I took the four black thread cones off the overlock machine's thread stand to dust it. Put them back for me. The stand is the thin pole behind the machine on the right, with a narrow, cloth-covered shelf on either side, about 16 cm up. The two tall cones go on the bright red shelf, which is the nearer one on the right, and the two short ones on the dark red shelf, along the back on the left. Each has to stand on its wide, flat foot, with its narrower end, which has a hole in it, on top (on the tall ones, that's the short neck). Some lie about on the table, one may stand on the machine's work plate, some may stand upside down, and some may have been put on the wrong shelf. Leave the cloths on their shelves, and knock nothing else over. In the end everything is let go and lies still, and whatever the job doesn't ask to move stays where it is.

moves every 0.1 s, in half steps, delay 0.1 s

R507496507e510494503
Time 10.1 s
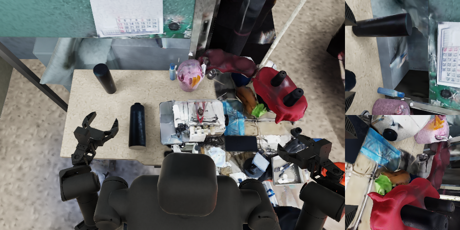C571 R621746309468558575593503537094e610748203 L435746340532526591595499468095e435768215

R524488529502498500500e536478514
R546474559504498498500e568458528
R557458586506498499500e588438544
R561444601508498499500e594422557
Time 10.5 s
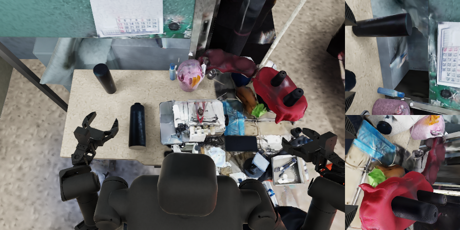C571 R628740321467555576592501539094e621741208 L435746340532526591595499468095e435768215

R558438610508502501500e586416564
R547438605506504503500e571418566
R535446586506504503500e552432558
R523464556e529456537
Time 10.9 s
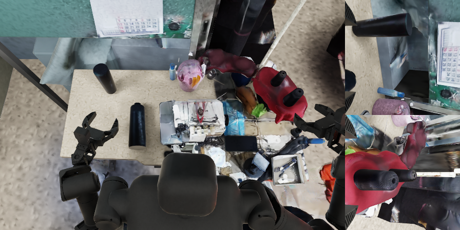C571 R636729339468551580593500538094e634728218 L435746340532526591595499468095e435768215

R511488521e512482517
R505498505
R502502500
R500500500
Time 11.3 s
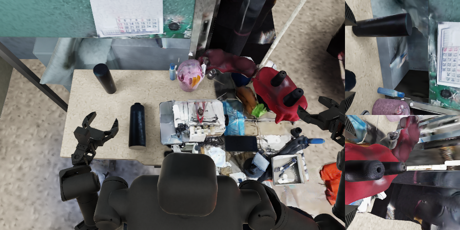C571 R638726344468550581593500537094e637723223 L435746340532526591595499468095e435768215

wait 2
R495506511500500500491
R490510519500502500491
R487512524500500500492
R488508520
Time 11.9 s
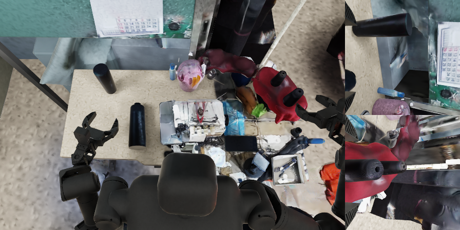C571 R637727346469550581593500536088e638723224 L435746340532526591595499468095e435768215

R490510519500500500490
R491512523502500500491
R489514524500500500492
R490510519
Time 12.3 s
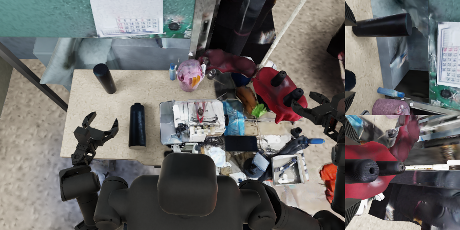C571 R635730351469550581593500536078e638723226 L435746340532526591595499468095e435768215

R492508519
R493512523
R494510517
R497504508500500500460
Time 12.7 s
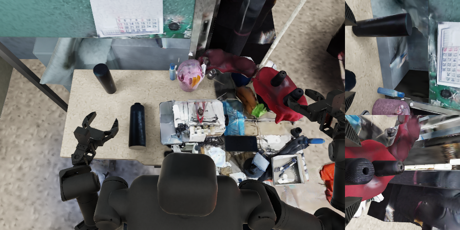C571 R633732355469550581593500536076e639722228 L435746340532526591595499468095e435768215

R500500504502500500460
R500498502502500500460
R500500500500500500460
R500500500500500500460
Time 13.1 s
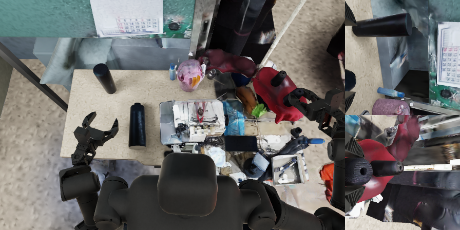C571 R633732355469550581593499536043e639722228 L435746340532526591595499468095e435768215

R500500500500500500460
R500500500500500500460
R500488500
R500476500
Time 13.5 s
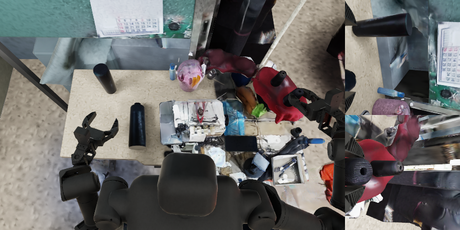C571 R633732355469550581593500536043e639722229 L435746340532526591595499468095e435768215

R500466502
R502468502
R502468500
R500468500
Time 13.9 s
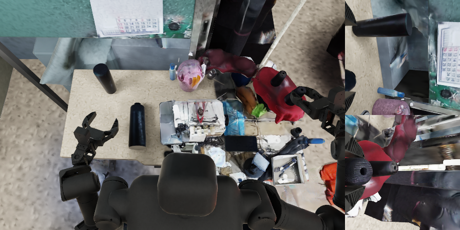C571 R633727355469550581593500536043e640720230 L435746340532526591595499468095e435768215

R500464502
R500466502
R500464502
R500466502
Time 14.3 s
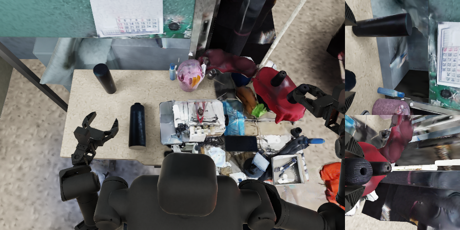C571 R633722355469550581593500536043e641718232 L435746340532526591595499468095e435768215

R502470502
R500472502
R500468500
R500464502
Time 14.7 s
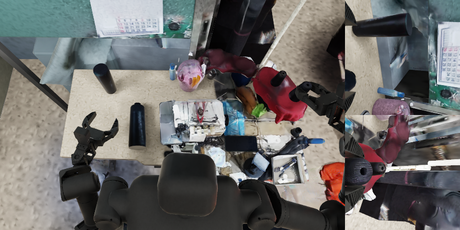C571 R633716355469550581593500536043e642715234 L435746340532526591595499468095e435768215

R500464502
R500466502
R502466500
R500470500
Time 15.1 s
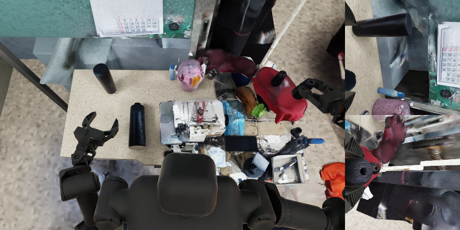C571 R633710355469550581593500536043e643712236 L435746340532526591595499468095e435768215

R500482502
R500492502
hold
hold
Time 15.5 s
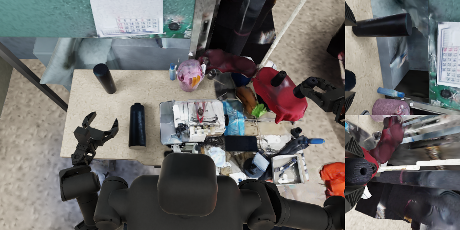C571 R633708355469550581593499536043e643711237 L435746340532526591595499468095e435768215

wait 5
R495498505e500496502
R478494521504496498490e503486510
R457490544505492493490e505474522
R433492563505490491490e506460533
R413490577507490491490e505450544
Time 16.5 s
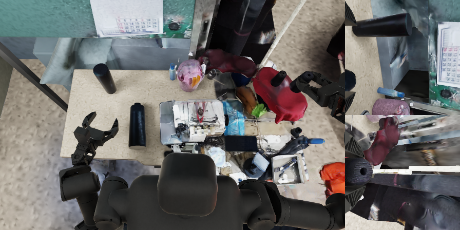C571 R627705362467548582592495540043e643707240 L435746340532526591595499468095e435768215

R398494585509492495490e502444550
R388504588508494499490e497440557
R384514589504498501490e490436566
R390524586503506506490e485436572
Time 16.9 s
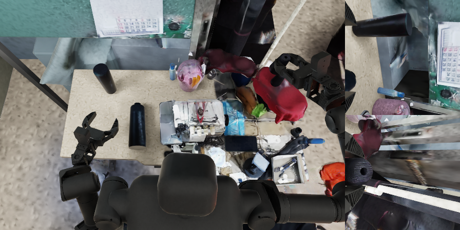C571 R605701379464542584590490543043e643695251 L435746340532526591595499468095e435768215

R403536582499512508490e477438573
R423550576495520509490e471440574
R444564569491528509490e465446575
R469580558487534508490e460454571
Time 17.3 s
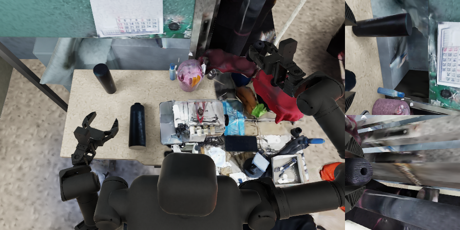C571 R587706396471539588595497532043e638683266 L435746340532526591595499468095e435768215

R492586547486538504490e460462565
R506584533486538502490e459468559
R519582520486536500490e462476551
R526568513489532495490e467482540
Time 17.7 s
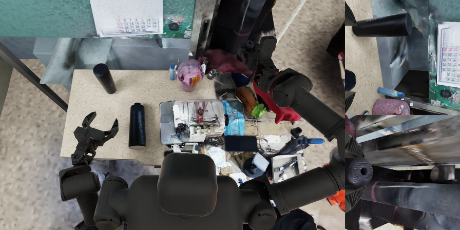C571 R585720405494545589600502506043e630675278 L435746340532526591595499468095e435768215

R523554505491524495490e476490531
R514536500494514497490e486494518
R508520499496506499490e495498507
R504508500
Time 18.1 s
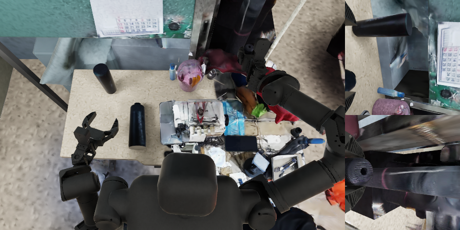C571 R588729407508550586600500491043e626672284 L435746340532526591595499468095e435768215

R504506500
R504506498
R502506498
R502506498
R502506498
R502504498
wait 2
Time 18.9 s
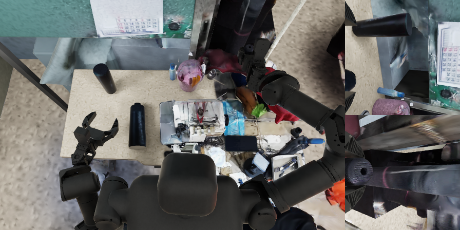C571 R589729407508550586600500491043e626672284 L435746340532526591595499468095e435768215

hold
R500514500
R500524500
R502530500
R500522500
R498516500
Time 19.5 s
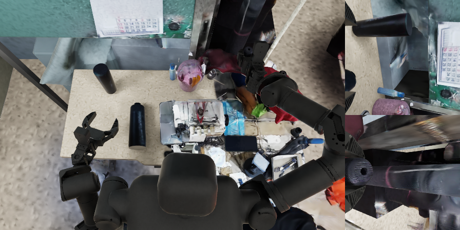C571 R589734407508550586600499491043e626674285 L435746340532526591595499468095e435768215

R498512500
R498510500
R498504500500500502533
R496500502500500502533
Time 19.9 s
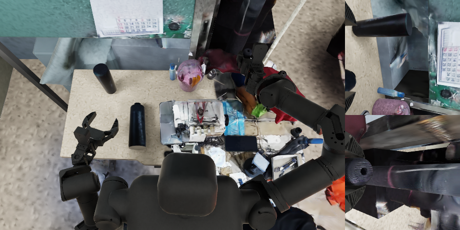C571 R589736407508550586600500491045e626675286 L435746340532526591595499468095e435768215

R496500500500500500530
R498498502502498500516
R498498502502498500505
hold
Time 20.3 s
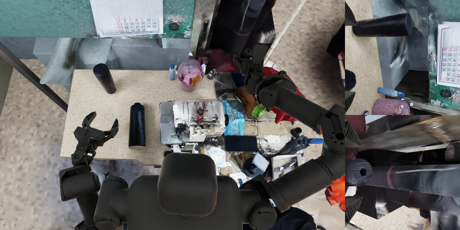C571 R589736407508550586600500491075e626675286 L435746340532526591595499468095e435768215

hold
hold
hold
R499494490500500500518
R498486480500500500518
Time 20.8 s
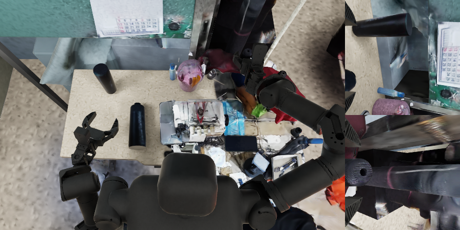C571 R589736406508550586600500491077e626675285 L435746340532526591595499468095e435768215

R497478476500500500515
R498480482500500500507
R498480484
R498476482
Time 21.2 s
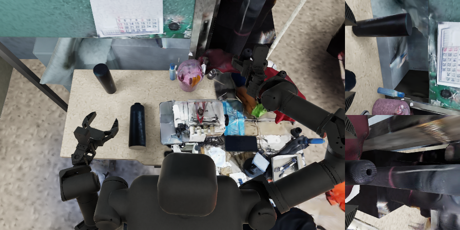C571 R588733402508550586600500491094e628674282 L435746340532526591595499468095e435768215

R498478486
R497476488
R498474486
R498468486
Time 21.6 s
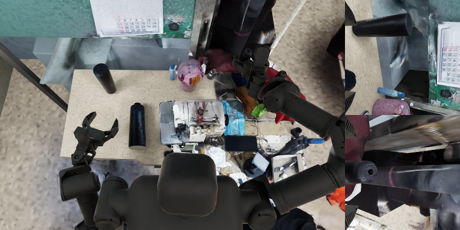C571 R588730399508551586600500491094e629673279 L435746340532526591595499468095e435768215

R498466486
R497476492
R498486498
R498494498
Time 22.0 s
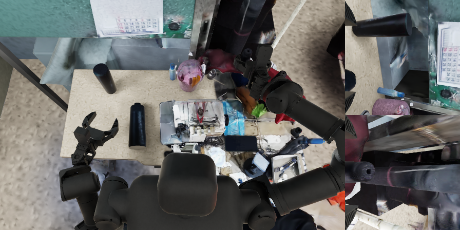C571 R588725397508550586600500491094e630673277 L435746340532526591595499468095e435768215

R498494500
R498496500
R500496500
R500496500
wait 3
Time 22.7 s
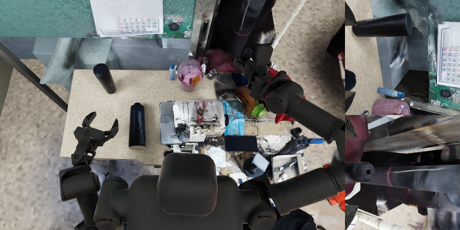C571 R588725397508550586600500491094e631672276 L435746340532526591595499468095e435768215

hold
R510500497502504500500e501500496
R532498484504516498500e504496487
R562502464504530498500e507492477
R584508443502542500500e510490469
R597514423500548500500e513492462
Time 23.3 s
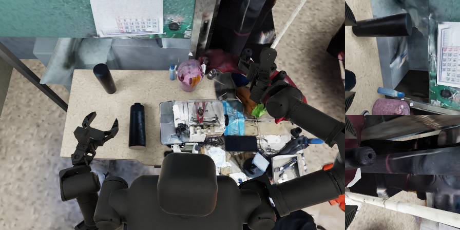C571 R597724392522548585597499475094e632671273 L435746340532526591595499468095e435768215

R595518408498550502500e513492460
R585522403497548504500e512494464
R564522415497540504500e509498473
R538516445496524502500e506500483
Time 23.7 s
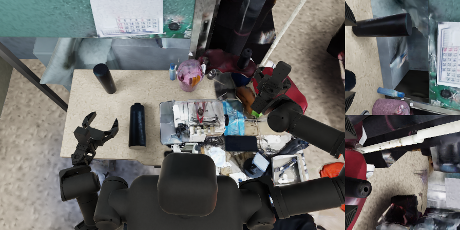C571 R616727374550549572582500443094e634670267 L435746340532526591595499468095e435768215

R513510476498508500500e503500492
R503502494
hold
hold
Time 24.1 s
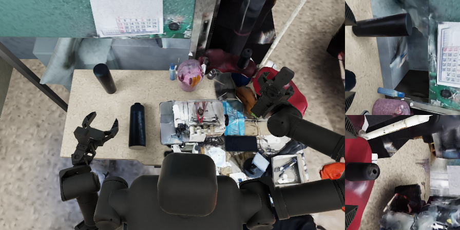C571 R619728369554550568578499438094e634670265 L435746340532526591595499468095e435768215

hold
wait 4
R507508509500500500488
R512514517500500500488
R517516520500500500490
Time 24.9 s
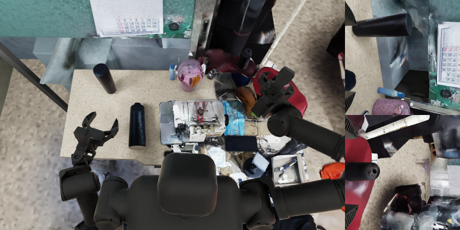C571 R619730370554550568578500438090e634670265 L435746340532526591595499468095e435768215

R510510517500500500495
R512510517500500498487e490490515
R513512521500500498488e490490517
R519516520500502498490
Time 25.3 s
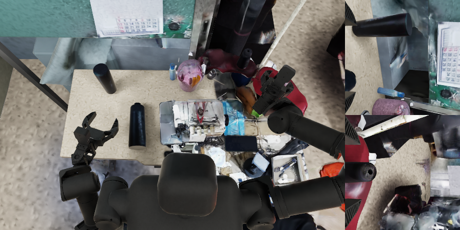C571 R622732374554550568578500438078e633670268 L435746340532526591595499468095e435768215

R512512515
R510510515
R512510519
R512510517
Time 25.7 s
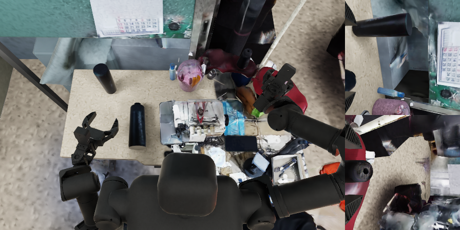C571 R624735377555550567578500437071e633670270 L435746340532526591595499468095e435768215

R505506509500500500460
R500502504500498500460
R500500504500498500460
R500498502500500500460
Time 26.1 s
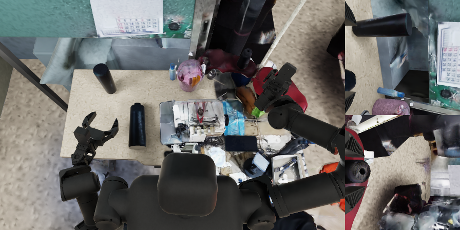C571 R625736378554550568578500438042e632670271 L435746340532526591595499468095e435768215

R500498502500500500463
R500498502500500500463
R500498502500500500463
R500488502
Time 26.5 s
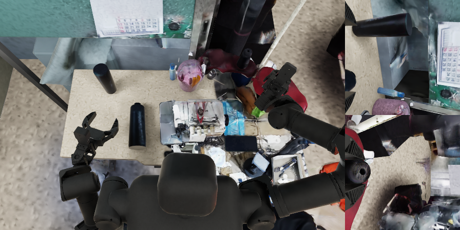C571 R626736378554550567578500437037e632670271 L435746340532526591595499468095e435768215

R500476500
R500464502
R500470502
R500470502
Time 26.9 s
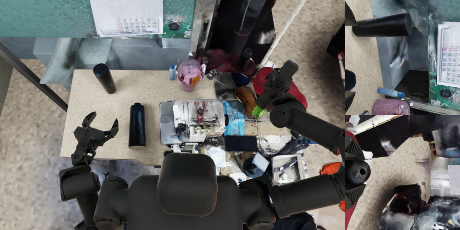C571 R625732378554550567578499438037e632669269 L435746340532526591595499468095e435768215

R502470500
R502464500
R502468500
R500480502
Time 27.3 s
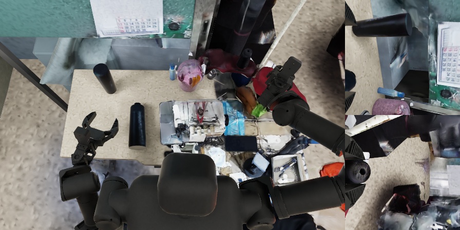C571 R625725378554550567578499438037e632667267 L435746340532526591595499468095e435768215

R500492502
hold
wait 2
R475490509502494498490e491490509
R405474532503476496490e469468530
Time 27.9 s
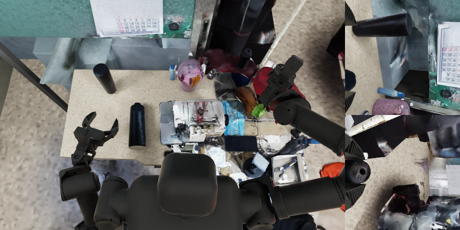C571 R625724379554550568578500438037e631666268 L435746340532526591595499468095e435768215

R317466551503456494490e442448555
R258476546501444494490e422444572
R257496524498446498490e422458570
R325510504496462500490e444476549
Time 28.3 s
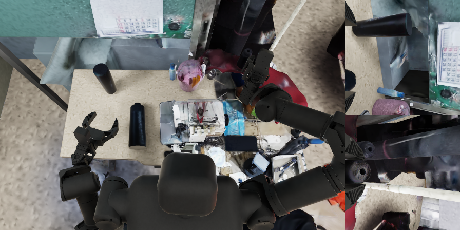C571 R589718387533547582593498464037e621658277 L435746340532526591595499468095e435768215

R423508497498484500490e474492521
R484506498
hold
hold
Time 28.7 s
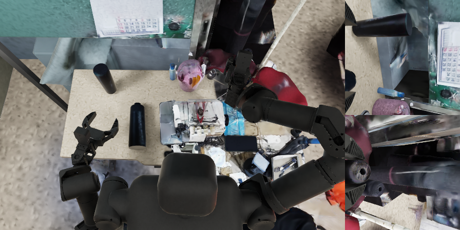C571 R573719387523548585597497475037e614655284 L435746340532526591595499468095e435768215

hold
R494508515500496500490e493502511
R482524553498490500490e478510535
R471544594498484502490e461520561
R461558612497482504490e451532575
R460560598496482502490e452536568
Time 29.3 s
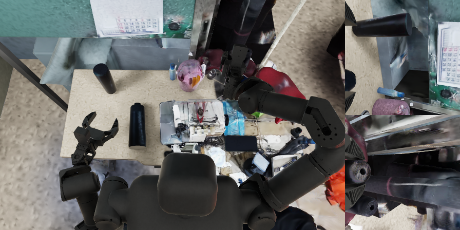C571 R566727403513550586599499486037e609658291 L435746340532526591595499468095e435768215

R470542566498488502490e465530547
R488518530e484514520
R499502508
hold
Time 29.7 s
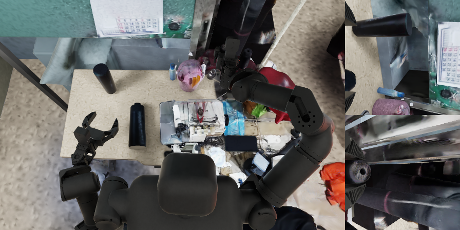C571 R563732411508550586600500491037e604662298 L435746340532526591595499468095e435768215

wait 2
R500512500
R500522500
R500530500
R500526498
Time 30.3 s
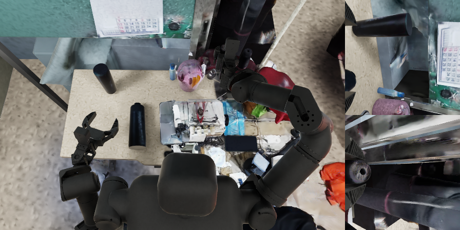C571 R563735411508550586600500491037e604663299 L435746340532526591595499468095e435768215

R500520500
R500516500
R500512500
R500506500500500500535
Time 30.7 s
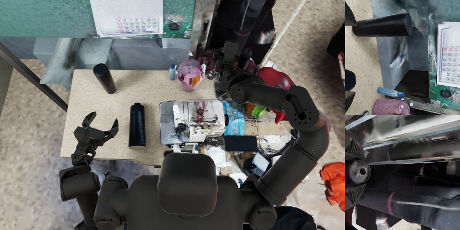C571 R563738411508550586600500491037e603665300 L435746340532526591595499468095e435768215

R500504500500500500535
R500502500500500500531
R500502500500500500516
R500502500500500500505
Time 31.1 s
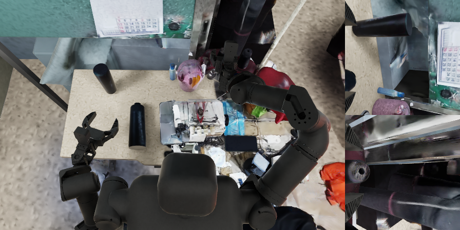C571 R563739411508550586600500491069e603665300 L435746340532526591595499468095e435768215

hold
hold
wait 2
R499494490500500500523
R498486480500500500523
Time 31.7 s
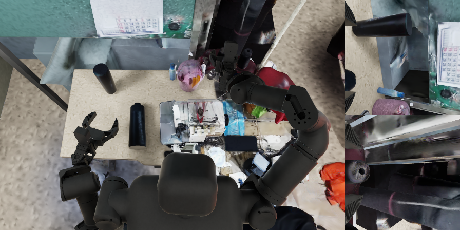C571 R562739411508550586600500491072e604665300 L435746340532526591595499468095e435768215

R499478476500500500519
R502482482502500500509
R502480482
R502478482
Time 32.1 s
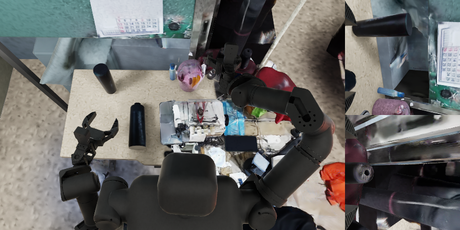C571 R562736406508550586600500491094e605663298 L435746340532526591595499468095e435768215

R500476486
R500478486
R500474484
R500470484
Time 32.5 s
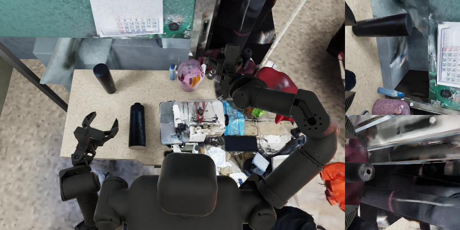C571 R562732404508550586600500491094e607661295 L435746340532526591595499468095e435768215

R498470484
R499480490
R500488496
R502496498
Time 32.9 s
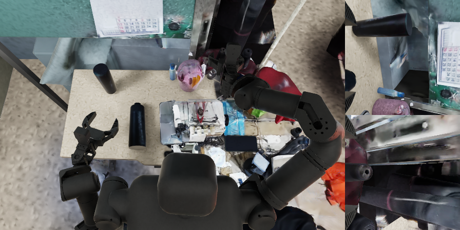C571 R562728402508550586600500491094e608658293 L435746340532526591595499468095e435768215

hold
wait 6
L500498504e496500500
L500496518504502501500e487498506
L501492538510502501500e475496509
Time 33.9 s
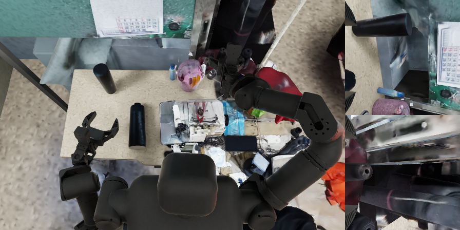C571 R562728401508550586600500491094e608658292 L435746341532526591595499467095e434767216

L501494556514502500500e466494514
L504496568516504498500e454492520
L505502574516502496500e447488525
L503508576515500494500e443484527
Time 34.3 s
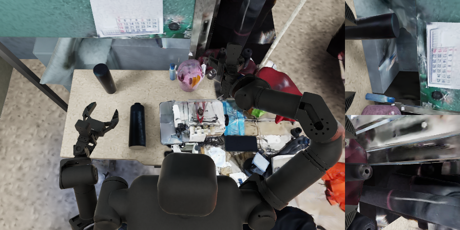C571 R562728401508550586600500491094e608658292 L435743352532515593594503467095e426766219

L501518576513498494500e441480529
L495532573511494495500e441478531
L488540564509490493500e443474531
L479550555505488493500e447472529
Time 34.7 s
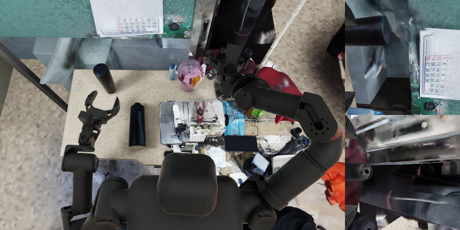C571 R562728401508550586600500491094e608658292 L433746367529504596596502471095e415762225

L471554546501486496500e453472528
L466552534502486498500e459474525
L467546524502488498500e466478520
L472538516500490498500e476482515
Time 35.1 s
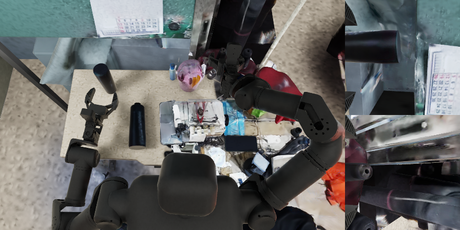C571 R562728401508550586600500491094e608658292 L427755376519499598598500481095e406757230

L483524508498494500500e487490510
L494510503e495496505
hold
hold
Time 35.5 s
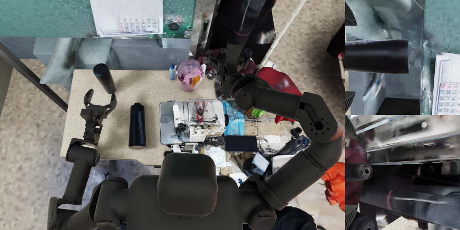C571 R562728401508550586600500491094e608658292 L424759377515500599599500485095e403755233

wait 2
L502500530
L503500558
L507498572
L509498573
L509498559
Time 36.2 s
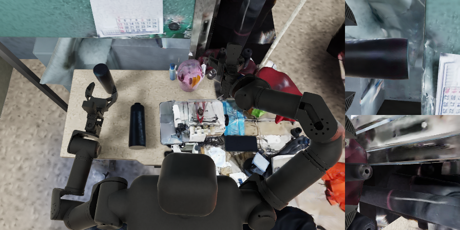C571 R562728401508550586600500491094e608658292 L424759388515500599599500485095e404757241

L507496543
L505498522500500500460
L503500508500500500460
L502502500500500500460
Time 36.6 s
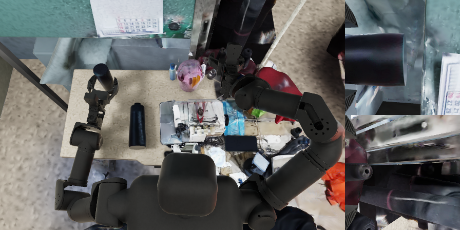C571 R562728401508550586600500491094e608658292 L425758395515500599599500485075e405759249

L502502500500500500460
L502502500500500500460
L502502500500500500460
L502502500500500500460
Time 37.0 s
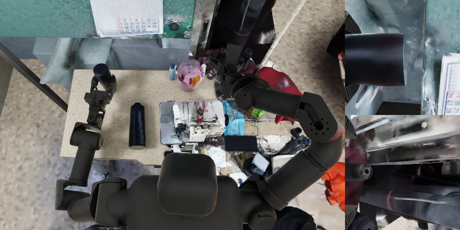C571 R562728401508550586600500491094e608658292 L425759395515500599599500485064e405759249

L500480500
L500458500
L500410500
L498376500
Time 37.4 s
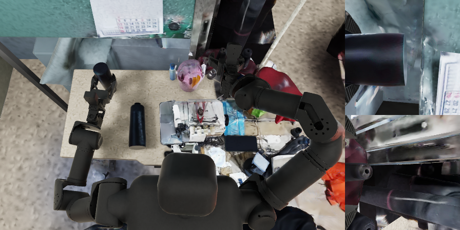C571 R562728401508550586600500491094e608658292 L426753395515503599599499485064e404757250

L498406500506502501490
L498456500
L500494500
L500494500
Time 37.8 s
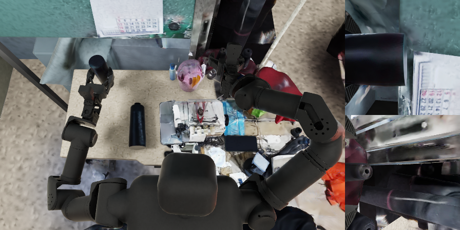C571 R562728401508550586600500491094e608658292 L425742395515500599599500485064e400754251

L500494500
L500494500
L500494500
L500494500
L500496500
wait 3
L496492499502500504490e498498498
L487470496507500511490e490490497
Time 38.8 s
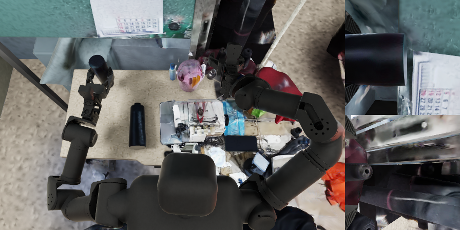C571 R562728401508550586600500491094e608658292 L425741395515500599599500485064e400753251

L481442490515500522490e479478495
L478416485521502536490e469466492
L485394480526506547490e463454491
L499374472531508557490e457442491
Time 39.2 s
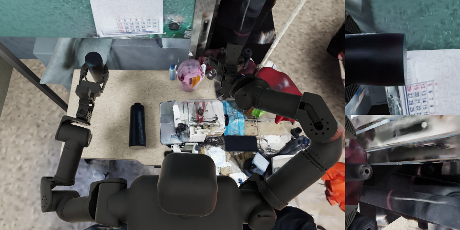C571 R562728401508550586600500491094e608658292 L422727393518491598596522484064e395748250

L524364463534512566490e455432492
L555366453534518576490e455422493
L584376445535522584490e456414499
L613396438536524592490e460406505
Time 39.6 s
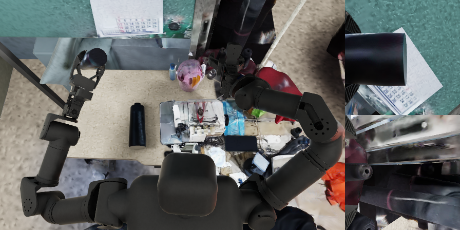C571 R562728401508550586600500491094e608658292 L430700385536481591571569486064e387734249

L635426433534526597490e467400510
L648460429533530601490e474396517
L648494427531530603490e483396526
L637524431531530603490e492400531
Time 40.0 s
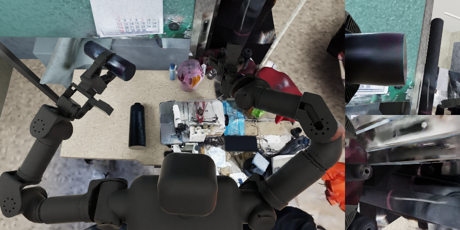C571 R562728401508550586600500491094e608658292 L458687371563497577504600500064e380714252

L623544434531528601490e501402538
L602556443532526595490e507408541
L584560449533526589490e514416545
L564556462532522583490e520424544
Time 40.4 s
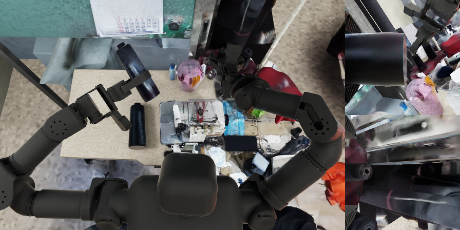C571 R562728401508550586600500491094e608658292 L482697357568530567440575528064e380694259

L551544472533520572490e524434545
L540536479532520563490e523446541
L531528486528516551490e523458536
L525516493525512539490e520466530
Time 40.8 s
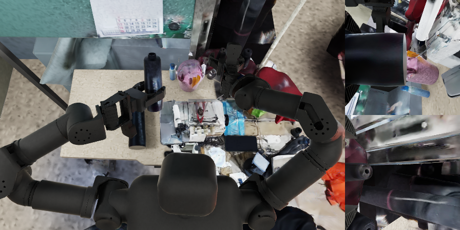C571 R562728401508550586600500491094e608658292 L492707351556548568418523552064e385681268

L520510496520510528490e515476522
L510504499512506515490e510488513
Le502498504
hold
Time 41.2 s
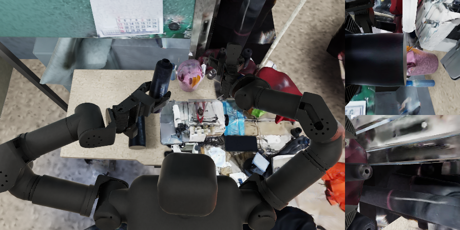C571 R562728401508550586600500491094e608658292 L495708350553549569419507558064e387677271

L499498504
L499498504
L499498504
L499498504
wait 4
R494500499498498502500e500498498
R475494495499490506500e503496494
R450482490499478512500e510494487
R429474481500468518500e516494480
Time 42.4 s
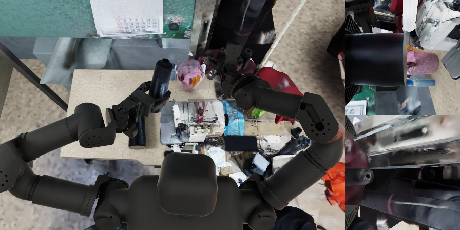C571 R558727401501551586600503497094e609658291 L494708351553549569419507558064e387677271

R412462471501462522500e519492475
R396454454501456526500e521492471
R385442438499450528500e524492467
R385434421500446530500e526494465
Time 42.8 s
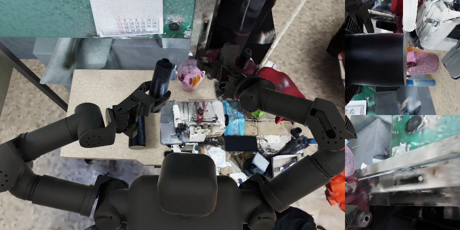C571 R538719393467548581594520526094e613656286 L494708351553549570419507558064e387677271

R390422409502446532500e526494463
R398422394500446530500e526496465
R409420386499448528500e524498465
R425422386501450528500e522500467
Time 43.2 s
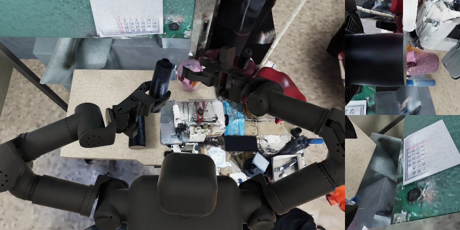C571 R516704373429537560570540559094e618656279 L494708351553549570419507558064e387677271

R442430390501456524500e519500471
R460444406500464518500e515502476
R471456427502472514500e512502482
R485474458501484508500e507500489
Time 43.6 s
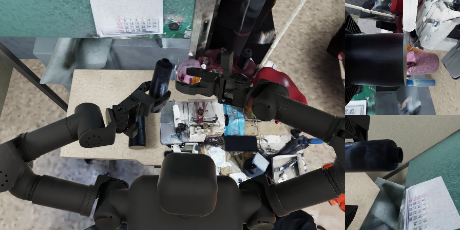C571 R505691352410523536543549576094e621656274 L494708351553549570419507558064e387677271

R494490483500494502500e501500496
R500496496
hold
hold
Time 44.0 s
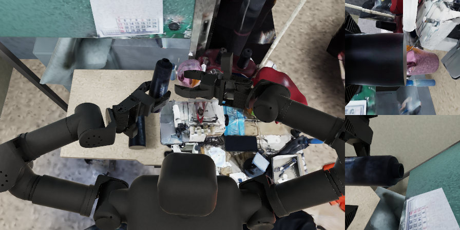C571 R504689349407521531538549578094e622656273 L494708351553549570419507558064e387677271

hold
R481504510e484492516
R437512526502502500500e448480551
R397528533e417474579
R406530520e426484570
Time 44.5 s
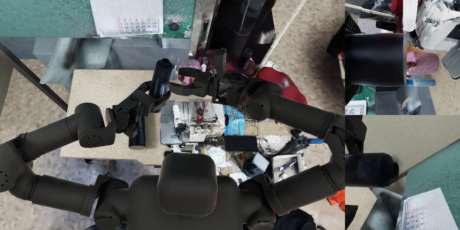C571 R496690352408521533539548578094e617654278 L494708351553549569419507558064e387677271

R453518508e462496535
R489504505
hold
hold
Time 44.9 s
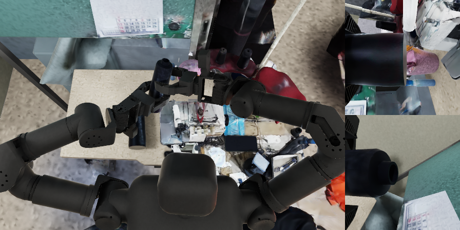C571 R487692354408521532539548578094e609652285 L494708351553549569419507558064e387677271

hold
hold
hold
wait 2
R500500500500498500460
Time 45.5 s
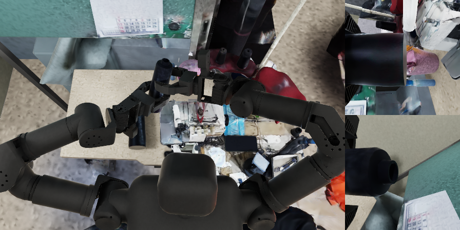C571 R487693354408521532539549578094e609652285 L494708351553549569419507558064e387677271

R500500498500498500460
R500502500502500500460
R500502498500500500460
R500502498500500500460
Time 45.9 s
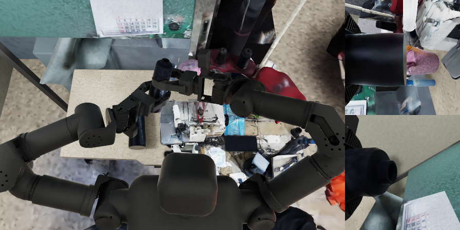C571 R487692354408521532538548579061e609652286 L494708351553549570419507558064e387677271

R502502498500500500460
R502502498500500500460
hold
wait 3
L500500500500498500531
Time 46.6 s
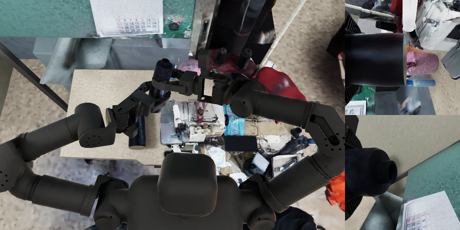C571 R487693354408521532538548579061e609652285 L495708351553549569419507558064e387677271

L500500500500498500531
L500500500500500500528
R499492504 L502502498498502500514
R499492504
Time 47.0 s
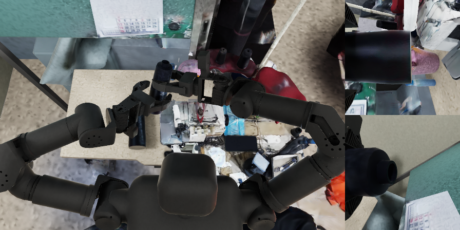C571 R487694353408522532538548579061e609652285 L494708351553548570418507557093e387677271

R499494504
R500496504
hold
L488490483
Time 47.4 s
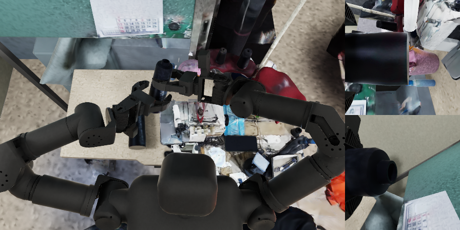C571 R487693354408521532538548579061e609652285 L495708351553549569418507557095e387677271

L478480470
L481478474
L478464470
L471448463
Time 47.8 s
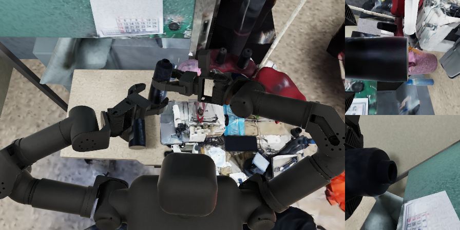C571 R487693354408521532538548579061e609652285 L491705345553550568419508558095e385679267

L479456480
L492480497
hold
hold
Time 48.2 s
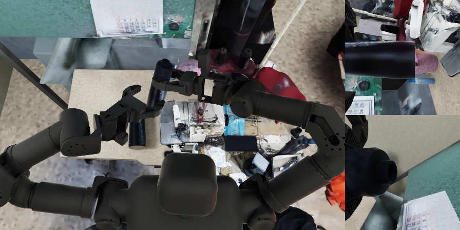C571 R487693354408521532538548579061e609652285 L488699342553549569419507558095e384680264

R507498505502500500490e501498496
R531492520506504497490e510496485
R568480544513512492490e524492467
R605464564521520489490e536492449
R638454576527524489490e544494434
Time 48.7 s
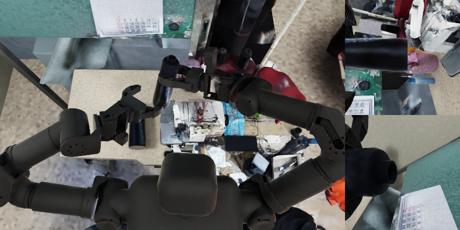C571 R496691359410522537543542580061e612651281 L488699342553549569419507558095e384680264

R669448578529528486490e553500423
R699444574527534487490e558510412
R717442564527536487490e561520406
R730450550525536489490e561534408
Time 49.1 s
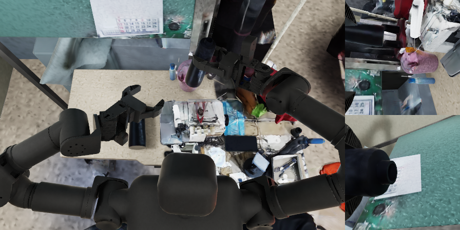C571 R530682374422522558562521575061e622652266 L488699342553549569418507557095e384680264

R734464536521536491490e560550412
R730486522517536492490e557564420
R715508510511532495490e552574431
R690532503507528495490e546582446
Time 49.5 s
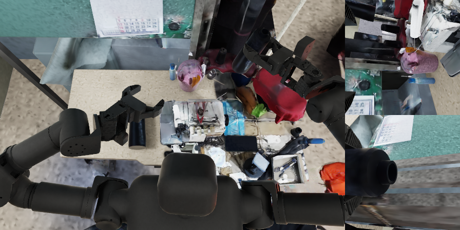C571 R576677380440518578580506560061e634663250 L488699342553549569418507557095e384680264

R662552504504524498490e538586463
R628568504500518498490e532584480
R598578508498512496490e524580495
R566580514496508497490e519574506
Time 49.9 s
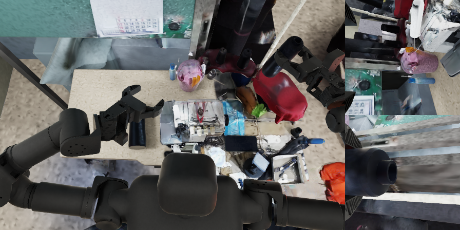C571 R607690381453519586588502548061e641679243 L488699342553549569418507557095e384680264

R542576517494504497490e512564515
R522566517496502497490e508552519
R510552517498500496490e504540518
R502538514498500496490e502528516
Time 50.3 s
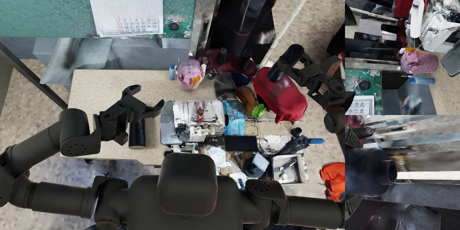C571 R615705384456524587589501545061e643691245 L488699342553549569418507557095e384680264

R499522510e501516512
R499506504e501506506
hold
R498496502
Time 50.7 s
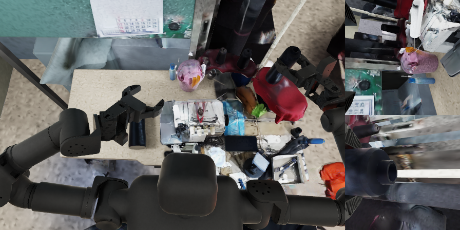C571 R615710386457526586589500545061e644694247 L488699342553549569418507557095e384680264

R498496502
R498496502
hold
hold
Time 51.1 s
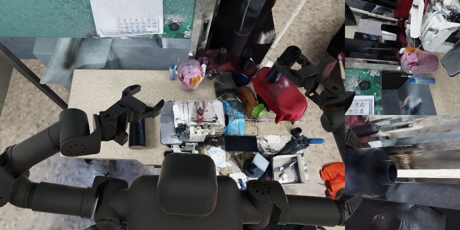C571 R615709386457526586589500545061e644694247 L488699342553549569418507557095e384680264

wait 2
R500512498
R500524498498500500490
R501532496
R502526498
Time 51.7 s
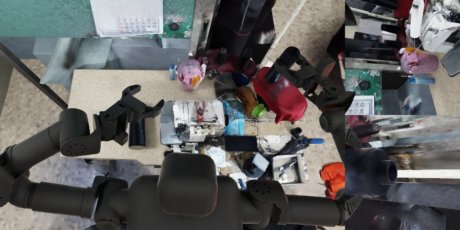C571 R615711386456525586589500545061e644694247 L488699342553549569418507557095e384680264

R502520498
R502516498
R502514498
R502510498498500498534
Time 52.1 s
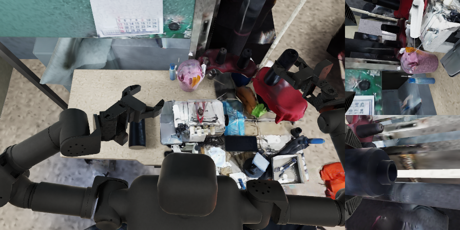C571 R615714386456526586589500545061e644694247 L488699342553549569418507557095e384680264

R500506498498500498534
R500502498500500500531
R500504498500500500517
R502508498498500500505
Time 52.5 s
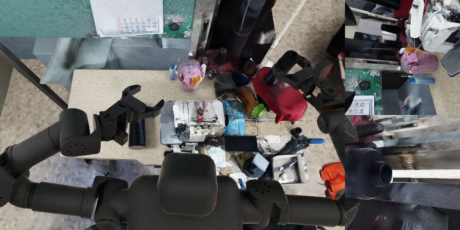C571 R615714386457525586589500545091e644694247 L488699342553549569418507557095e384680264

R502508498
R500506498
hold
hold
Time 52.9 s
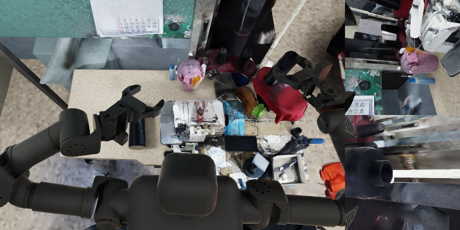C571 R615715386457526586589500545094e644694247 L488699342553549569418507557095e384680264

R505498489
R509492479
R513490476
R508494481
R508492481
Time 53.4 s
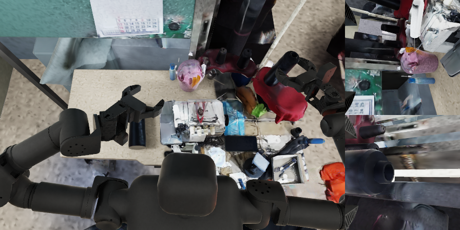C571 R618713382457526586589500545094e643690243 L488699342553549569418507557095e384680264

R509488479
R511484478
R509484479
R509480479
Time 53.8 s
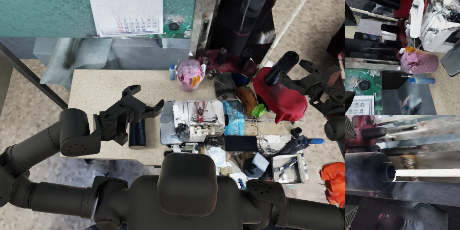C571 R619711378457527586589501545094e643687239 L488699342553549569418507557095e384680264

R510478481
R510476481
R508476481
R506480485
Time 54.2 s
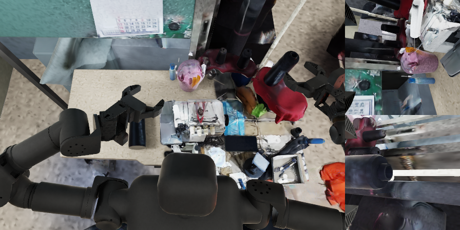C571 R621708374457527586589501545094e642684236 L488699342553549569418507557095e384680264

R503488494
R500496498
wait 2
L495530509492492501500e503498508
L481614525468476504500e507500527
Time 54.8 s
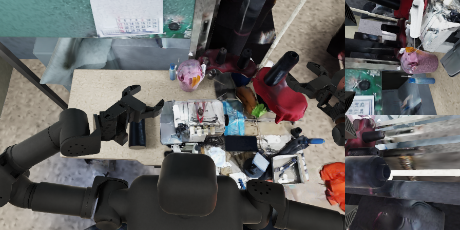C571 R622706372457526586589500545094e641683234 L488700343552549570418508556095e384680265

L456724520437456510500e515504553
L423806481414442523500e521514568
L448704468444464517500e514512545
L437694429445466525500e513518541
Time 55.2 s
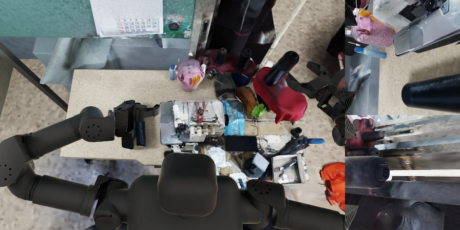C571 R622706372457526586589500545094e641683234 L477740344526578556404516523095e387682273

L409704400440458534500e516522544
L422676393445470531500e513522537
L467574444475488513500e506512517
L496516484494498503500
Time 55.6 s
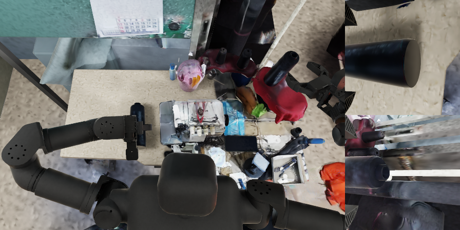C571 R622706372457526586589500545094e641683234 L462774328499596529400500496095e389685280

hold
hold
hold
L499528506
L496556515
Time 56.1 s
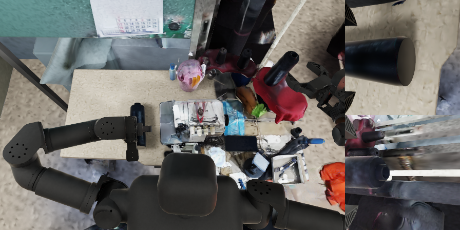C571 R622706372457526586589500545094e641683234 L462774329499596529400500496095e389686281

L492574515
L494574515
L495558511
L497544506
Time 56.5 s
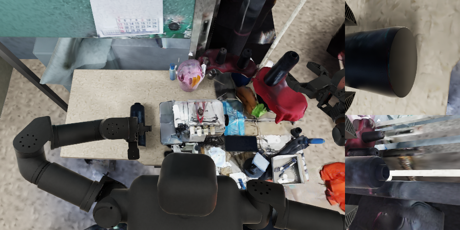C571 R622706372457526586589500545094e641683234 L461787332499596529400500496095e392688286

L499524504500502500460
L498510500500502500460
L500502498500500500460
L500502500500500500460
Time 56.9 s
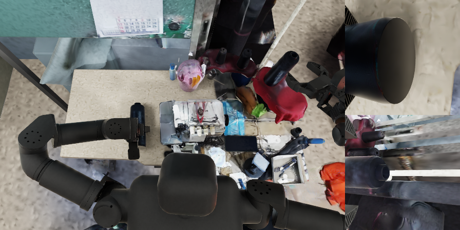C571 R622706372457526586589500545094e641683234 L461791333499596529400500497077e393689288

L500502500500500500460
L500502500500500500460
L500480500
L500456500
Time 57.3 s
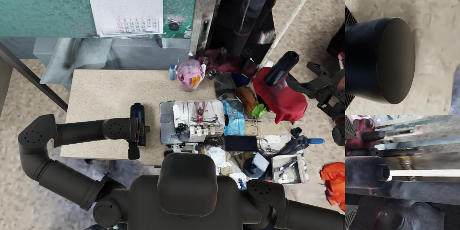C571 R622706372457526586589500545094e641683234 L461791332499596528400500497077e393689287

L503424506
L503404512
L503396512
L503396512
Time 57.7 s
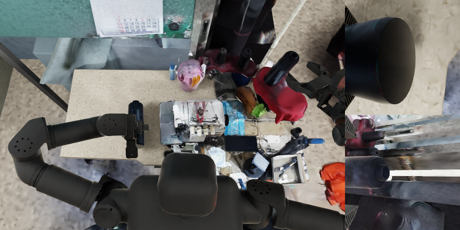C571 R622706372457526586589500545094e641683234 L461778331498596527400499497077e391685283

L505396511
L503396512
L502434514
L501472512
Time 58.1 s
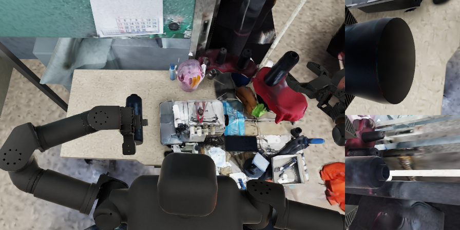C571 R622706372457526586589500545094e641683234 L461760332499596527400499497077e389680278

L500494504
L500494504
L500494504
L500494504
L500496502
hold
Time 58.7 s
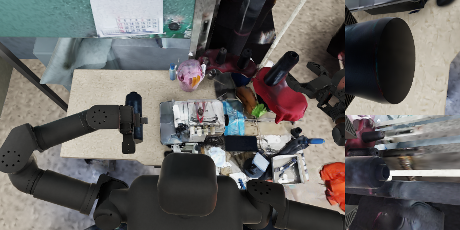C571 R622706372457526586589500545094e641683234 L461758333499596528400500497077e390679278

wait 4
L503494512504502501490e505494505
L512478545517506504490e514480514
L527454589535512508490e529460527
L549422623552520510490e545442535
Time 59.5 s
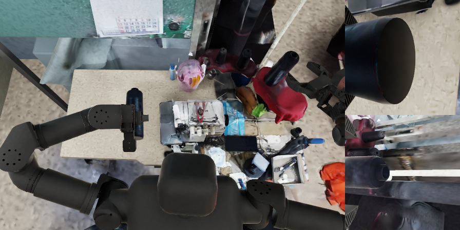C571 R622706372457526586589500545094e641683234 L463755339498593537400498500077e392676280

L579392635564530510490e559430537
L611364633570540510490e571424536
L645346613572548509490e583422534
L674338583572554509490e590426529
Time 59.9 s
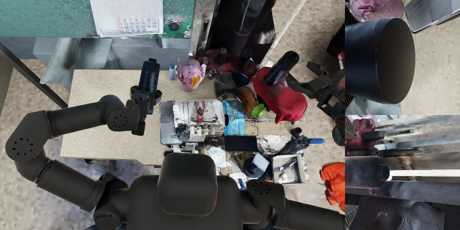C571 R622706372457526586589500545094e641683234 L481732365507567574403487521077e404663287

L693346543566558510490e593432523
L692366506558558509490e589442515
L671392479545552508490e577454507
L631426470533540508490e561466503
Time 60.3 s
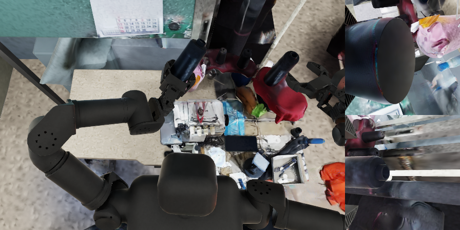C571 R622706372457526586589500545094e641683234 L519703372538532587419465548077e421651291

L580454478521524503490e538480501
L529480492508508501490e516492500
L504492503
L500494504
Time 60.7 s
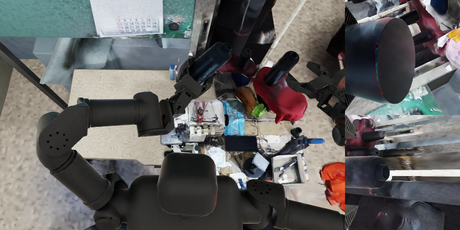C571 R622706372457526586589500545094e641683234 L533696368550523584428457555077e428647291

L500496504
L500496504
L500496504
L500496502
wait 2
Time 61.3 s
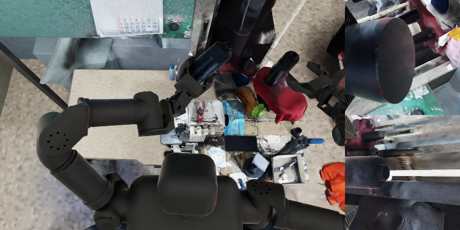C571 R622706372457526586589500545094e641682234 L533696368550523584428457554077e428647291

hold
R502496498e498496500
R501486492496498502500e496482497
R496472482491496507500e489462493
R489456479489496509500e481444494
R471444479487492512500e474428499
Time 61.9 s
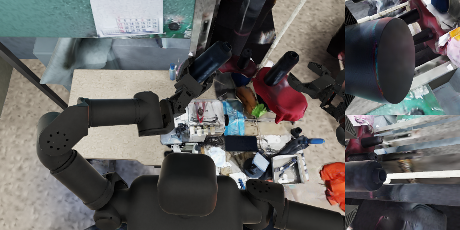C571 R621701370454528584588506547094e640677233 L533695368549523584428457554077e428647291

R441436483483486512500e467416512
R408432489481480512500e459410527
R371434496480472515500e451408544
R339446498478466515500e445412559
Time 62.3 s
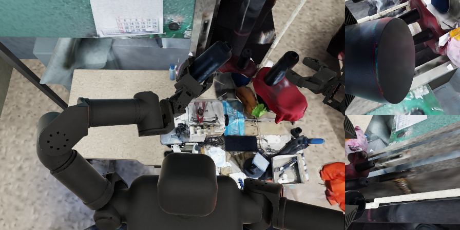C571 R606687366441531574581522555094e632661236 L533695368550523584428457554077e428647291

R316462497476462517500e440422572
R306476492474462517500e441436578
R313490487474462517500e443452580
R335496482476466517500e451466573
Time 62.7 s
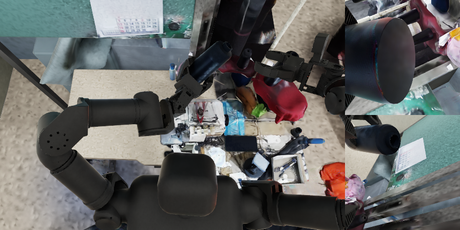C571 R569679364420532550560542568094e621646249 L533695368550523584428457554077e428647291

R375504483479474513500e463480557
R424504489489484507500e476490535
R471502497496494502500e492496515
R494500501
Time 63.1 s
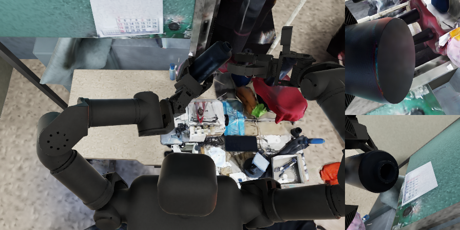C571 R547679361411530533545555571094e614642259 L533695368550523584428457554077e428647291

hold
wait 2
R468510516e489498522
R404532538498498500500e463492559
R381546535e454492570
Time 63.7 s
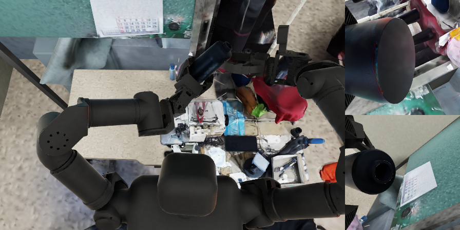C571 R539680365411530534545555571094e612641262 L533695368550523584428457554077e428647291

R429534513496496500500e473498542
R482512502
hold
hold
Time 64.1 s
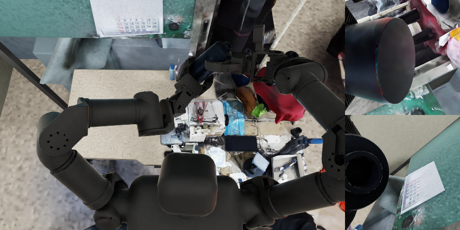C571 R530684367410530532544556570094e607641269 L533695368550523584428457554077e428647291

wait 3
R500500500500500500460
R500500500500500500460
R500500500500500500460
R500498500500500500460
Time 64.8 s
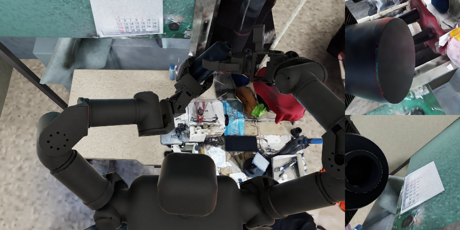C571 R530684367410530532544556570076e607641269 L533695368550523584428457554077e428647291

R500500500500500500460
R500500500500500500460
hold
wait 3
L500500500500500500518
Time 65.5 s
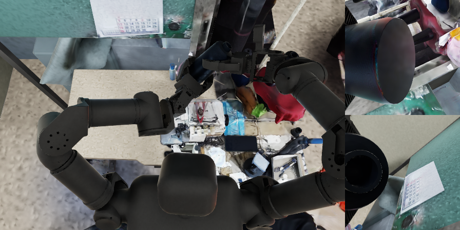C571 R530684367410530532544556570076e607641269 L533695368550523584428457554077e428646291

L500500500500500500518
L500500500500500500516
L498510500498500502509
R500496500 L498510500
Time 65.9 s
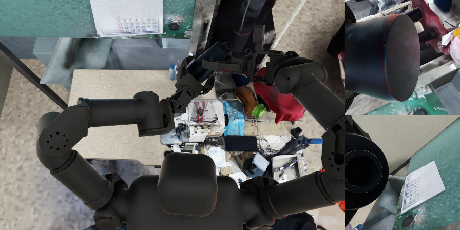C571 R530685367410530532544556570076e608641269 L534694368550522584428457554093e428646291

R500496500 L498508500
L498508500
L498506500
L488500481
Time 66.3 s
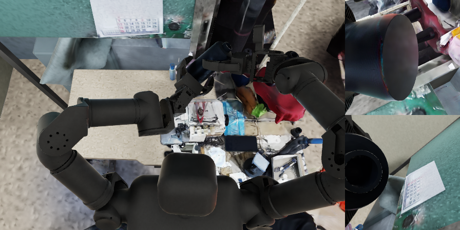C571 R530685367410530532544556570076e608641269 L533695368550522584428457554095e428646291

L480494466
L482488466
L481472460
L474458453
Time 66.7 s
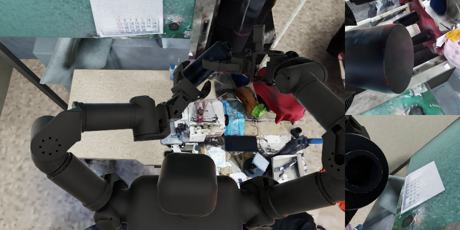C571 R530685367410530532544556570076e608641269 L530694363549523584428457554095e424646288

L484462468
L496482486
hold
hold
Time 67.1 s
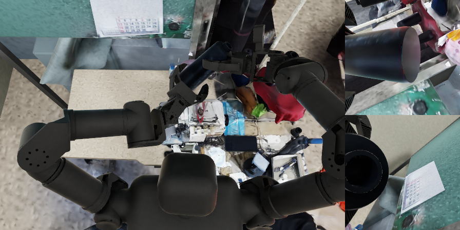C571 R530685367410530532544556570076e608641269 L527690358549523584428457554095e420645283

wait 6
R504500498e502500498
R516498496501500496490e507502491
R533498492505498491490e516504484
R553496489509498489490e527510474
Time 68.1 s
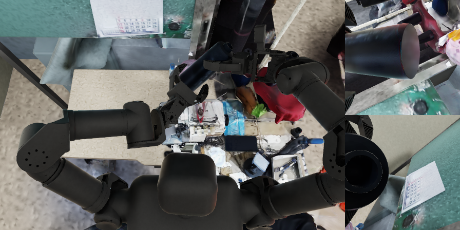C571 R532684366411532531544554571076e609641268 L527689358550523584428457554095e420645282

R571496487510500487490e536514467
R585498485510502485490e541518461
R597500482510502483490e545522456
R609506483512504480490e549530454
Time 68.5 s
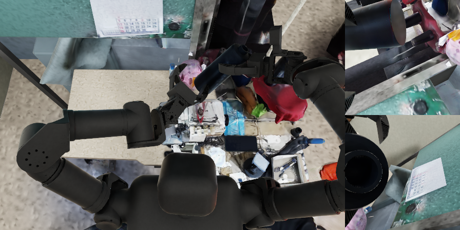C571 R547685363414540533549544575076e616644261 L527689358550523584428457554095e420645282

R619512483512506480490e551536453
R625518483509506479490e551544453
R629526486509508477490e549550458
R632530490507512477490e547554460
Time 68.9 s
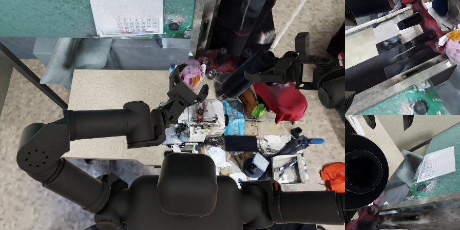C571 R572688359423550539558529576076e626651252 L527689358550523584428457554095e420645282

R632536490505514479490e544560466
R628540494505514479490e541562471
R623544497504514481490e538564479
R613544500504514481490e533564486
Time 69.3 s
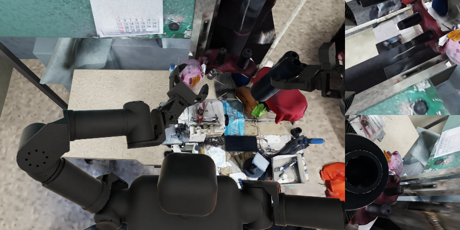C571 R599697358436560548568516571076e634663246 L527689358550523584428457554095e420645282

R603544501502516484490e529562490
R591542505500514486490e524558497
R582540508500514486490e518554502
R570536510501514488490e515548504
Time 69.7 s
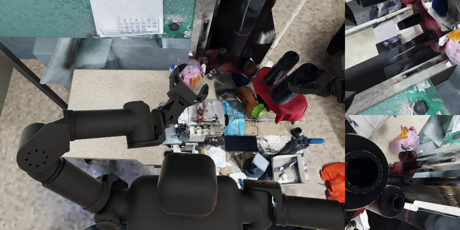C571 R620706358449567554577506564076e640675244 L527689358550523584428457554095e420645282

R558528509501510490490e511540505
R545522507501508492490e509532505
R531518506501508494490e505524505
R519510504e502514504
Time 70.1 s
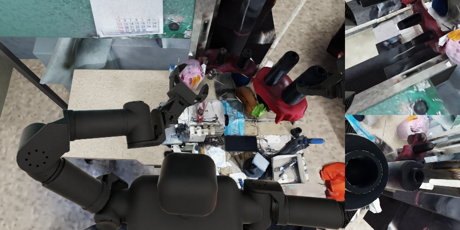C571 R631711360458570558581501558076e642683245 L527689358550523584428457554095e420645282

R506504501e500504504
hold
hold
hold
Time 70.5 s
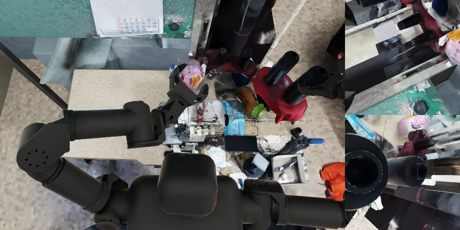C571 R632712360459570559582500557076e642684245 L527689358550523584428457554095e420645282

hold
R502514502
R502526502
R500528500
R500520500
R500514500
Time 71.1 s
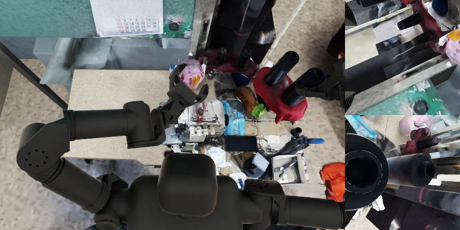C571 R633717360459570559582500557076e643685244 L527689358550523584428457554095e420645282

R500510500
R500508498
R502504500500500500518
R502500500500500500518
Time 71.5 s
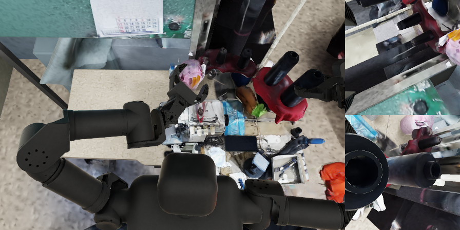C571 R632719360459570558582500557077e643685244 L527689358550523584428457554095e420645282

R502498500500500500516
R502504498498500498509
R502506498
R498506498
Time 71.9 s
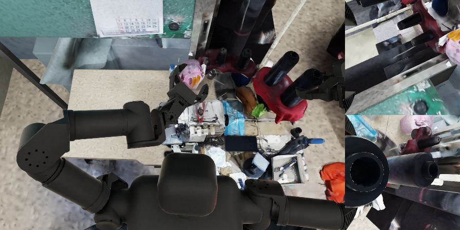C571 R633718360460570559582499557094e642685244 L527689358550523584428457554095e420645282

R498506498
R498504500
R503494494
R508482487
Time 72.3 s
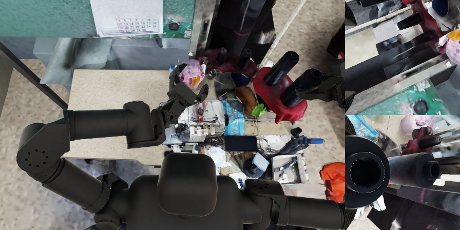C571 R632718360459571558582500557094e642685244 L527689358550523584428457554095e420645282

R514474484
R515476488
R513478488
R512474486
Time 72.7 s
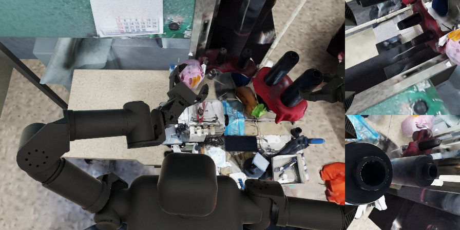C571 R634715357459571558582500557094e642682242 L527689358550523584428457554095e420645282

R514470486
R514470486
R511476491
R511474491
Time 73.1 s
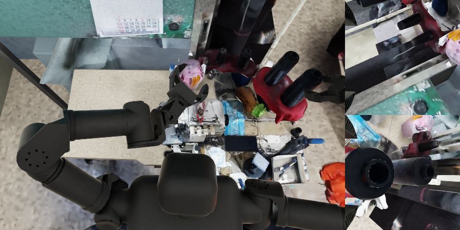C571 R636711354459571558582501557094e641680240 L527689358550523584428457554095e420645282

R511470491
R513466490
R513470488
R513472488
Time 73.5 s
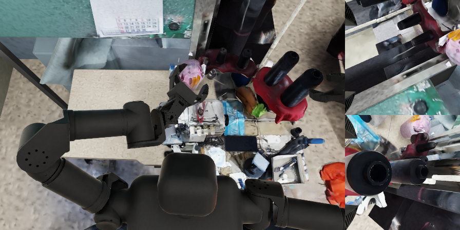C571 R637705352459570558582500558094e641678239 L527689358550523584428457554095e420645282

R511480491
R507490495
R504496500
R504496500
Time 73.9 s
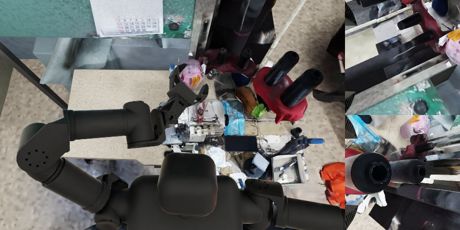C571 R638703351459570558582500558094e640677238 L527689358550523584428457554095e420645282

R504498500
R504498500
hold
hold
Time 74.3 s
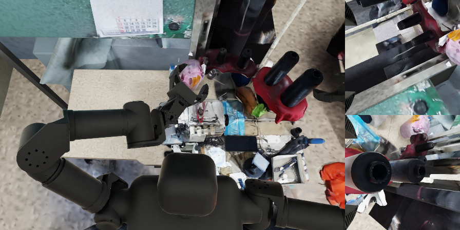C571 R639702351459570558582500557094e640677238 L527689358550523584428457554095e420645282

hold
hold
hold
hold
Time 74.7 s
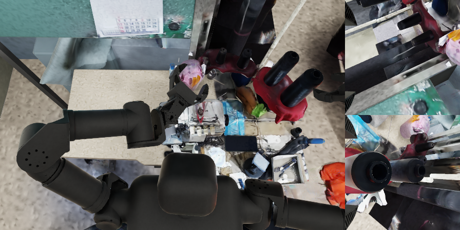C571 R639702351460571558582500557094e640677238 L527689358550523584428457554095e420645282

hold
hold
hold
hold
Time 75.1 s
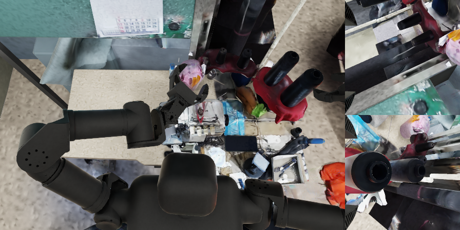C571 R639702351460571558582500557094e640677238 L527689358550523584428457554095e420645282

hold
hold
hold
hold
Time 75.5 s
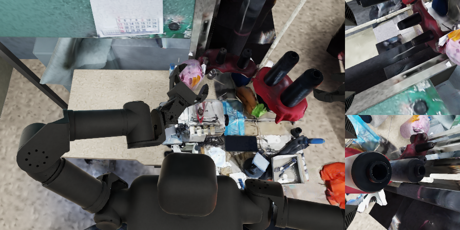C571 R639702351460571558582500557094e640677238 L527689358550523584428457554095e420645282

done
